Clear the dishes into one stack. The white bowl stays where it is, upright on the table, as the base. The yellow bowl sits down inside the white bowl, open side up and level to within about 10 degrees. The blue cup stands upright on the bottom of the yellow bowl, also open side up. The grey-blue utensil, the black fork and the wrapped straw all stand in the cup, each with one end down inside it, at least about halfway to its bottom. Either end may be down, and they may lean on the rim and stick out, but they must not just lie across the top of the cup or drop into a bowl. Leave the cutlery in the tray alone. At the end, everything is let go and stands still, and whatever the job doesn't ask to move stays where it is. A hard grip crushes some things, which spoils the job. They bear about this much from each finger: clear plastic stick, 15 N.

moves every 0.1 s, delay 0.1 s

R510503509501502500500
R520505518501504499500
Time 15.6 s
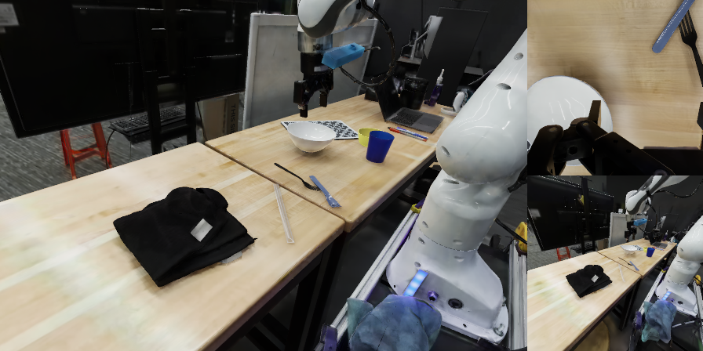C530 R543568462517598506432516429088e596456368

R540511537503509499500
R556516553504512498500
R567519565505514498500
R570520570505514497500
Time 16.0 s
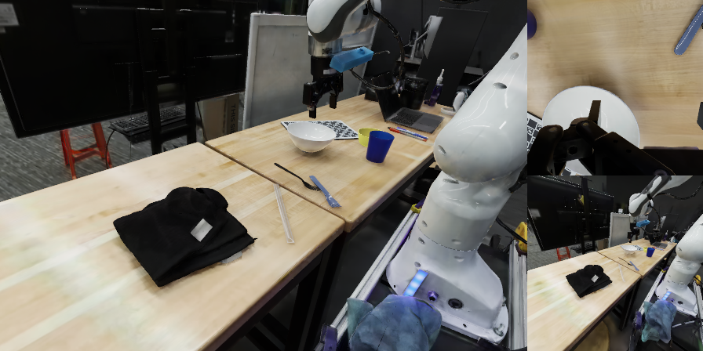C530 R554571470517598506426517435088e595457371

R569520573505514496460
R568520574505514496460
R567521575505513496460
R568522575505513496465
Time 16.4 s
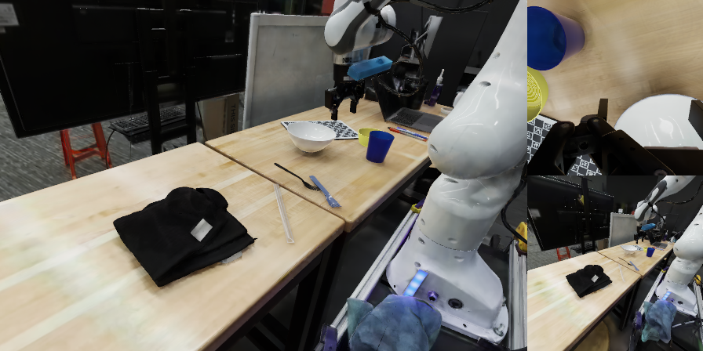C530 R575577488520598507416521450071e592458381

R565523573504513496474
R561524570504512496483
R545523557503510498492
R531522545502507499500
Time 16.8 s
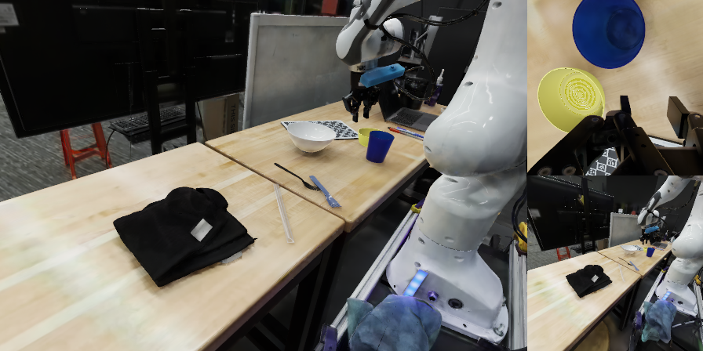C530 R595583506525596509411526463040e588463395

R515515530501504500500
R506508520
R501501514
R500498510
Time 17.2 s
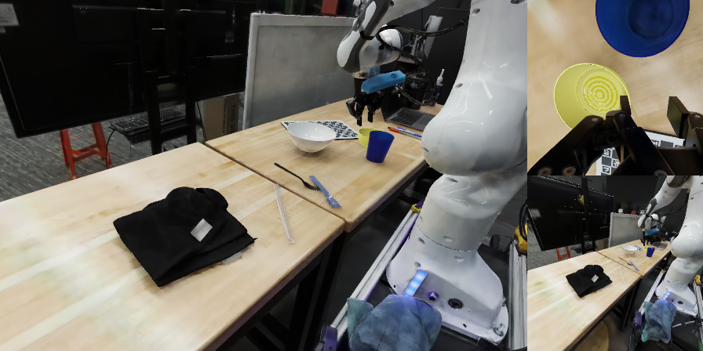C530 R601589513527596508410528468040e586468403

R500497508
R500498507
R501499506
R501500504
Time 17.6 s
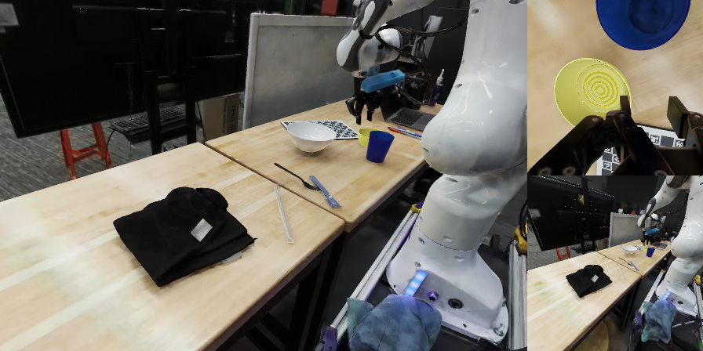C530 R601588514526596509409527468040e586468404

R501501502
hold
hold
hold
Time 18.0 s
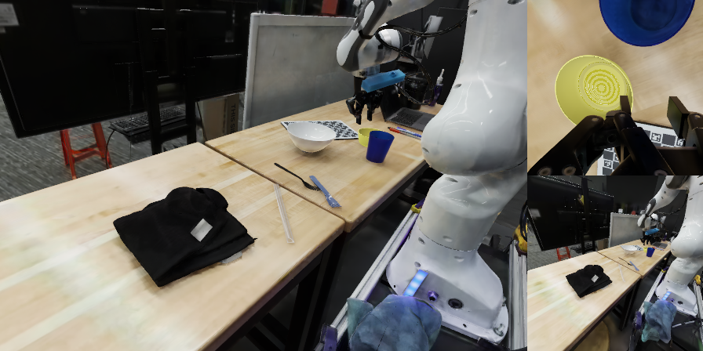C530 R601588515526596509409527468040e586469405

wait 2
R502506507
R503513514
R507528520
R511542525
R512547521
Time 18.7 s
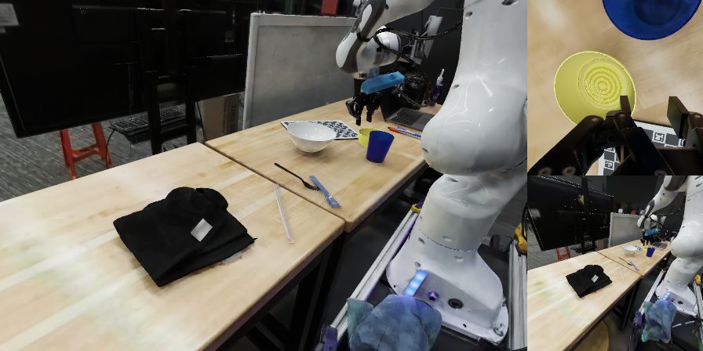C530 R602591518525596509409527468040e585471408

R511547516
R507537511
R504526508
R500513506
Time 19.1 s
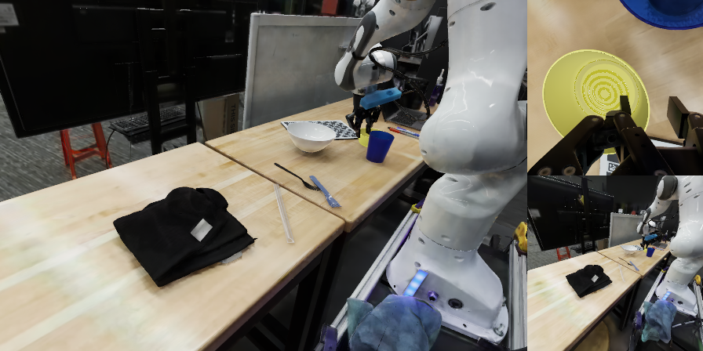C530 R606605522526596508409527468040e583478416

R498504505
R497500503501499501460
R497498502501499501460
R497499501501500501463
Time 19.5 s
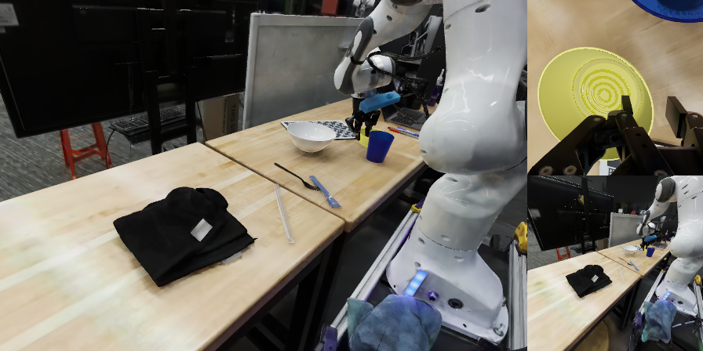C530 R607607523527596508410528468032e583480418

R497499501501500501472
R498498500501500501481
R498497500500500500491
R499485499
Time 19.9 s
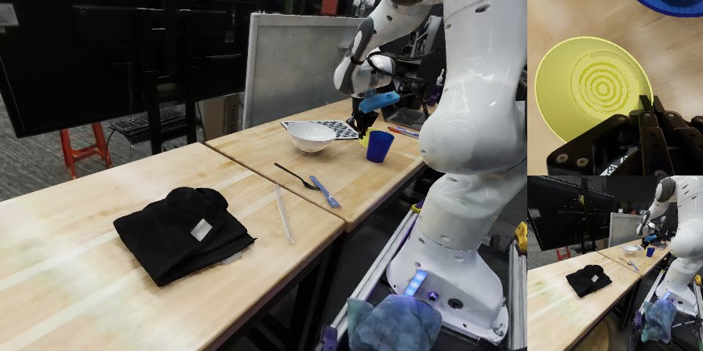C530 R606607523526596509409528468004e583479418

R499472498
R491449494
R483429487
R462427477
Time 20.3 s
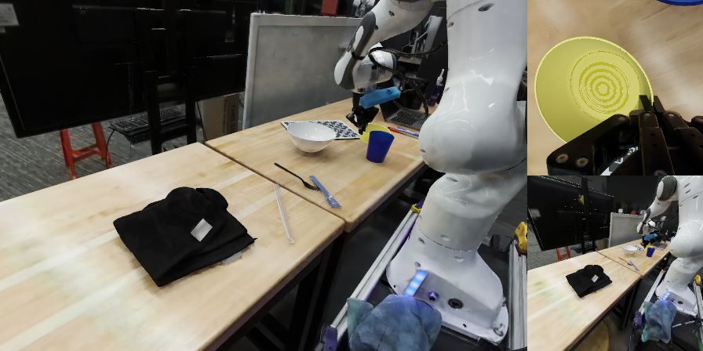C530 R605601525525596511409527468004e584477416

R446432468
R432451459498501498496
R425470453498502497496
R424486450498502496496
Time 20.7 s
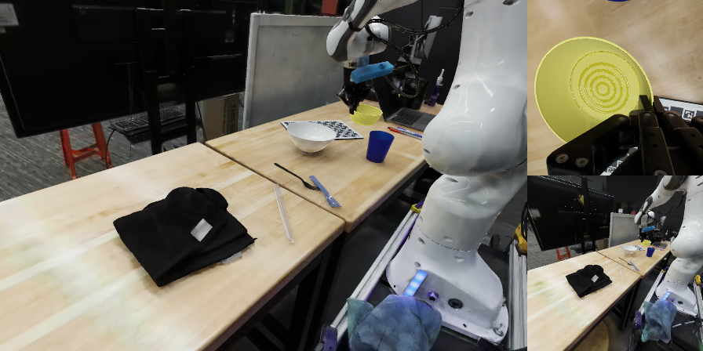C530 R588582521523597511409525467004e583470405

R425495450498502496496
R427499452499502496496
R429500453499502496496
R435501456499503495496
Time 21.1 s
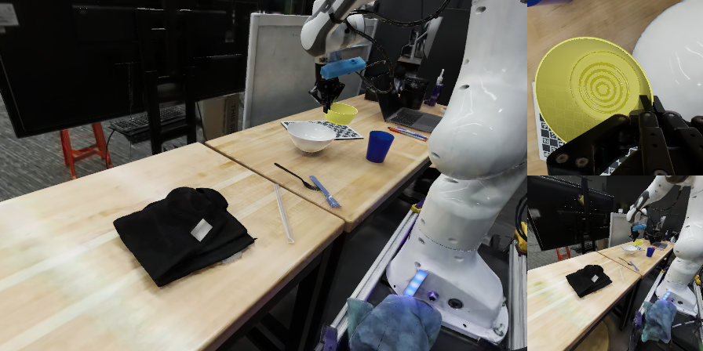C530 R561581509522597510409524466004e579467399

R440501459500503495496
R458503468500503495496
R474504476500503495496
R493503486500503495496
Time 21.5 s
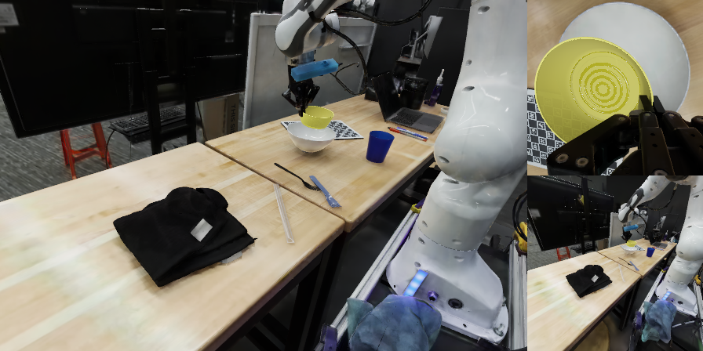C530 R539582499521597509409523466004e575467396

R505503492500503494496
R510502495500502494496
R510501495500502494496
R510500495500502495496
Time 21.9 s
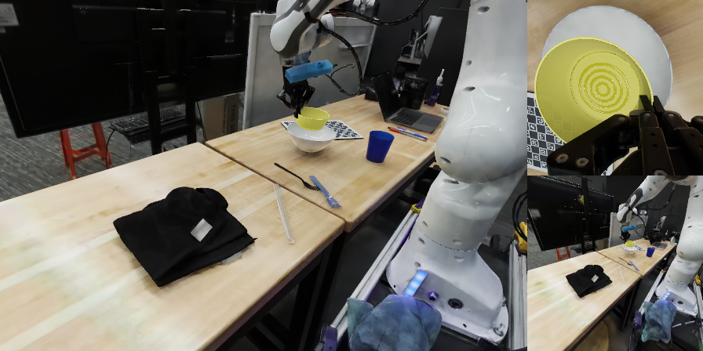C530 R537583498521597509409523466004e574467396

R510500495501502495496
R508499496501502496496
R505499496501501497496
R502499497
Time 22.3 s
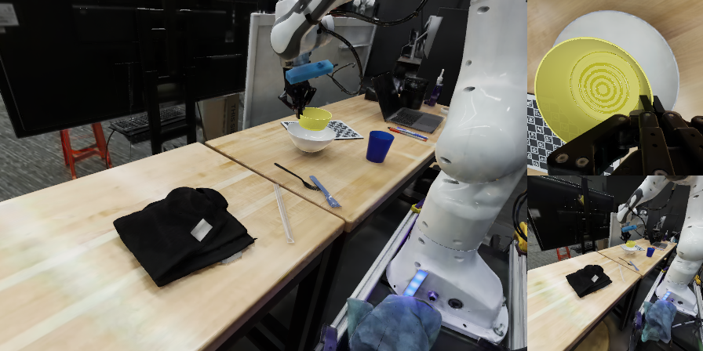C530 R539583497525596509409527467004e573467396

R501499498
R501499498
R501499499
R501498499
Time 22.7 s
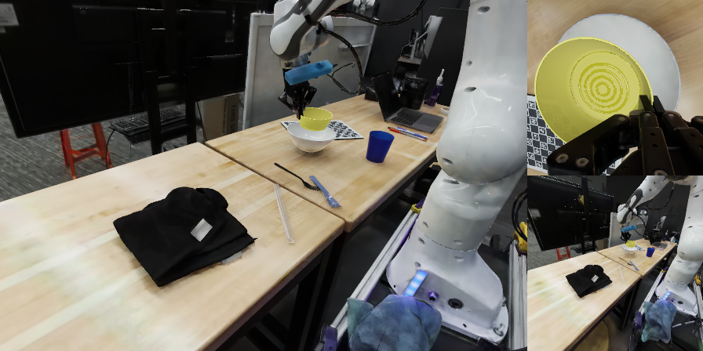C530 R539583497526596509410528468004e573467395

R500498499
R500498499
hold
hold
hold
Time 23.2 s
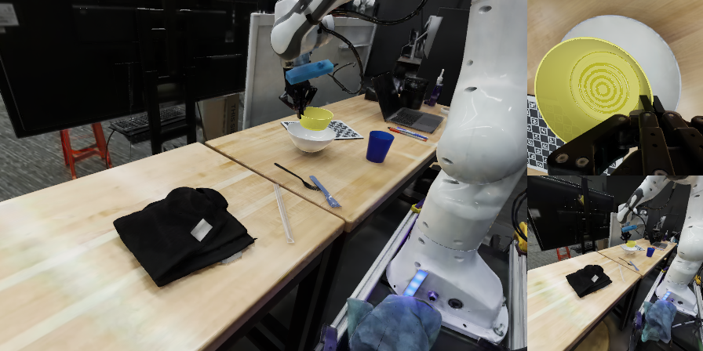C530 R539582496526596509409528468004e574466395

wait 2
R498510504
R498518507
R497534508
R496548511
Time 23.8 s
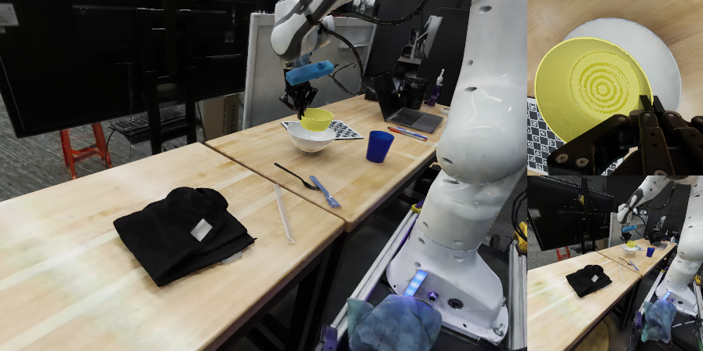C530 R540584496526596509410528468004e573467396

R496551511
R497548510
R498536510
R498525510
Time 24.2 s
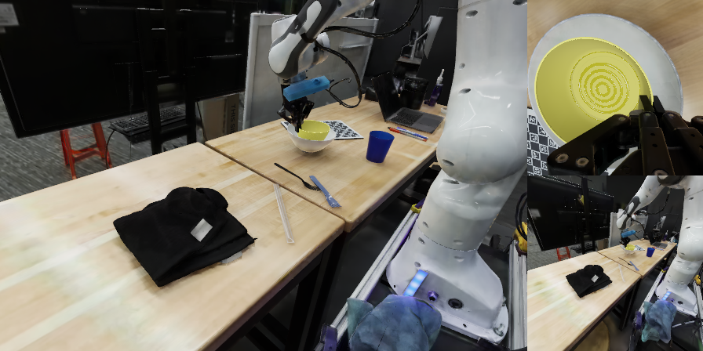C530 R539596496527596509410529466004e569470400

R498514509
R498508509501502502496
R498506509501502502496
R498506509
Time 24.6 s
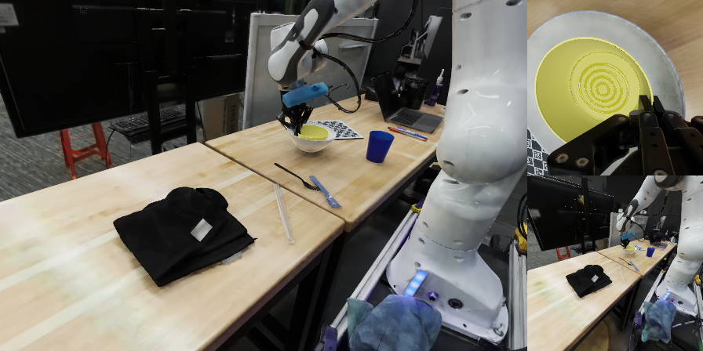C530 R539599496527596509410529466004e568472401

R498506509
R498506509
R498506508
R497505506
R496504504
R495502501
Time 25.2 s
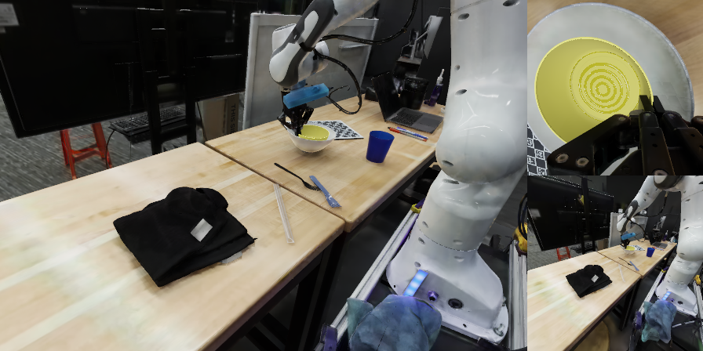C530 R540600498527596510410528468004e568472402

R496501499
R497500498
R499500497
R500500497
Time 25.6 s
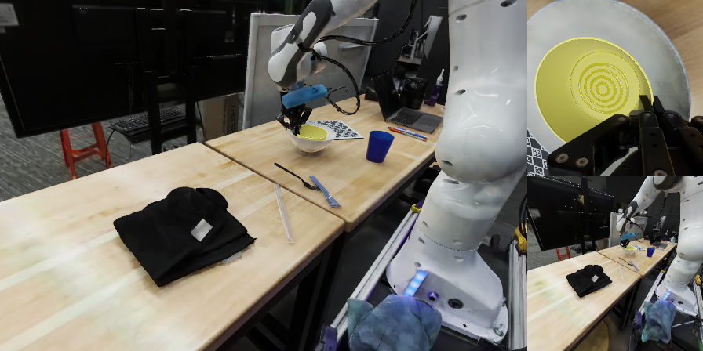C530 R539601499526596510409528468004e567473403

R501500497
R501500497
R501500497
R501500497
R501500497
R501500498
R501500498
R501500498499500500514
R501500498499500500511
R501500498499499500510
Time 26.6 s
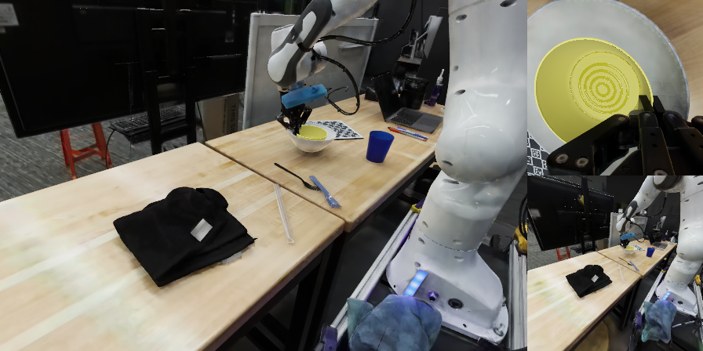C530 R538601499526596509409527468009e567473403

R502498499
R498485498
R494472497
R507455493499499502500
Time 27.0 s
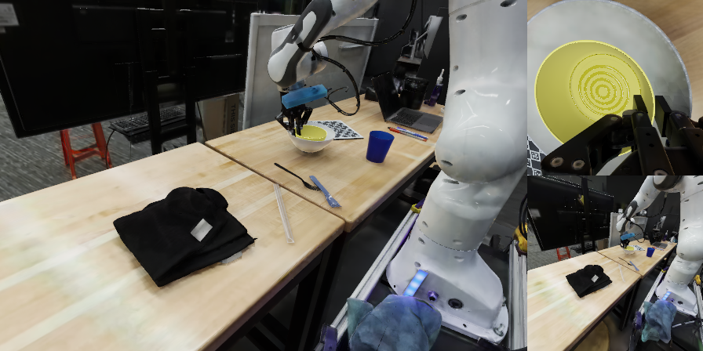C530 R538601498526596509409527468015e568472402

R521442491499499504500
R550446487499499505500
R575456483499500506500
R592468479498500506521
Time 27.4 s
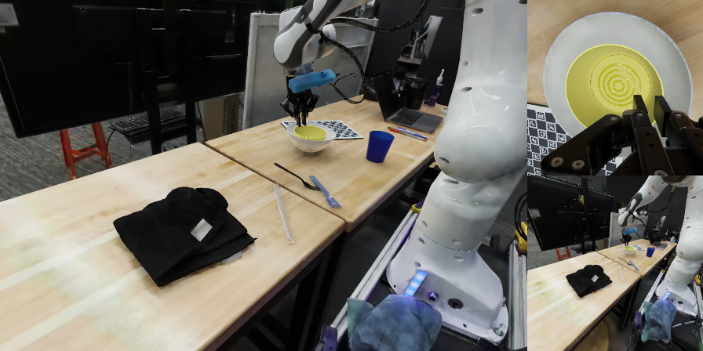C530 R544588497523597508409524467015e575467397

R597476476498499506521
R594481476499499507518
R590482477500498507510
R584485480501498507500
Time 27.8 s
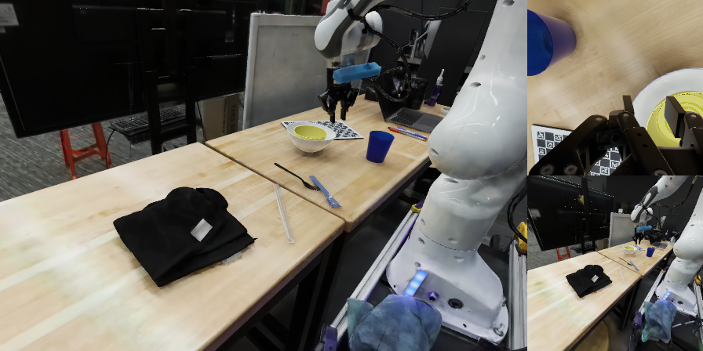C530 R574581492519598503407519468035e588461388

R579487482502498507500
R559494487503499506500
R542500491503499505500
R520502497503498504500
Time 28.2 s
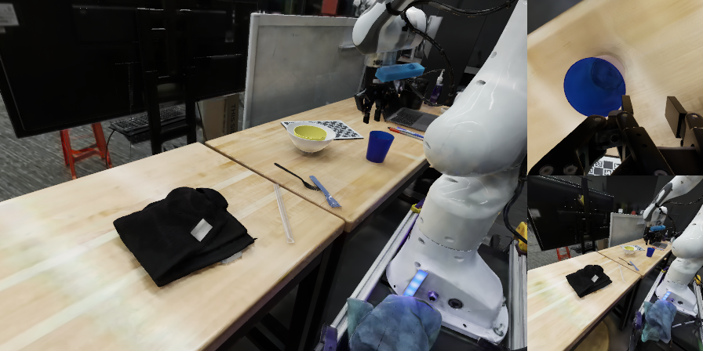C530 R598578487514599501407514467036e597458380

R506502501503498503500
R500500504503498502500
R500499505503499501500
R500499505504499501500
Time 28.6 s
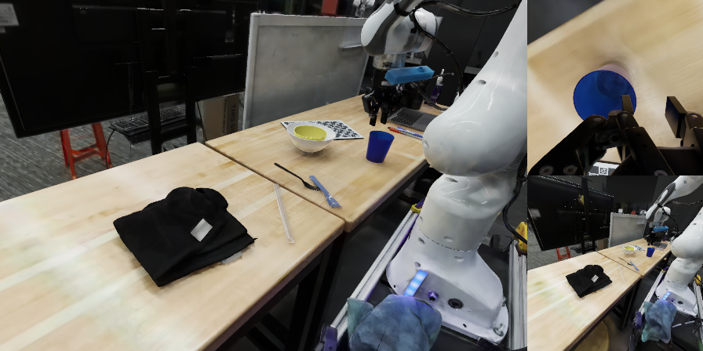C530 R601579485512599501406512467036e598458379

R500499505504499501500
R501499504
R501498502
hold
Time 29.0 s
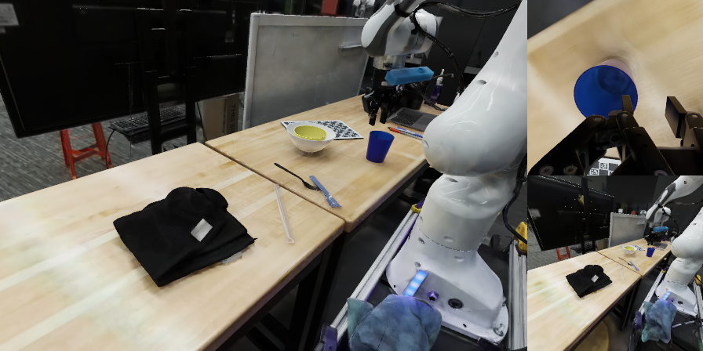C530 R601579486512599504407512466036e599458378

hold
hold
hold
hold
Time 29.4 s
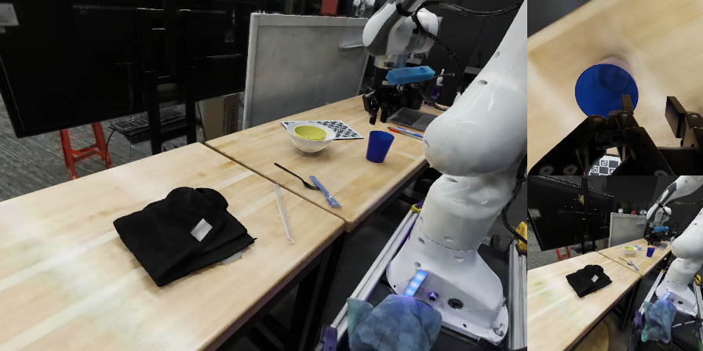C530 R601578486511599505407512466036e599458378

hold
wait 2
R502515503
R504528506
R505543510
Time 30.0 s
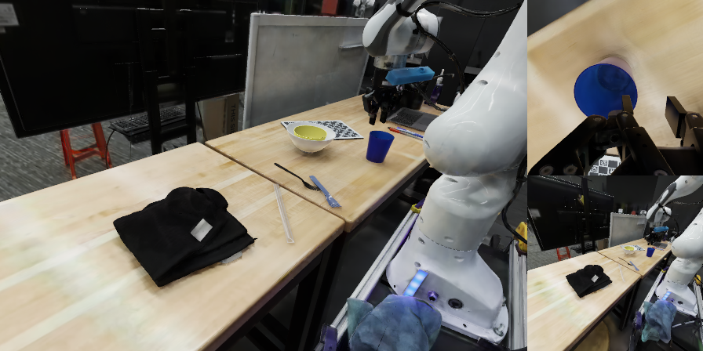C530 R601579486511599505407512466036e599458379

R505554513
R505550514
R504542513
R504527511
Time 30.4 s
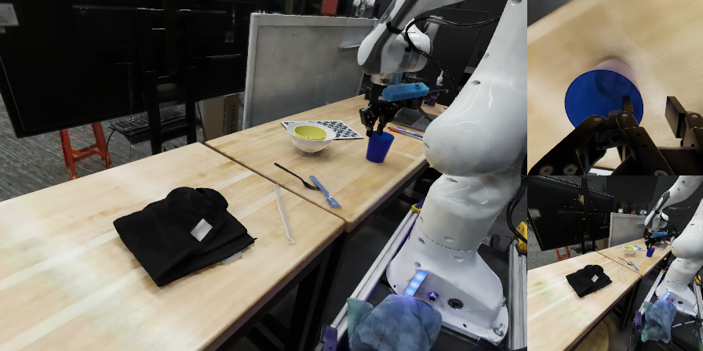C530 R602591488511599505407512466036e595460386

R503513509
R502504509499501500463
R501500508499501500463
R501500507499501500467
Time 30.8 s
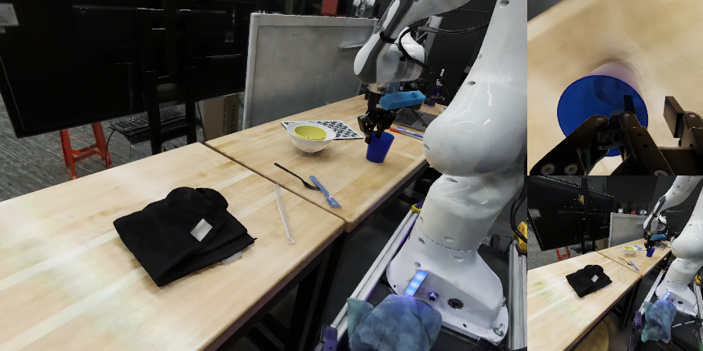C530 R602596489512599505407513466029e593461391

R501501506499501500476
R501501505499500500484
R502501503498500500494
R502487501498500500495
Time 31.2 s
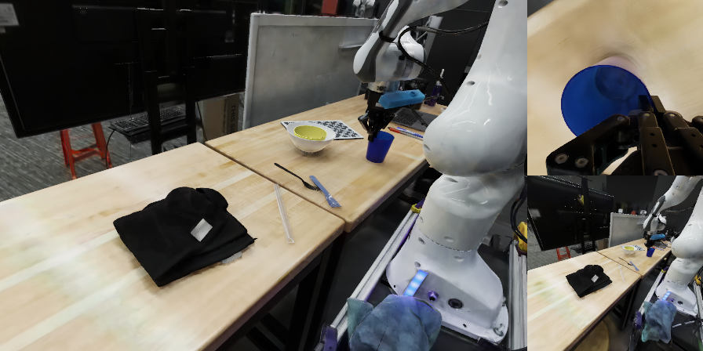C530 R602595491511599506407512466005e593461391

R501474499498500500495
R491450499
R482429499
R459425500
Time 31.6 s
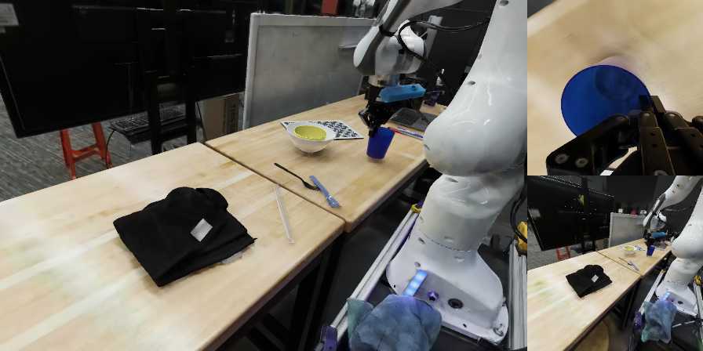C530 R602590492511599504407511466005e593461390

R440430501
R424451501
R416471503500501496495
R415489506500502495495
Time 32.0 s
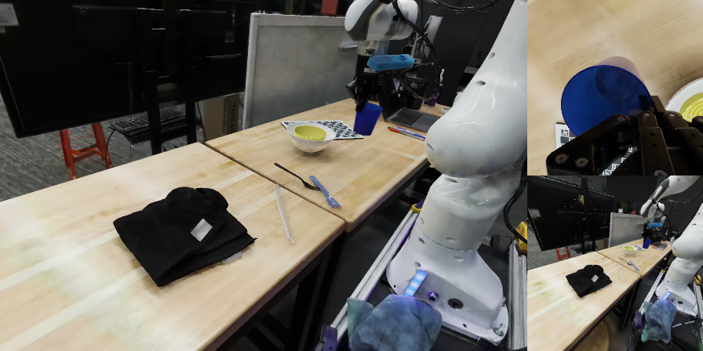C530 R583571494507600505407509465005e594459382

R415498509500503495495
R420504512499503496495
R424506514499503496495
R442508512499503497495
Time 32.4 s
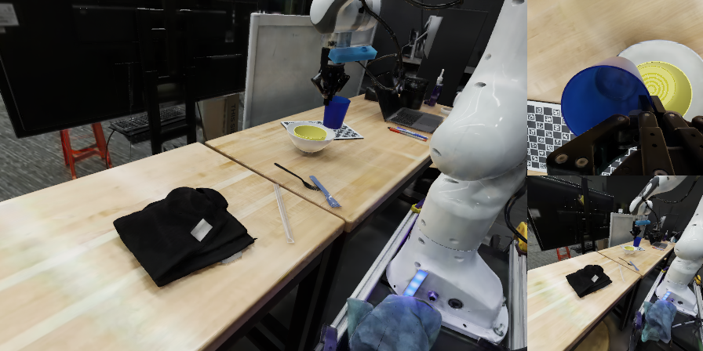C530 R556569496509599505407510464005e587460386

R458509511499504498495
R479506507499504498495
R493502504499504498495
R500498501499504498495
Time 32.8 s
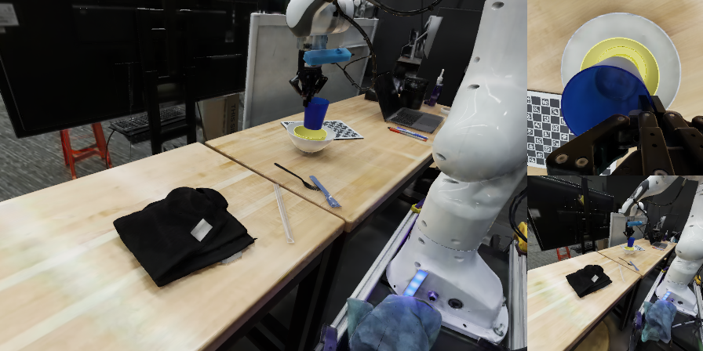C530 R543573499510599505408511463005e580463392

R501496499500504499495
R501495498500503499495
R501496498
R501497498
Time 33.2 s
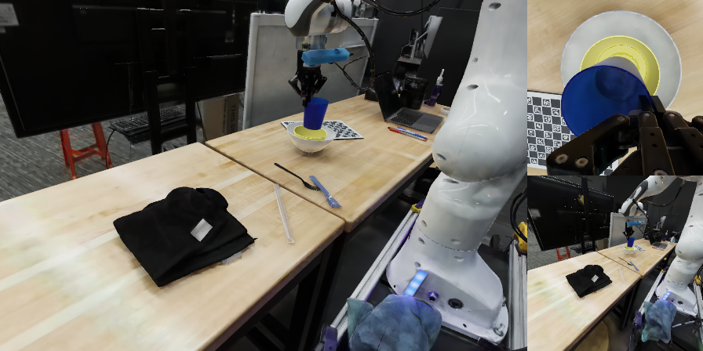C530 R543573499511599504407511465005e579464393

R501498498
R501499498
R501499498
hold
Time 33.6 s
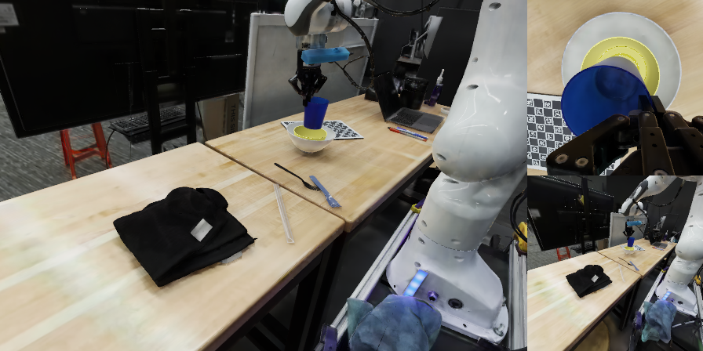C530 R543572499511599504407512466005e579464393

R501499499
R502499499
R502499499
R502500499
R502500499
R502501499
R501501499
hold
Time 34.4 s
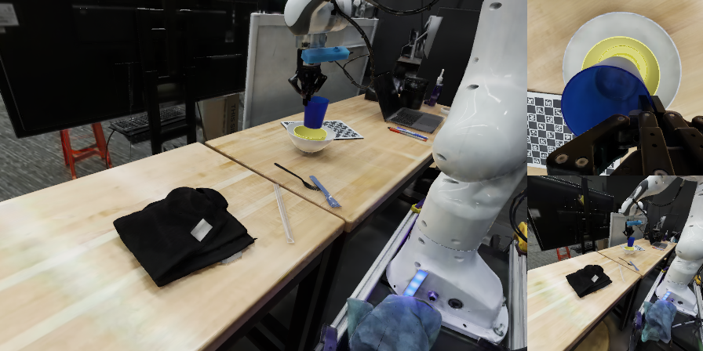C530 R543572499511599504407512466005e579464393

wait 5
R499513501
R498526501
R497539502
R495548506
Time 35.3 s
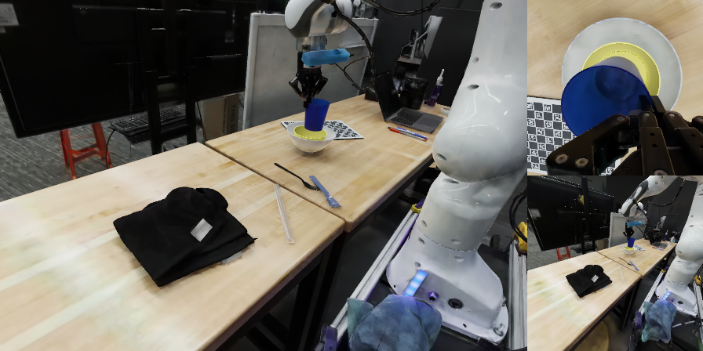C530 R543575497512599503407512466005e579464393

R495543508
R495535508
R494521508
R494511508
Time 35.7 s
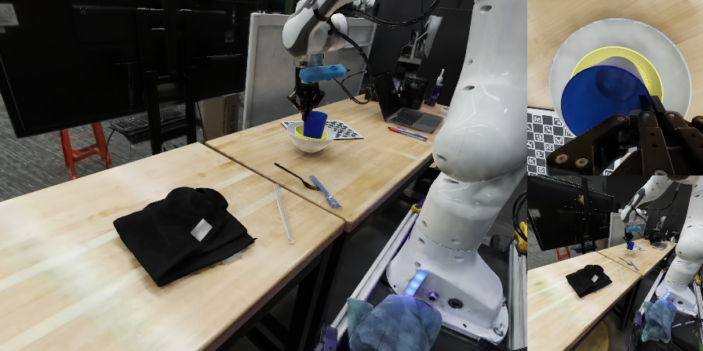C530 R544585497513599503407513465005e577466396

R494506507
R495505506
R495505506
R495505506
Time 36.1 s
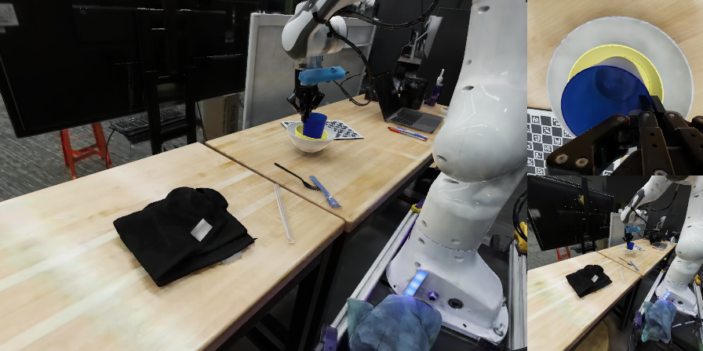C530 R543586498513599504407514465005e576466397

R495505505
R496505504
R496504503
R498502503
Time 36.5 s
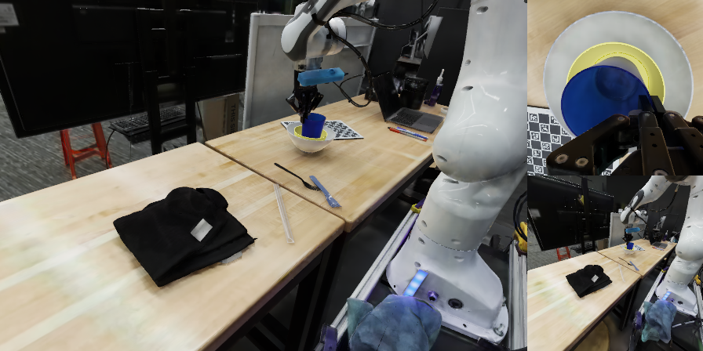C530 R543587498512599505407513466005e576467397

R499500502
R499500502
hold
hold
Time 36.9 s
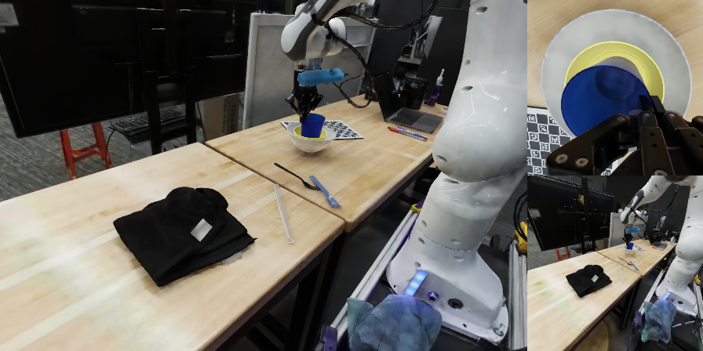C530 R542587499511599504407512467005e576467397

hold
hold
hold
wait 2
R501500499499500500527
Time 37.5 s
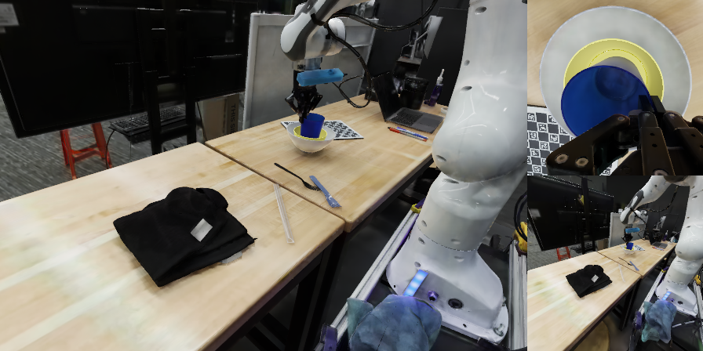C530 R542587499511599505407512467005e575467398

R501500499499500500527
R501500499499500500525
R501499499500500500516
R499485499500500500507
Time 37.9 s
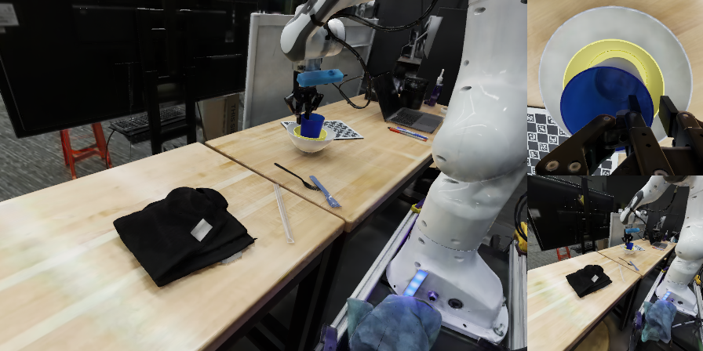C530 R542588499511599504407512466028e575467398

R498473498
R499464481494501499500
R501458463488503499500
R506475439484504499500
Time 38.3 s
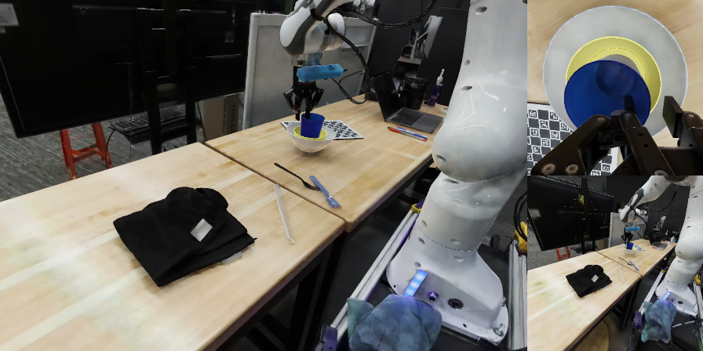C530 R541583498512599502406511467032e576467397

R510494424483504500500
R515513413483504500495
R518526405483504499495
R519530401484504499500
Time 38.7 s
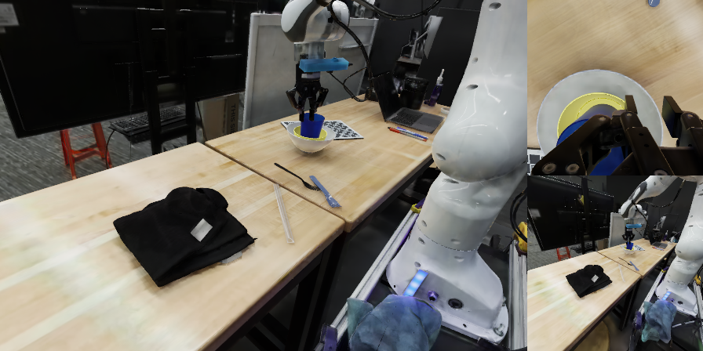C530 R543582480512598484405506468029e579464392

R519530400484504499500
R518528405485505499500
R517527411486505499500
R514523431490504499500
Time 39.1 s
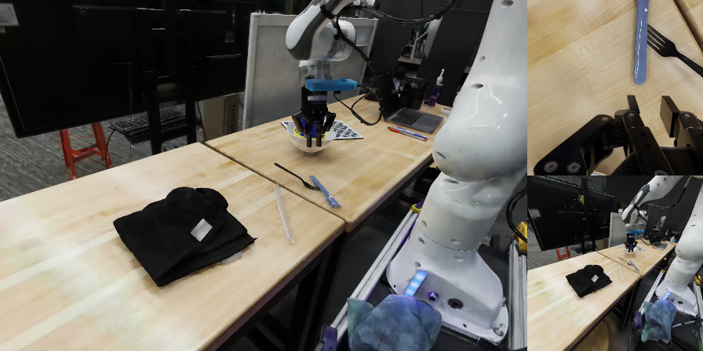C530 R547592455512594467405502470027e582462388

R511520449493503499500
R507511469497502500500
R504505482
R502501490
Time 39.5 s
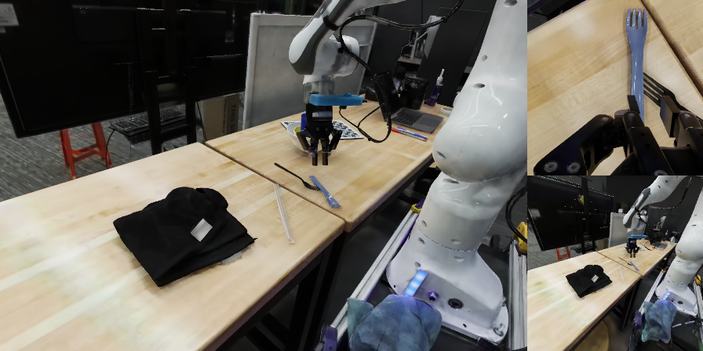C530 R550598442512590458404500472027e582461387

R501500493
R501500493
R501499493
R501499495
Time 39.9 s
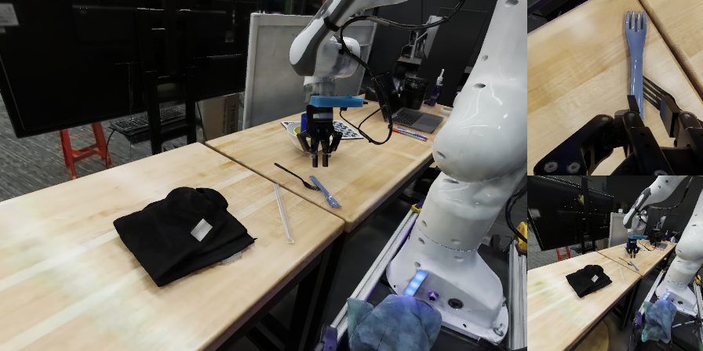C530 R550599441512590458404500472027e583461386

R501498497
hold
hold
hold
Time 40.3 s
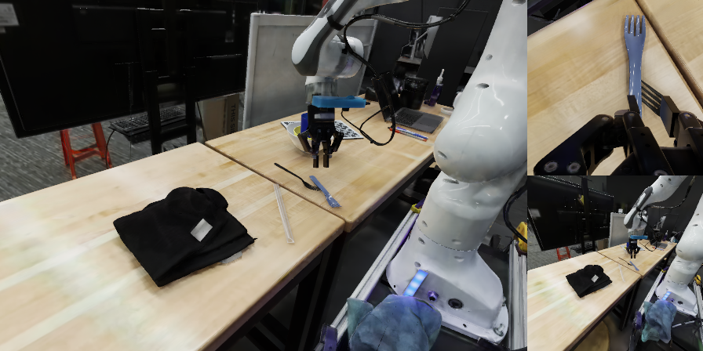C530 R550598439511591459404499472027e584460384

R500501501
R500502501
R500502501
R500502502
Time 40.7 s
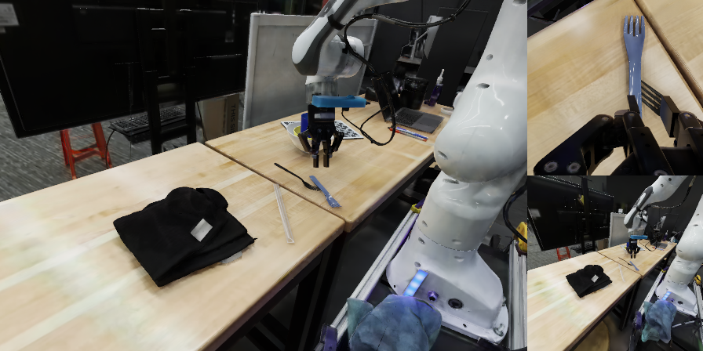C530 R550598439511591459404499473027e584460384

R500502502
R500502502
R500502502
R501511504
R502520506500499499500
R503529506
R503535505
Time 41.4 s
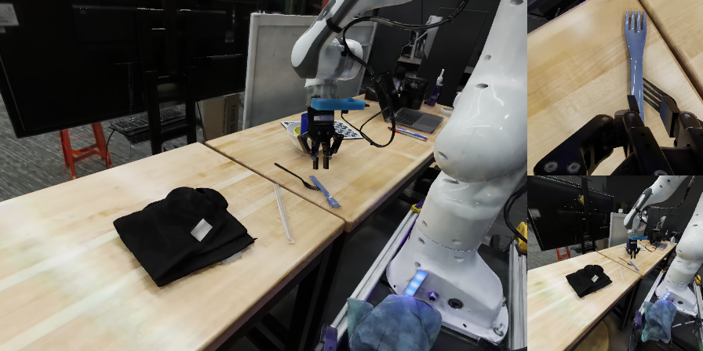C530 R551601440511591460404500474027e583461386

R502532503
R500527502
R498518501499498502500
R497512501499498503500
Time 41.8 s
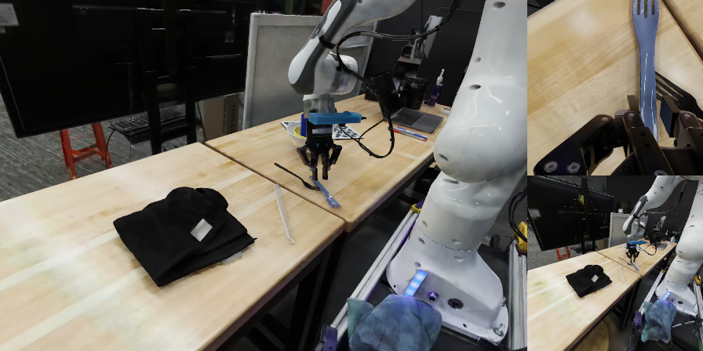C530 R552610441513591460403503474027e578463391

R496507501499498503500
R496505501499498503500
R496505501499498503500
R496505501499498502500
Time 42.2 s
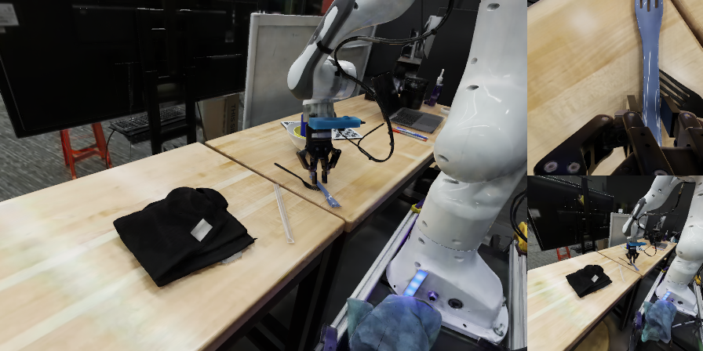C530 R552613441513591460403502474027e577464393

R496505501499498502500
R496505501499498502500
R496504501499498502500
R496504501499498502500
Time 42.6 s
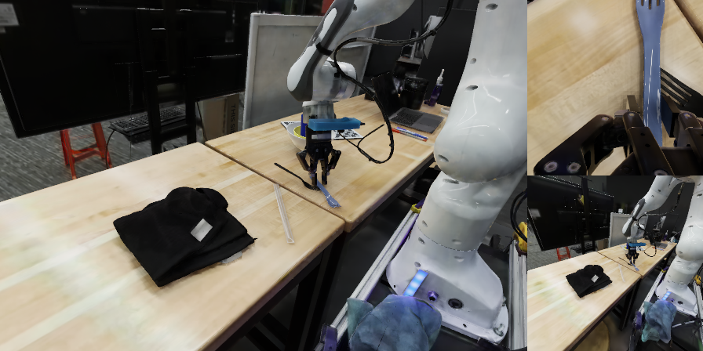C530 R552614441513591460404502474027e577465393

R496504501499498502500
R496504501499498502500
R496504501
R496503500
R497503500
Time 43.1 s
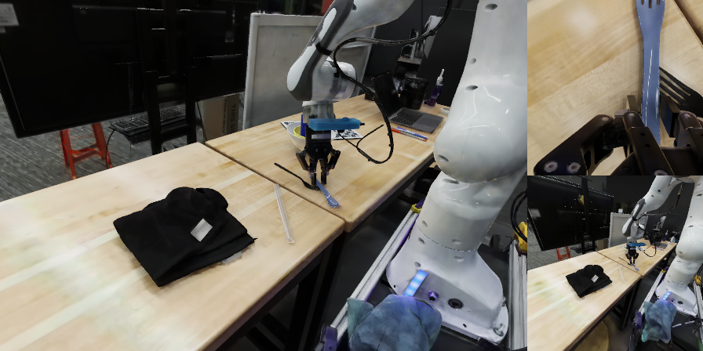C530 R552614441512591460404501472027e576465393

R498503500
R500503499
R500503499
R501503499
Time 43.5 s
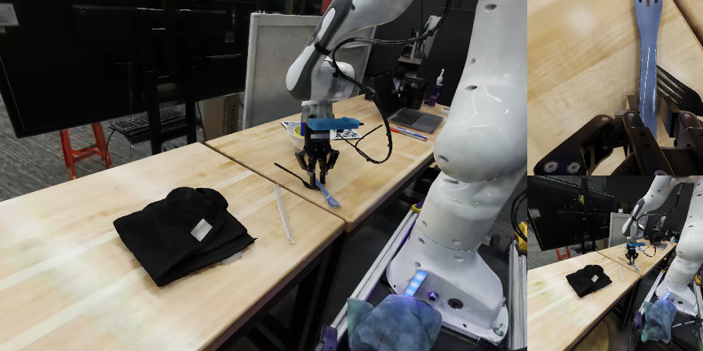C530 R551614441512591460404500472027e576465394

R501503499
R501503499
R501503499
R501503499
R501503499
R501503499499501500473
R501502499499501500473
R502502499499501500476
R504502499500500499483
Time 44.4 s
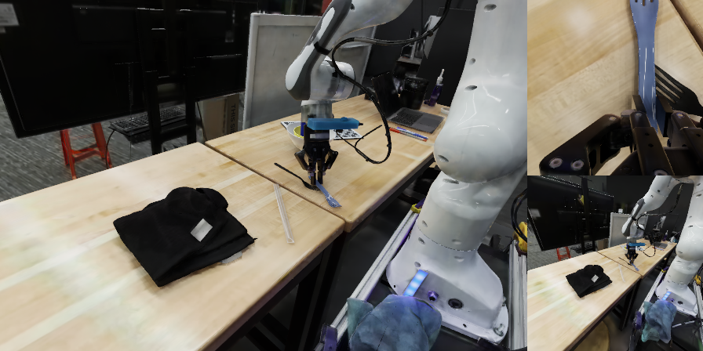C530 R550614441511591460404500472017e576465394

R504501499500500499483
R504500499500500499483
R503488501504503498490
R503475503508506497490
R501452518518513495490
R501429530527518493490
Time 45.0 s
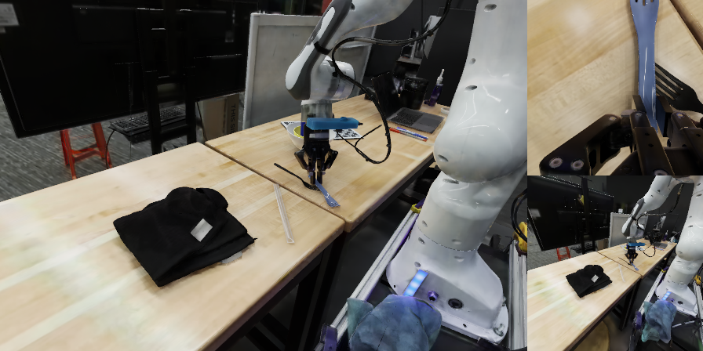C530 R550613443511592462403501475017e577464392

R501413540535522492490
R501406543539525492490
R503408544541527492490
R503414544541527492490
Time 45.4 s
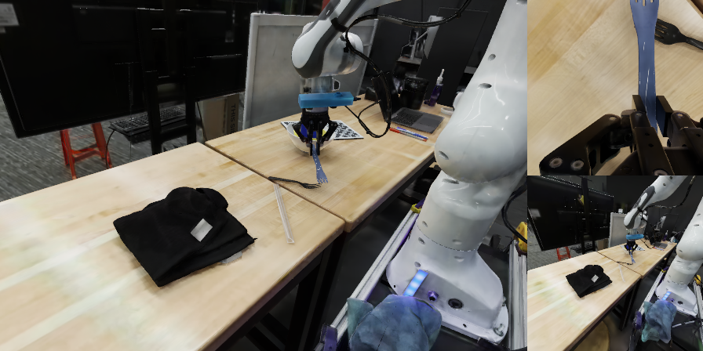C530 R547593458514598489401514498017e586459381

R504420547541528492490
R505424550541528491490
R506424556541528491490
R507423561541529491490
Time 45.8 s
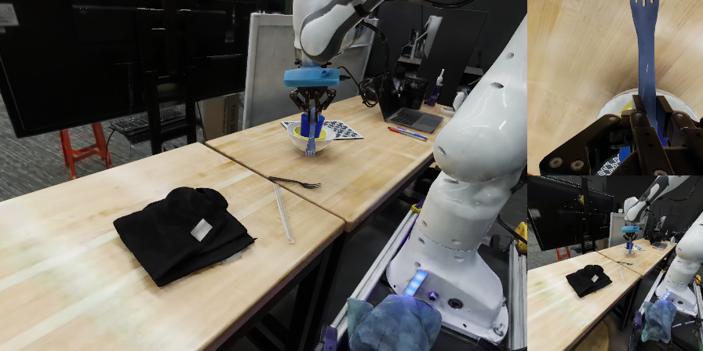C530 R545573473523594523406516529017e592457371

R510424561539528491490
R511426561538528490490
R513442552531523491490
R515457544524518493490
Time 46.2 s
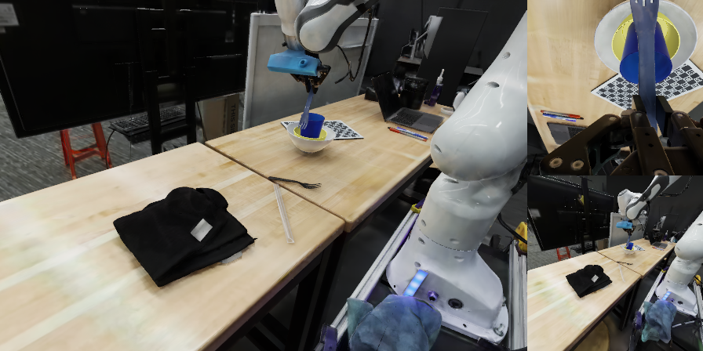C530 R544557487536582545416508553017e590457371

R515471530516512495490
R516477520511509496490
R515478511508506496490
R515477507507505496490
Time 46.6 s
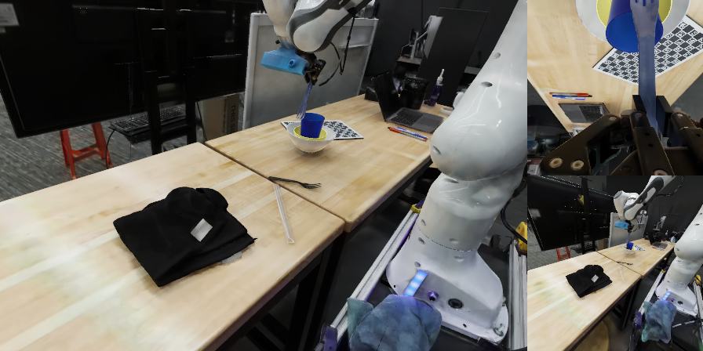C530 R544552496545573552423502564017e586458377

R514476505507504497490
R515476505506503497490
R512480503505502497490
R509485500503501498490
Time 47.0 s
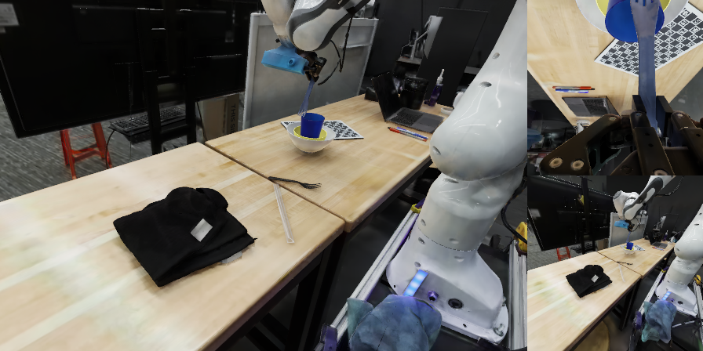C530 R545549498548570553425501566017e586458377

R506491498
R503497497
R501501497
R501504497
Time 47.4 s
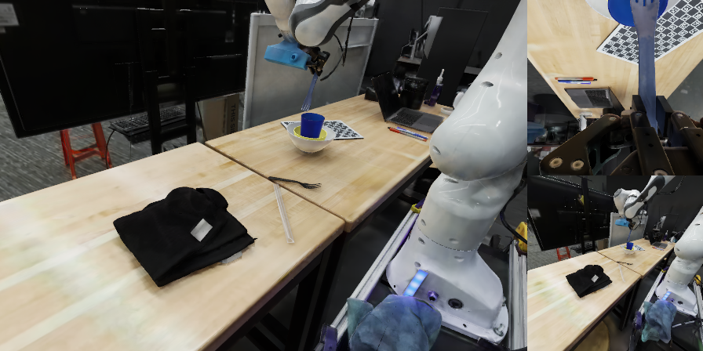C530 R547545498549568555426500567017e587458376

R501505497
R501504498
R500502499
hold
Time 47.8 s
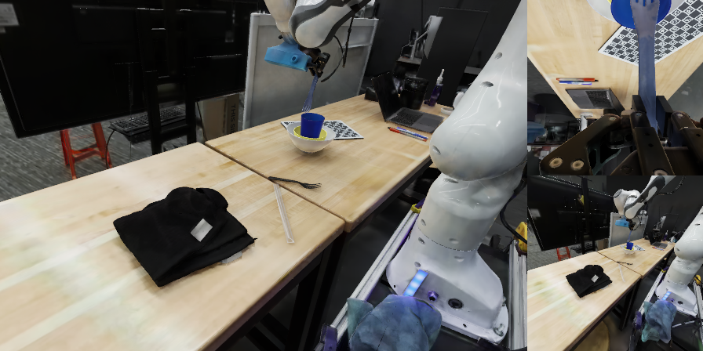C530 R548546498549568554426501567017e587458376

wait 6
R506502510
R514503518
R526514532
R535525543
R527545536
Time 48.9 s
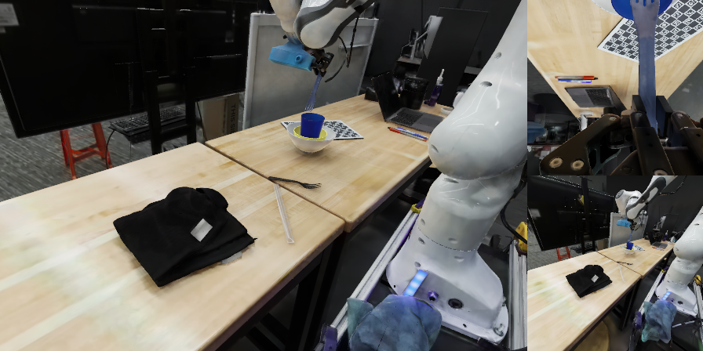C530 R552546502549568555426499567017e587458377

R515560525
R502566513
R494565506
R493552504
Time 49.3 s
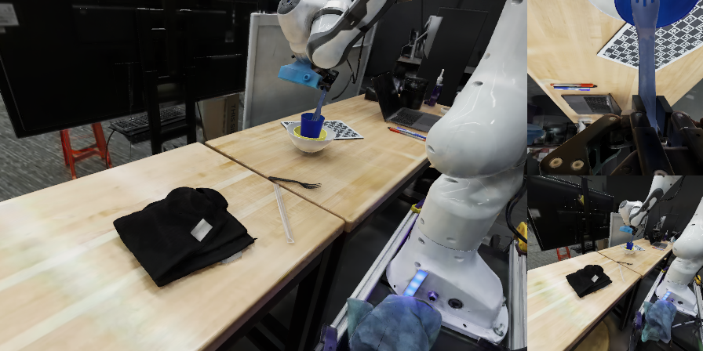C530 R558561508549568555425501566017e584460384

R495539505
R497523506501501501516
R498512506501500501516
R498505506501500501516
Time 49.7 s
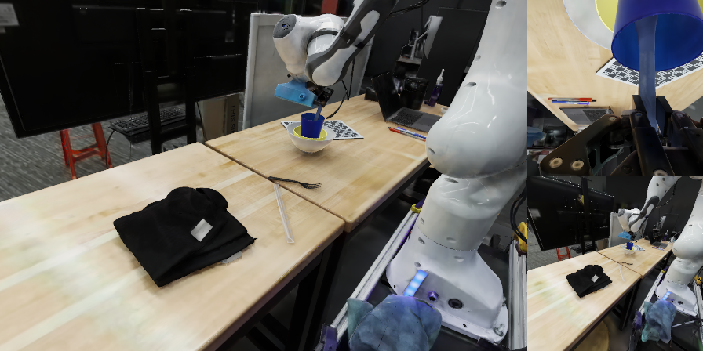C530 R557572507549568554425501567017e581462390

R498502506500500500509
R499502506
R499502506
R499502506
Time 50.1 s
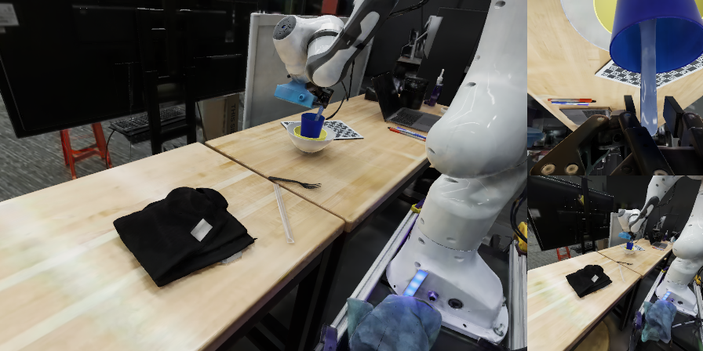C530 R557573508549568554425500567033e581462390

R498502505
R497501504
R497501503
R498500502
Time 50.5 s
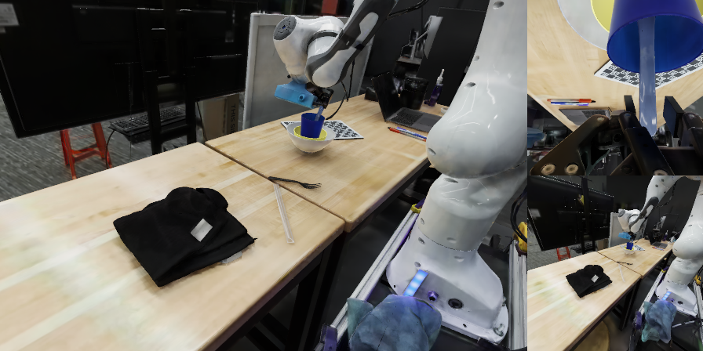C530 R557574509549568554426500567033e581463391

hold
hold
hold
hold
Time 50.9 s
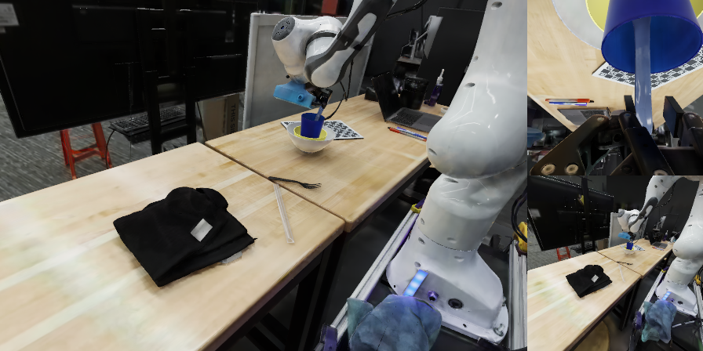C530 R557574509549568554425500567033e580463391

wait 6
R495493491496495499500
R489487484492490498500
R480487467483480496500
R473490451476472495500
R472499439471466494500
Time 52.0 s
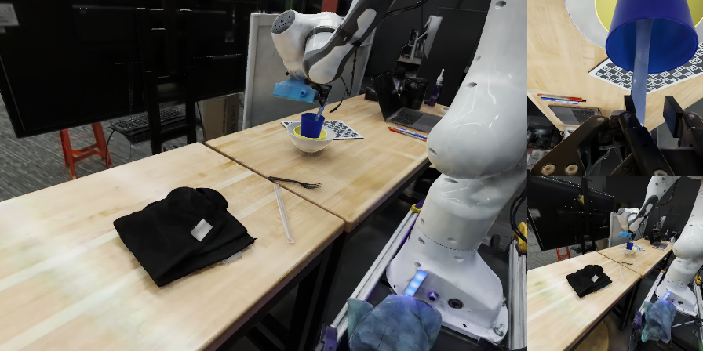C530 R553572507546572553418510557033e581462389

R475506434470463493500
R479513434469462493494
R481518435468461493494
R482521438468461493495
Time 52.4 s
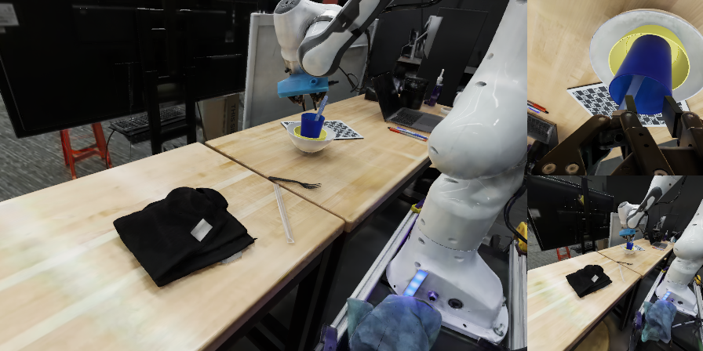C530 R545573490535584543406530518028e585459381

R482522440468461493500
R482523442469461493500
R483524442469461492500
R485524441468461491500
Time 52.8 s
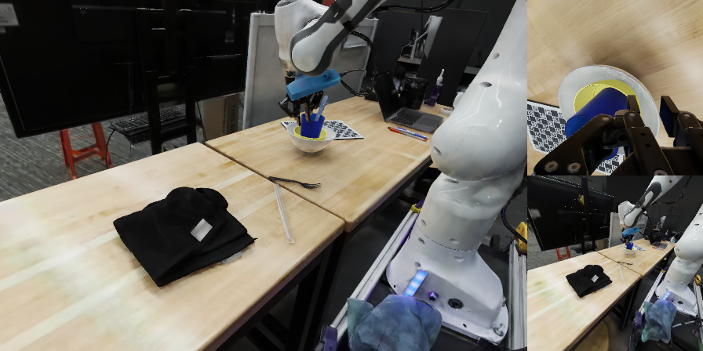C530 R538580474527593526411534469026e586458378

R485524441468462490500
R484527442467462490500
R483529443467462489500
R482529448469464490500
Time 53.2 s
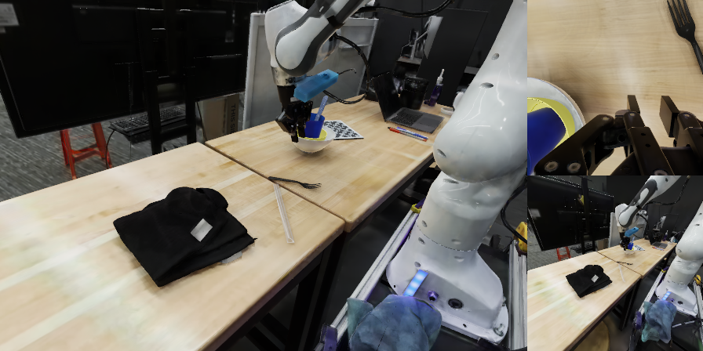C530 R534587457529595507436525428026e583459379

R481530452471466490500
R485527464477474492500
R489524475482481494500
R493516487488490496500
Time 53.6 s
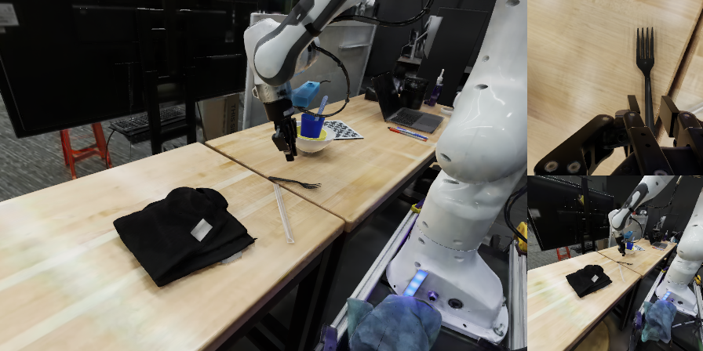C530 R529596443537593493466507406026e576461383

R497508495493496497500
R498501498496500498500
R499498498498501498500
R500497498498502498500
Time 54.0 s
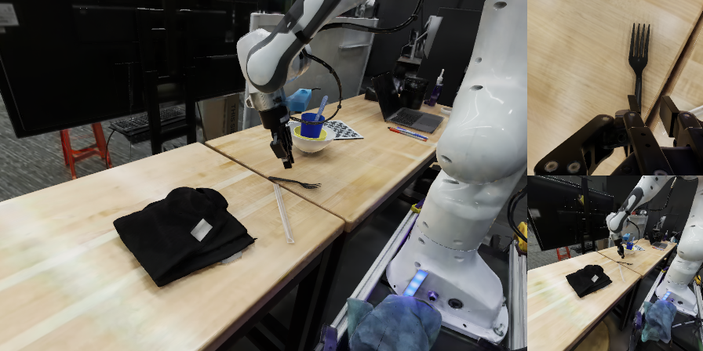C530 R528600441539591490474501404026e573463386

R500497497499502498500
R499498498
hold
hold
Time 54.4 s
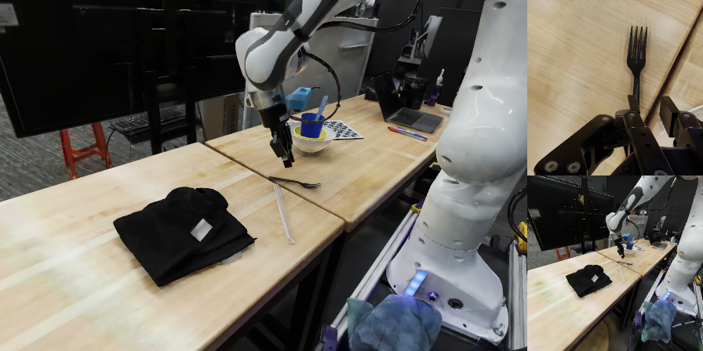C530 R528599441540591489473500404026e572463386

hold
hold
hold
hold
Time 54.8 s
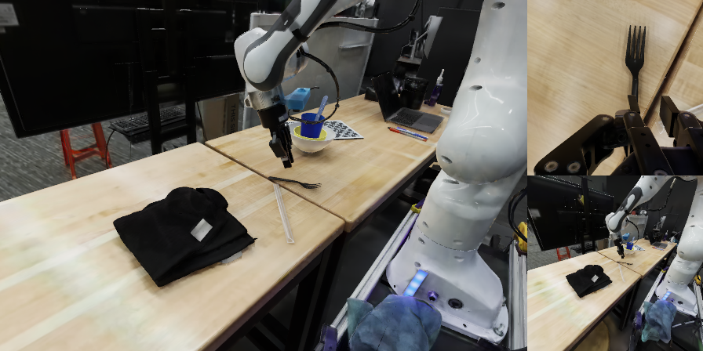C530 R528599440541591488473500404026e572464387

hold
hold
hold
R501511502500501500500
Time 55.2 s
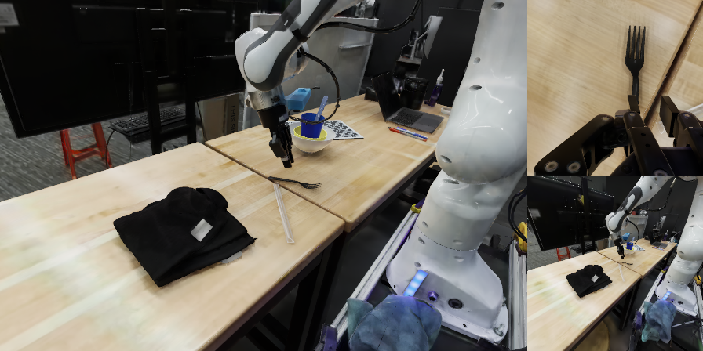C530 R528599440541590488472500404026e572464387

R502522504
R501532504
R500540506
R498536506
R498530507
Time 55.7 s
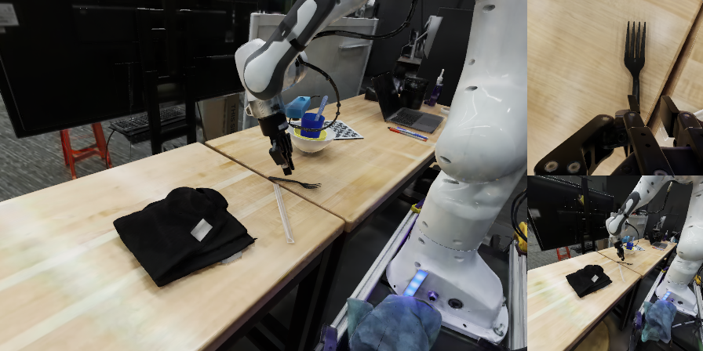C530 R529606440541590486470499405026e569466390

R498521508
R499514509503499501500
R500511510503499501500
R500509510503498501500
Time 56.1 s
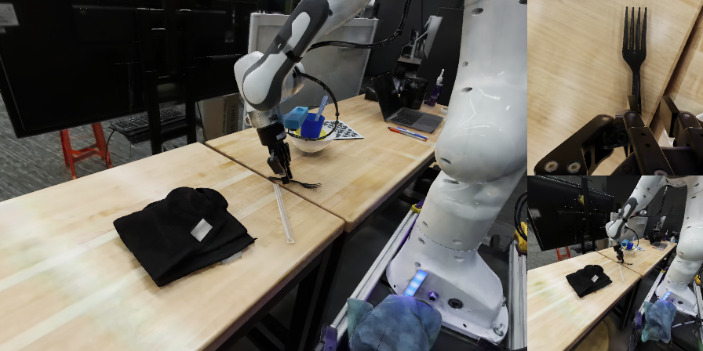C530 R528612439541590484469498405026e567468394

R500510509503498501500
R500511509503498501500
R500511508503498501500
R500511508503498501500
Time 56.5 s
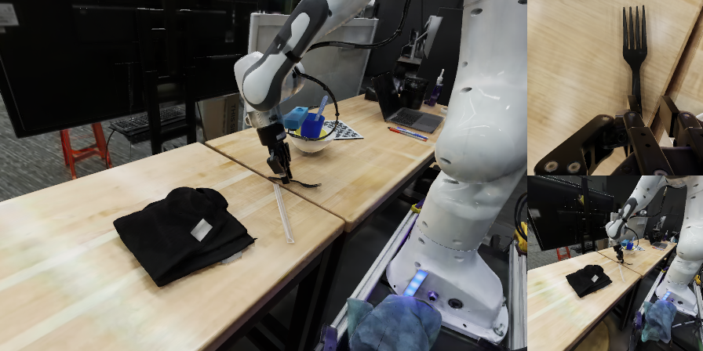C530 R528612440541590484468498405026e566469394

R500511508503498501500
R500511508503498501500
R500511508503498501500
R501510507503498501500
R502505504
R502504502
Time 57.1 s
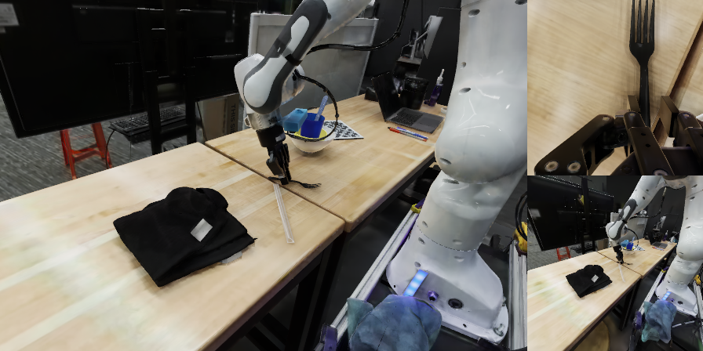C530 R528614441541590486469499405026e566469395

R502504501
R502504501
R502504501
R502504501
R502504501
R502504501
R502504501
R502504501
R502504501
R502503501501499500474
R502502501501499500474
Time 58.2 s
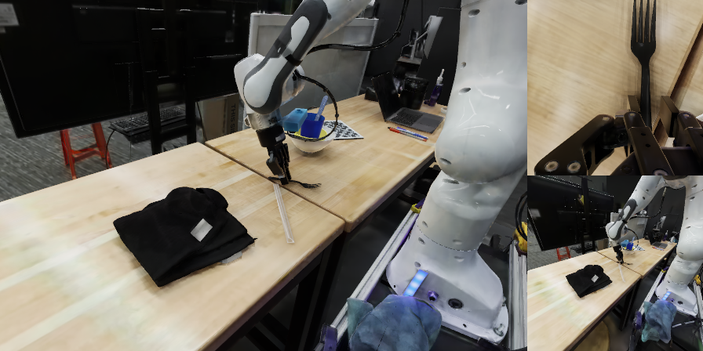C530 R528614441541590486469499405026e566469395

R502502500501499500477
R503502499500499500486
R503501499500499500490
R503500499500499500490
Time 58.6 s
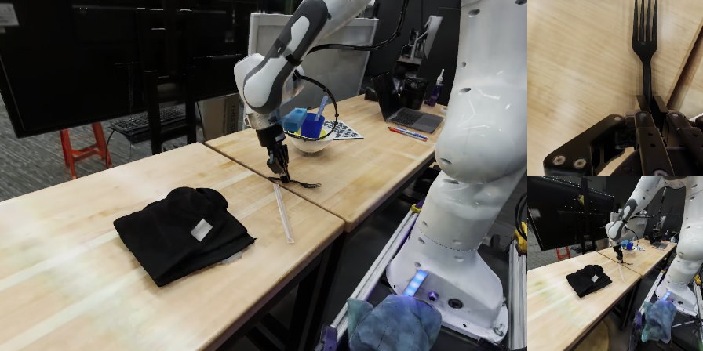C530 R527614442540591487470500405010e566469395

R504489501505504501490
R504477503509509503490
R507458513519519505490
R510440521527527507490
R514429527532532509490
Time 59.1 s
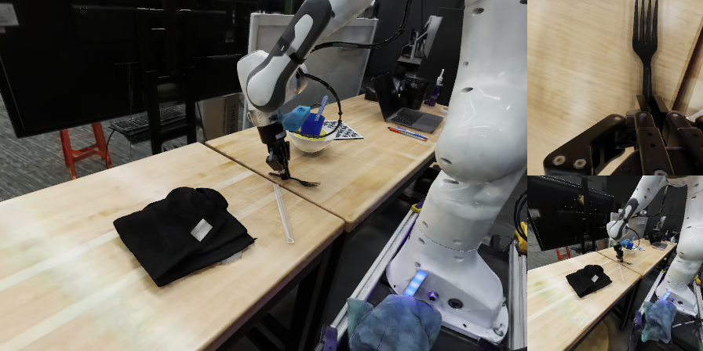C530 R527611446537592492459508409010e568467392

R516425529535534510490
R518429528536536510490
R518435527535536511490
R518441527535537511490
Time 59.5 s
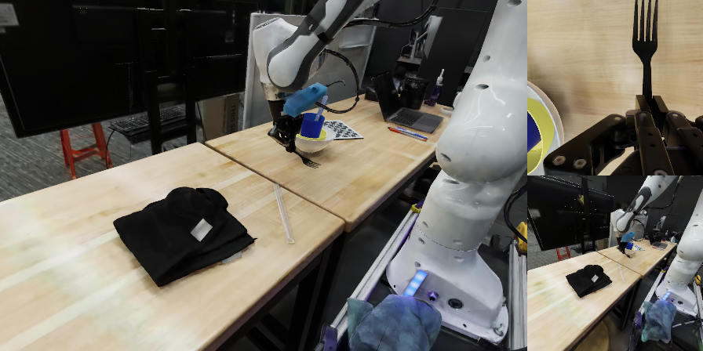C530 R530593459530594514430531436010e579460382

R518445528535537511490
R519447530535537511490
R519448532535537511490
R520448534535537511490
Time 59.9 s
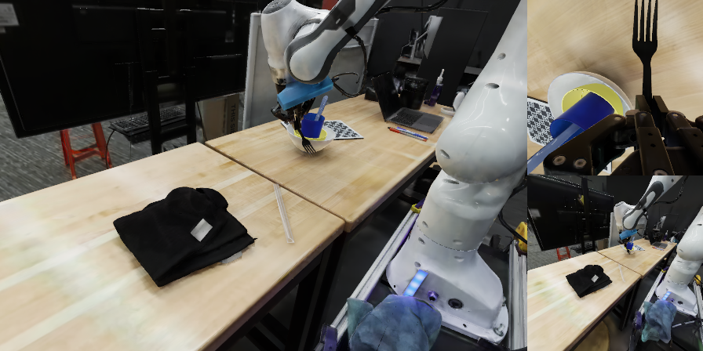C530 R533580468529590534412539474010e586458375

R520447535535538510490
R521444538535538509490
R521441541536539509490
R521442542534538508490
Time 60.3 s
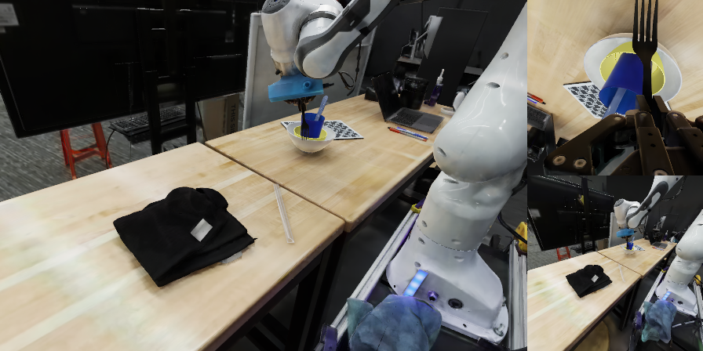C530 R538567481536577553407526525010e588457373

R520446543532536507490
R518459537525529505490
R515472530520523503490
R511482519512515501490
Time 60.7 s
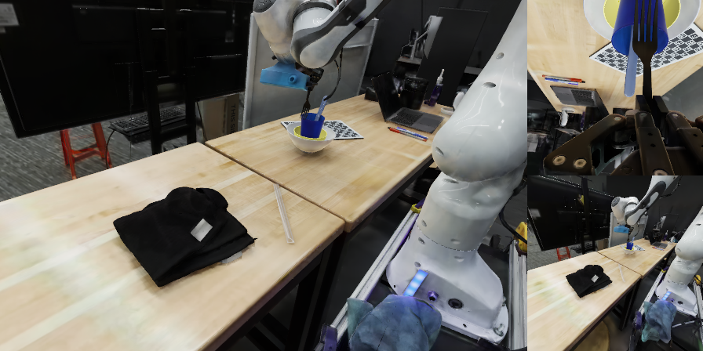C530 R543555492548564561419505558010e586458375

R508486510507509499490
R506487504504506498490
R506485501502504498490
R506485500502503497490
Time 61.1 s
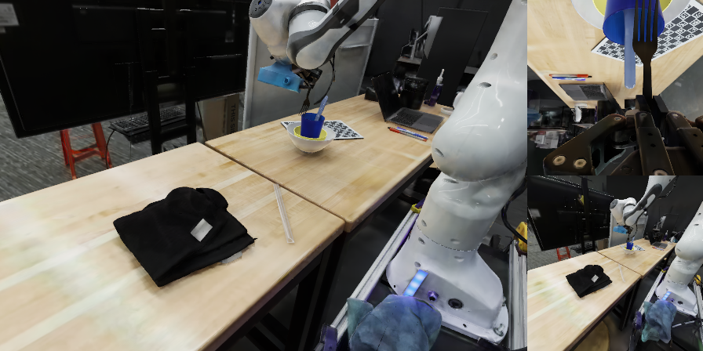C530 R543555496551561561424499565010e583459378

R506485499501503497490
R505487499501502498490
R504491499
R503495498
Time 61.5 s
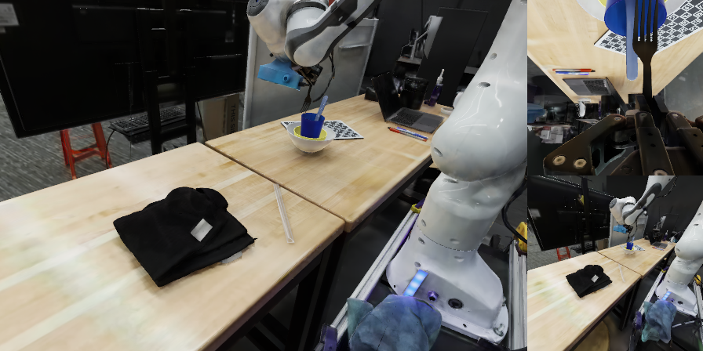C530 R544552496553559561425500566010e583459378

R503498497
R502499497
R501500497
R501501497
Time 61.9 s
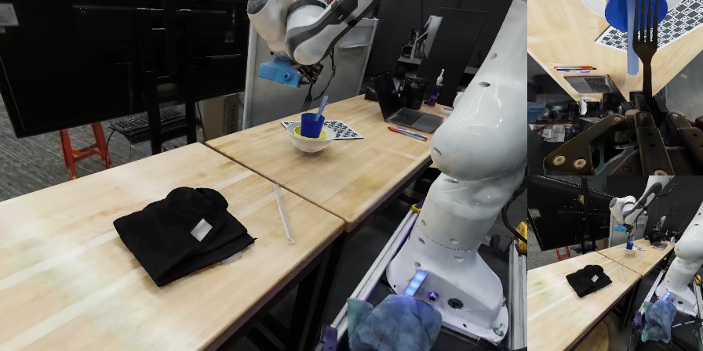C530 R545551496554558561426499567010e583459378

R501502497
R501502497
R501502497
R501502498
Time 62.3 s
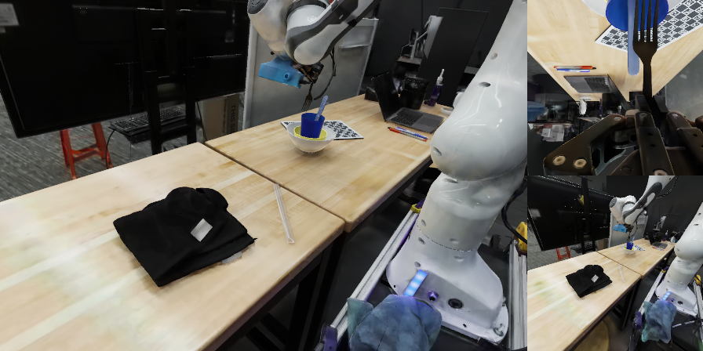C530 R545550496554558561425500566010e583458378

R500501498
hold
hold
hold
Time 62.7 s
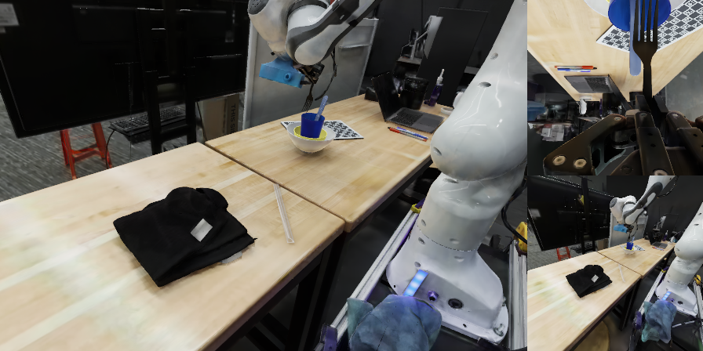C530 R545550496554558561425500566010e584458377

hold
hold
R506502508
R512503516
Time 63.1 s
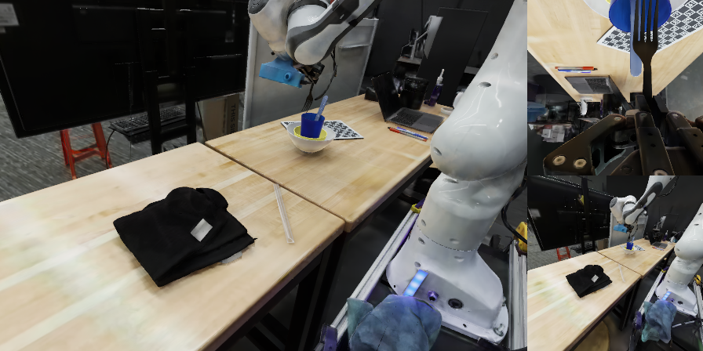C530 R545551496554559560425500567010e584458377

R522514528
R529526539
R523543534
R513557526
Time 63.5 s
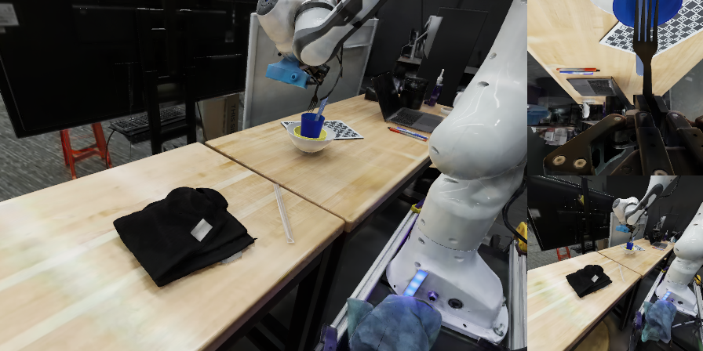C530 R552553501554560559426500568010e584459380

R501562515
R494561510
R493548508503499500490
R493536509504499500490
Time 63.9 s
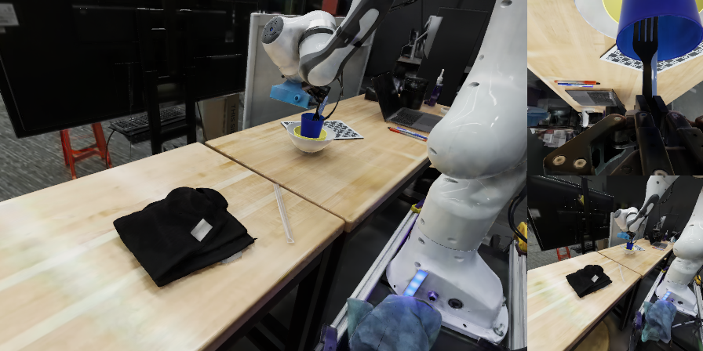C530 R555570503555560558426503567010e580462387

R494521510504499501516
R493511510504498501516
R493505511504498501516
R494502511504498501508
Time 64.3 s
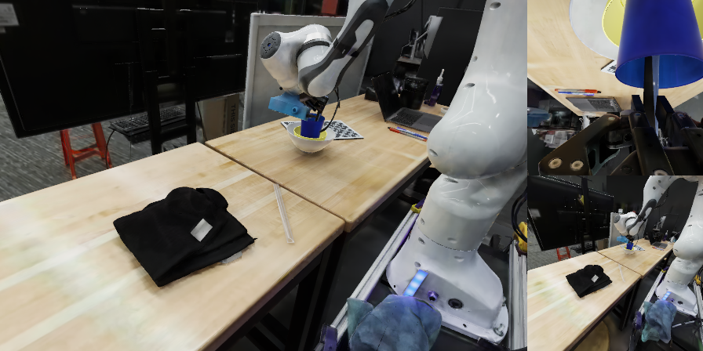C530 R555576503555560557426503568022e578463391

R494502511504498501500
R494502511504499501500
R495503509503499500500
R496504507
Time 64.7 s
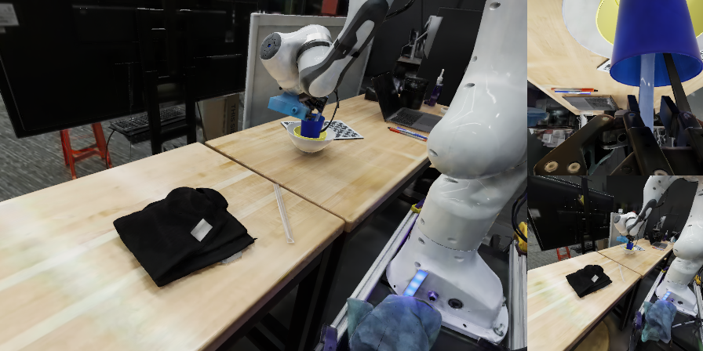C530 R554576504554560559426501567026e578464391

R497503505
R498502503
hold
hold
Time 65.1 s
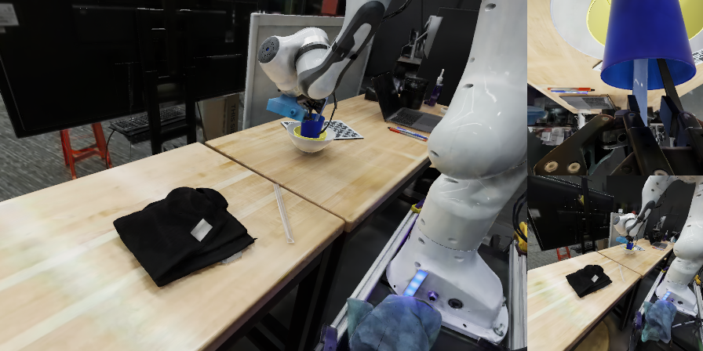C530 R553577505554559560425500567026e576465393

R501498499
R501498498
R501499498
R501499498
R501499498
R501499498
R501499498
R494492488496498501500
R487486479492496503500
R477487452483492506500
R472490428474488508500
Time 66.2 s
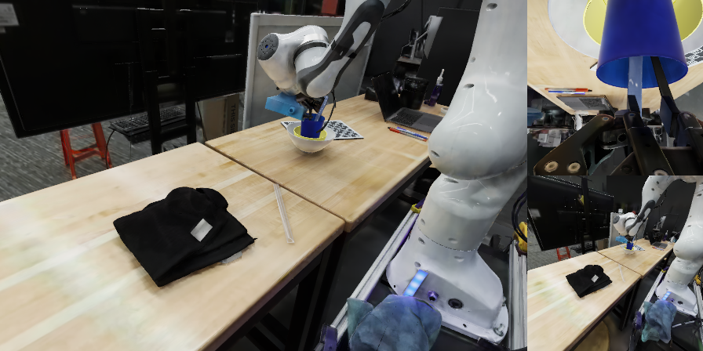C530 R550576504552561560424501565026e577464391

R472497408469484510500
R475502399466482511500
R480509396465481511500
R482514396464480511500
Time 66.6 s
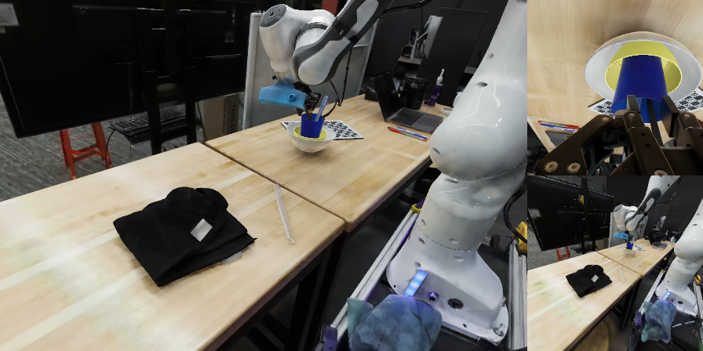C530 R540576482538581545415511552026e584459379

R482518397464480512500
R482519398464480512500
R482520400464480513500
R483520401464480513500
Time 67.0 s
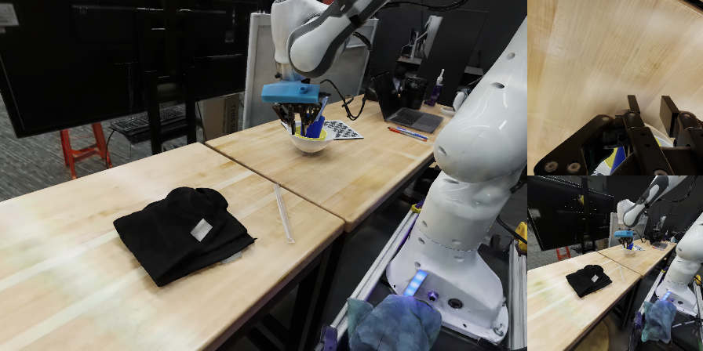C530 R533581453522596518406516529026e591456369

R484520401463480512500
R484520400463481511500
R483520405465482510500
R483521409467483510500
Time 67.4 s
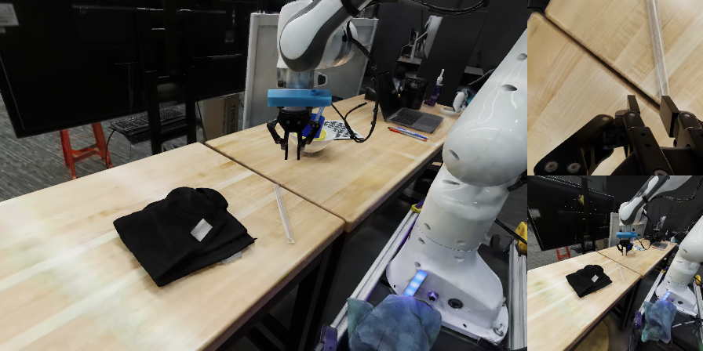C530 R527588425509599486401510506026e593456366

R487521430473487508500
R491521449479490506500
R496515471486494503500
R498508483490497501500
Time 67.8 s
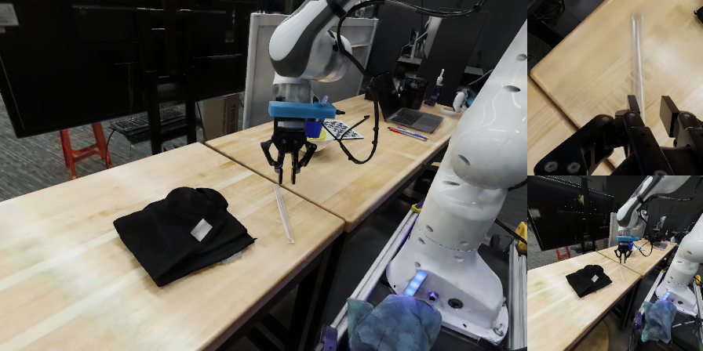C530 R523594406505593465400502490026e591456368

R499502489493499501500
R497498492494500501500
R497496493495500501500
R497496492495501501500
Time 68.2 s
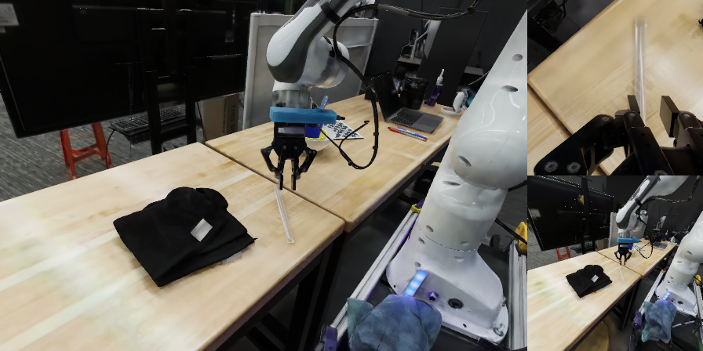C530 R523597404505592461401501488026e588457370

R497497494496501500500
R497498497
R498499499
hold
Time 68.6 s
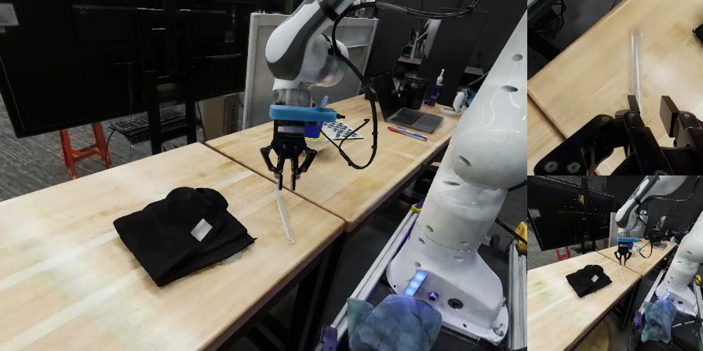C530 R523596403505591458401500489026e588457370

hold
hold
hold
hold
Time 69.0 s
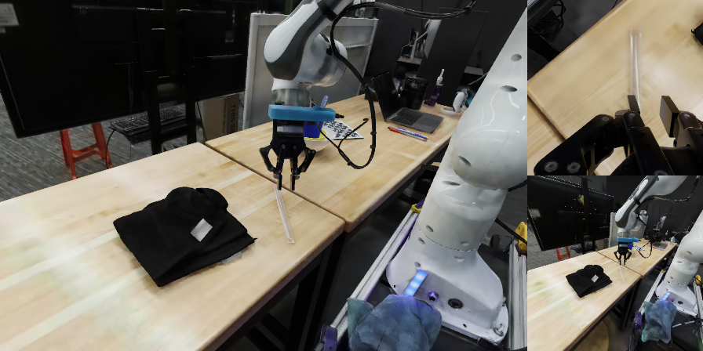C530 R522596403505590458401500489026e587457371

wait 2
R501510504
R501521507
R501539509501501500500
R500553511
R500550509
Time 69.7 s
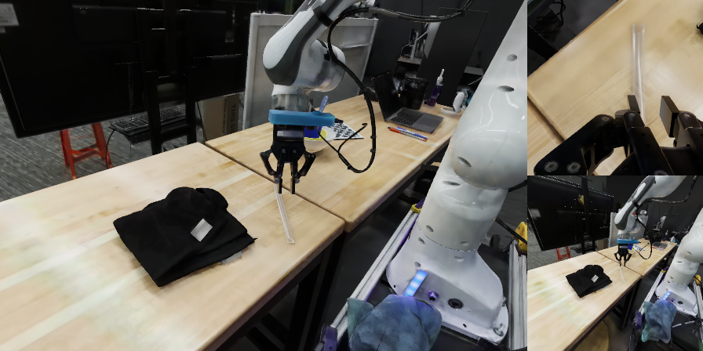C530 R523600403505590457401500489026e584458373

R500540507
R499526506
R496516505
R496510505502501502500
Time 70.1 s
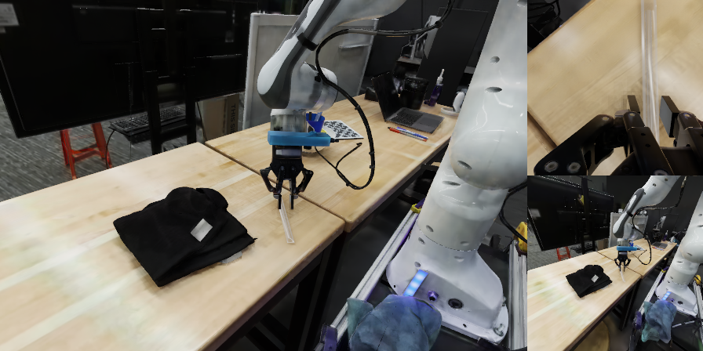C530 R524611404506590456401502490026e576460380

R496508504502501502500
R497508503503500502500
R498508504503500501500
R498507503503500501500
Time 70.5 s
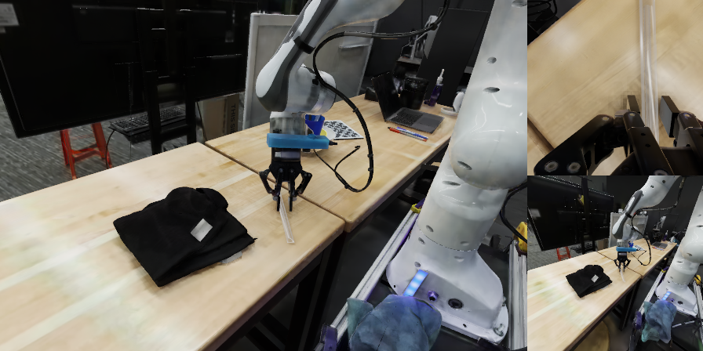C530 R523613405505590456400501490026e574461381

R498506503
R498505503
R497504503
R497504503503500502500
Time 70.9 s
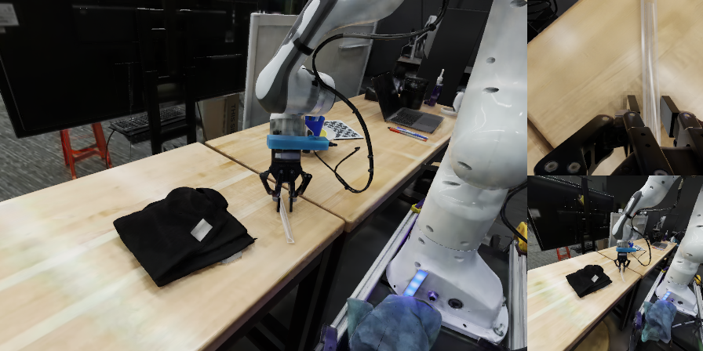C530 R524614405505590456400501490026e574461381

R498503502
R499503501
R501503499
R502503499
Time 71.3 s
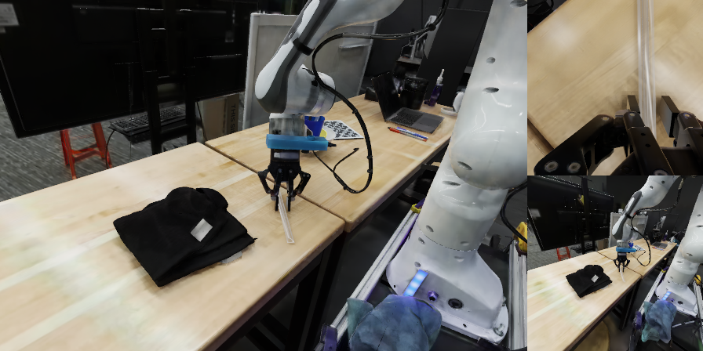C530 R522614406504590457400500490026e574461381

R502503498
R503503498
R503503498
R503503498
R503503498500500499485
R503502498500500499485
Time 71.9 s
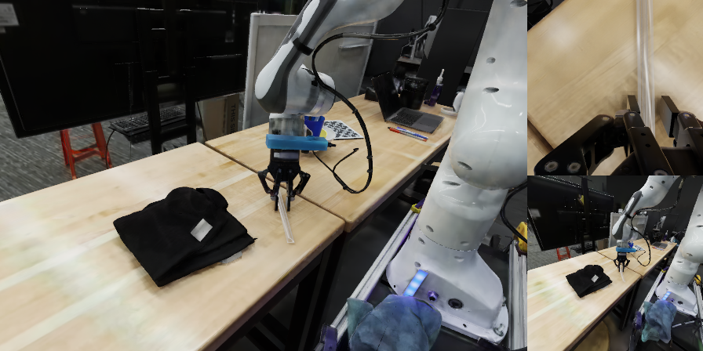C530 R522614406504591458400499490025e574461381

R504502498500500499487
R504502497
R504502497
R504502497
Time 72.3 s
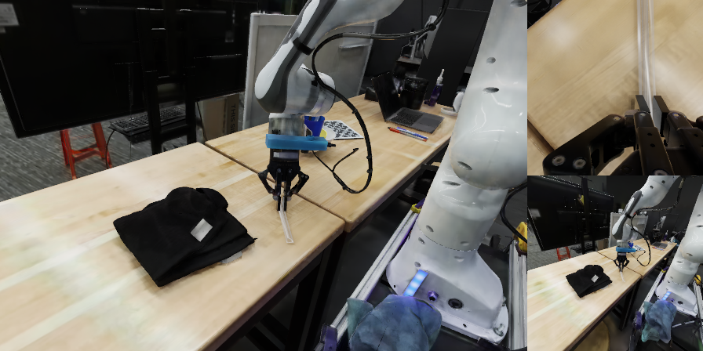C530 R522614406503591458400499490011e574461381

R504492498502501498500
R504483499504503498500
R507466513510506496500
R511449526516509494500
R515436543522512492500
R519430553525514492500
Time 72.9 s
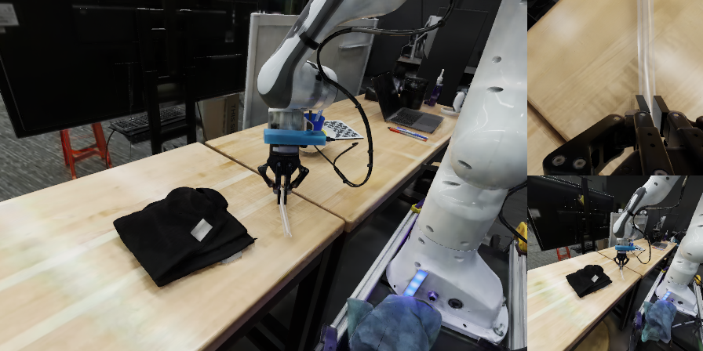C530 R522609410505594466400504495011e579460377

R525431560526516491500
R529435562526517490500
R532439564526518489500
R531441566526518489500
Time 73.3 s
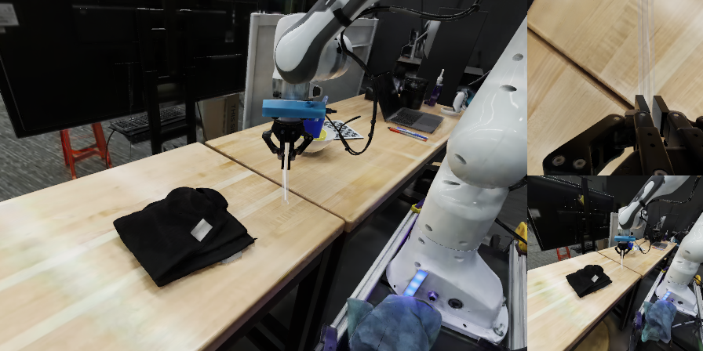C530 R524592428507599491401508510011e591456369

R529442568526518488500
R529442570527519487500
R529442572527519487500
R529442573527520487500
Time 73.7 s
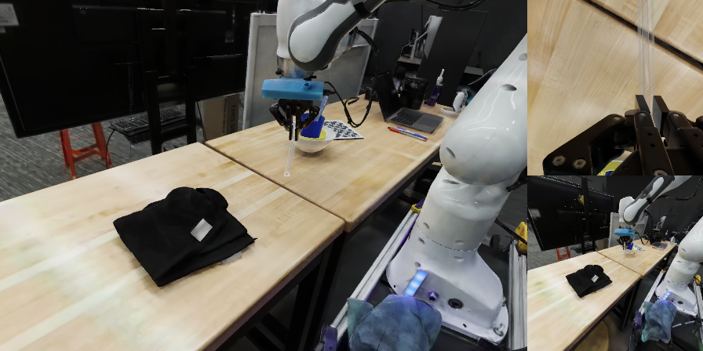C530 R529578447515598515405510528011e595456364

R530442575528520487500
R530442576528520487500
R529444577528520487500
R529445578528520487500
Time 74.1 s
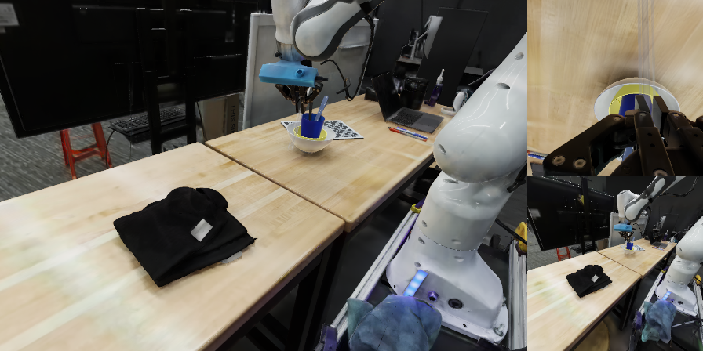C530 R534564466527589537411508545011e593456365

R528448577526519488500
R528451575525519489500
R526461562520516490500
R524470551516513492500
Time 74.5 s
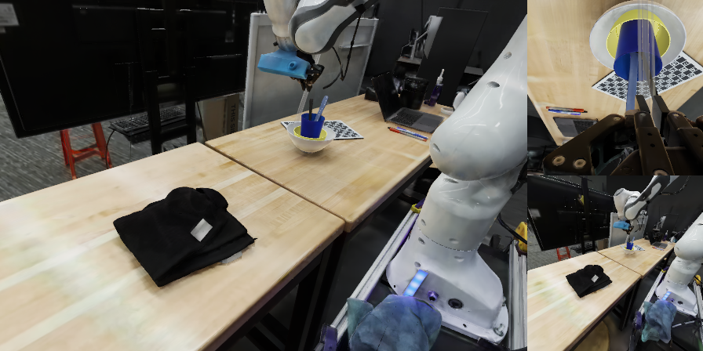C530 R539553485540576551419503559011e589457370

R519478535511510493500
R517480523508508495500
R515480516507506495500
R515479512506505495500
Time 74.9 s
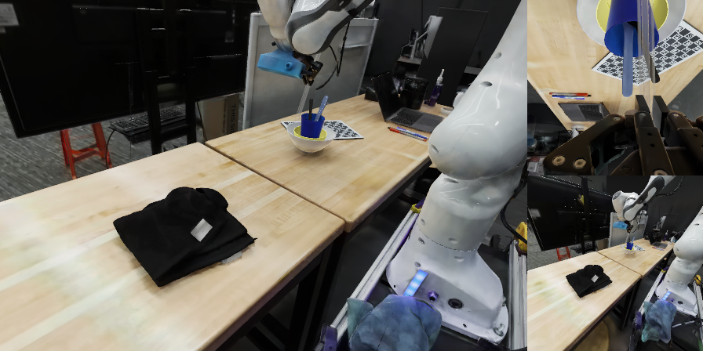C530 R541552493544572554423500563011e586458375

R516479511506505495500
R516480511505505496500
R514483509504504497500
R510489506503503498500
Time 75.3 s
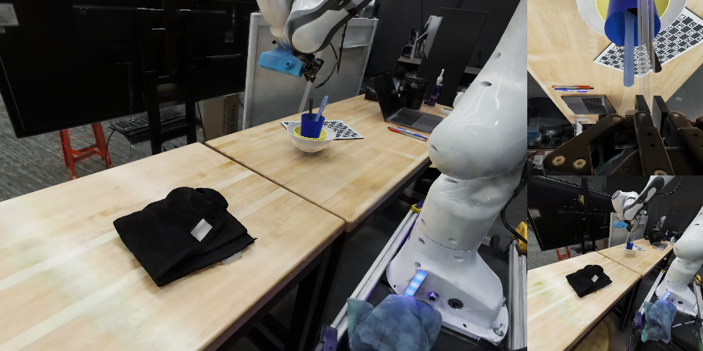C530 R542550494547569555424500565011e586458375

R506495502
R502499499
hold
hold
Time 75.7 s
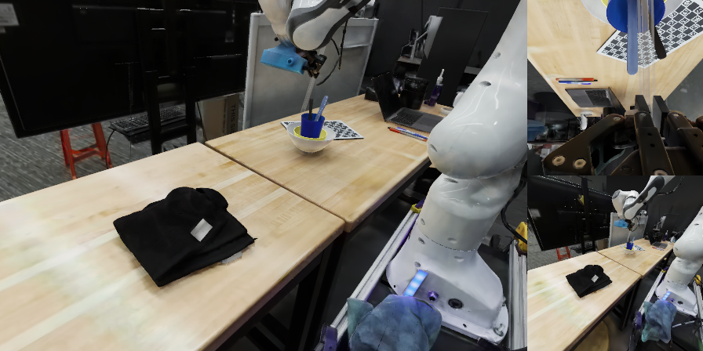C530 R545547496550567556426500567011e586458375

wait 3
R508502507
R515503514
R526513526
R532524536
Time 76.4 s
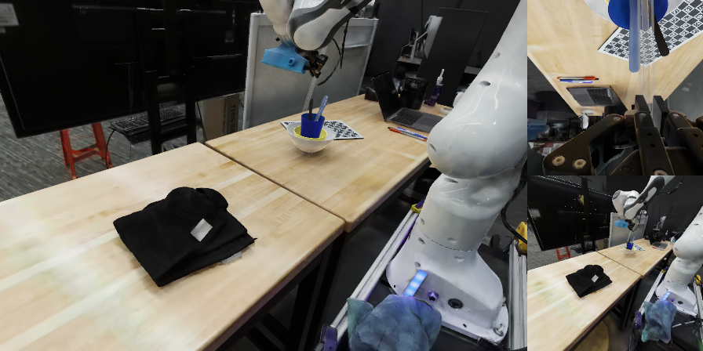C530 R547546497551566555426500568011e586458376

R523543531
R512557521498497501500
R501562509499498501500
R494561502499498502500
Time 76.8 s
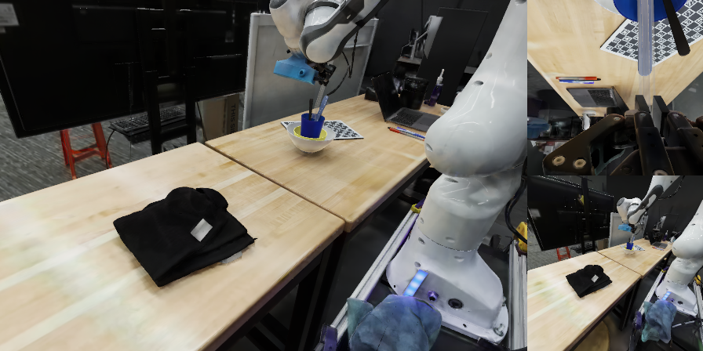C530 R556556505552566555427501568011e585459382

R492548501500498502500
R493536501500498503500
R494521501500498503521
R495511501500498503521
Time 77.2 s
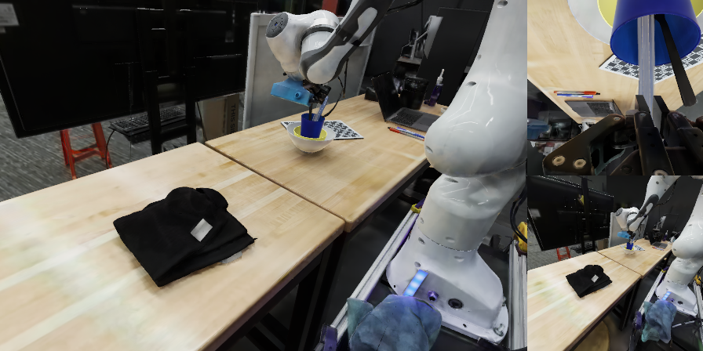C530 R555570505552566554427502568012e581462389

R496505501500498503519
R496503501500498503510
R496503501500498503500
R498502501
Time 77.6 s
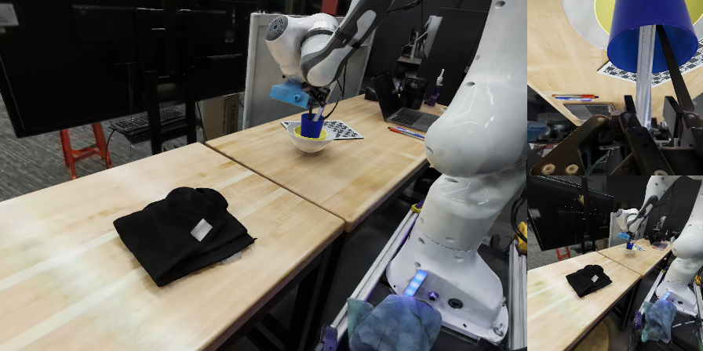C530 R554572505551566555426501568032e580462389

hold
hold
R499500498
R499499498
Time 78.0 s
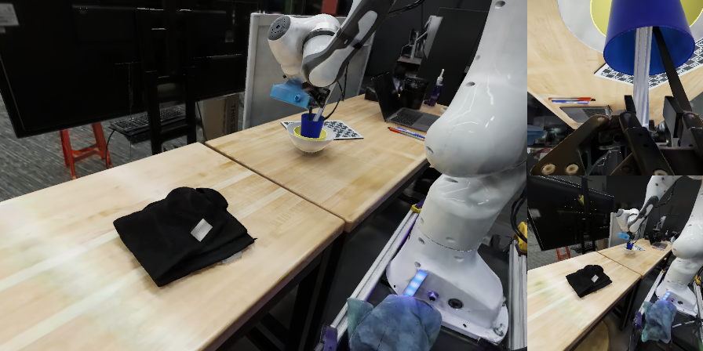C530 R554572506549567555426500567032e581462390

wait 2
R501499499
R501499499
R501499499
hold
R494487492
R487477485
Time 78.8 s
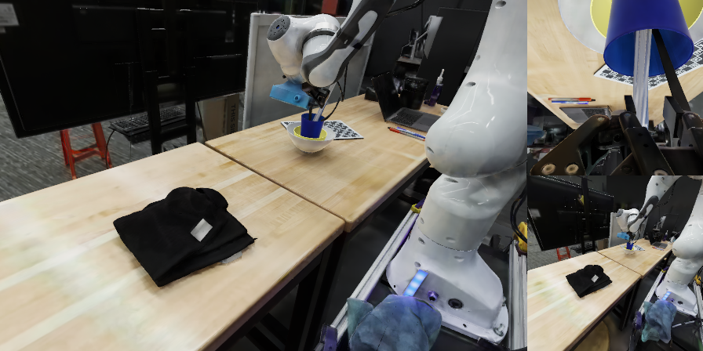C530 R554572505549567555425500567032e581462389

R476458472
R469444459
R471447458497501498500
R478455461497501498500
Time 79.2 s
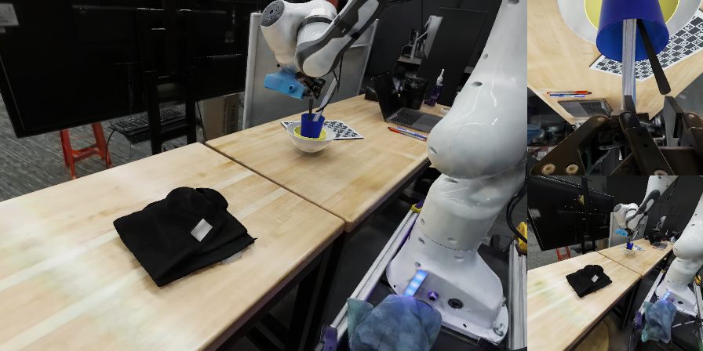C530 R546561500548566558425497566032e582460383

R490475474496501498500
R500491484495501498500
R504501491495502498500
R504504493495502498500
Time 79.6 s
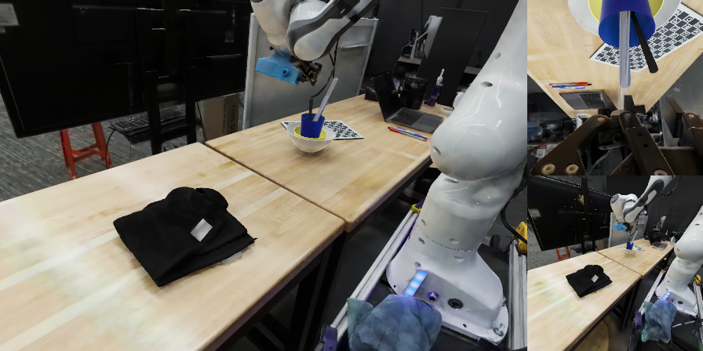C530 R541551494547565559424496565032e585458376

R503504494495502498500
R503503495495502498500
R501502496496501498500
hold
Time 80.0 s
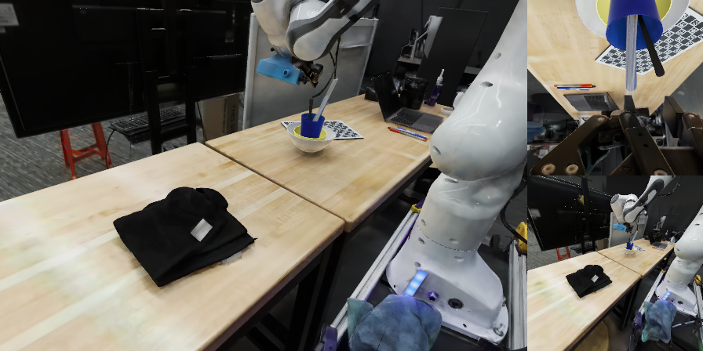C530 R543553492549566557425498566032e585458375

R498499501
R498499503
R499499504
R499500504
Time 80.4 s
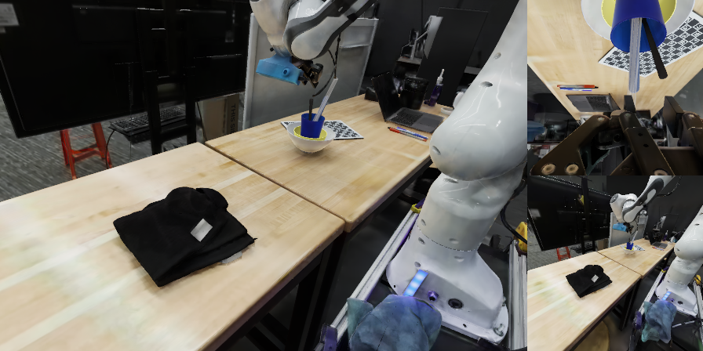C530 R542552491550567555425500566032e585458375

R499501503
R499502502
R499502501
hold
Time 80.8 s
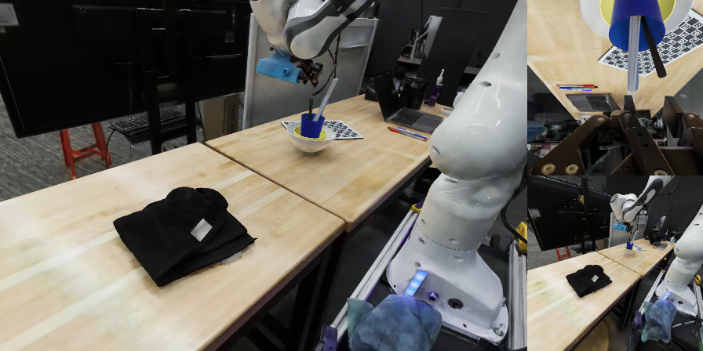C530 R542552492550567555425500567032e585458376

hold
hold
hold
hold
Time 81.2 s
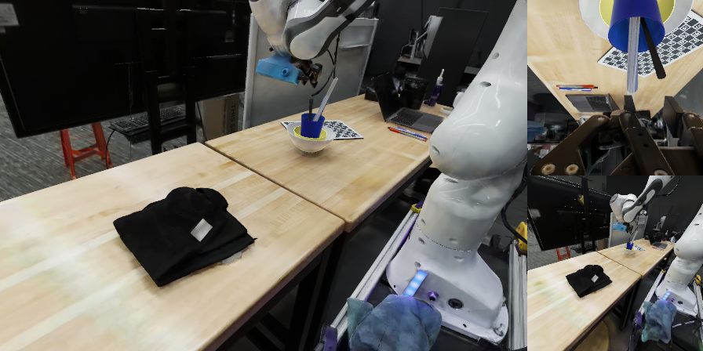C530 R542553492550567555425501566032e584458376

hold
hold
hold
hold
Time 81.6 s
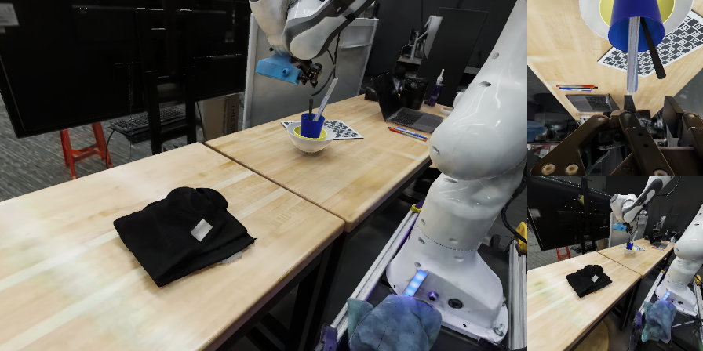C530 R542553492550567555425501566032e584458376

hold
hold
hold
hold
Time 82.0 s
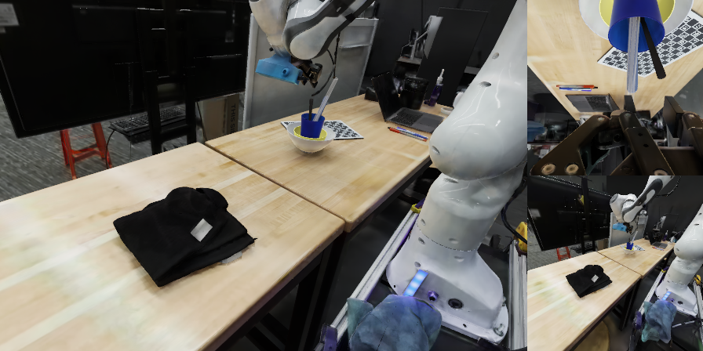C530 R542553492550567555425501566032e584458376

hold
hold
hold
hold
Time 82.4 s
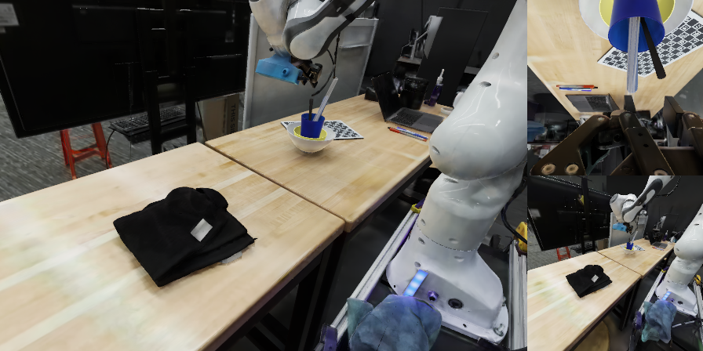C530 R542553492550567555425501566032e584458376

done
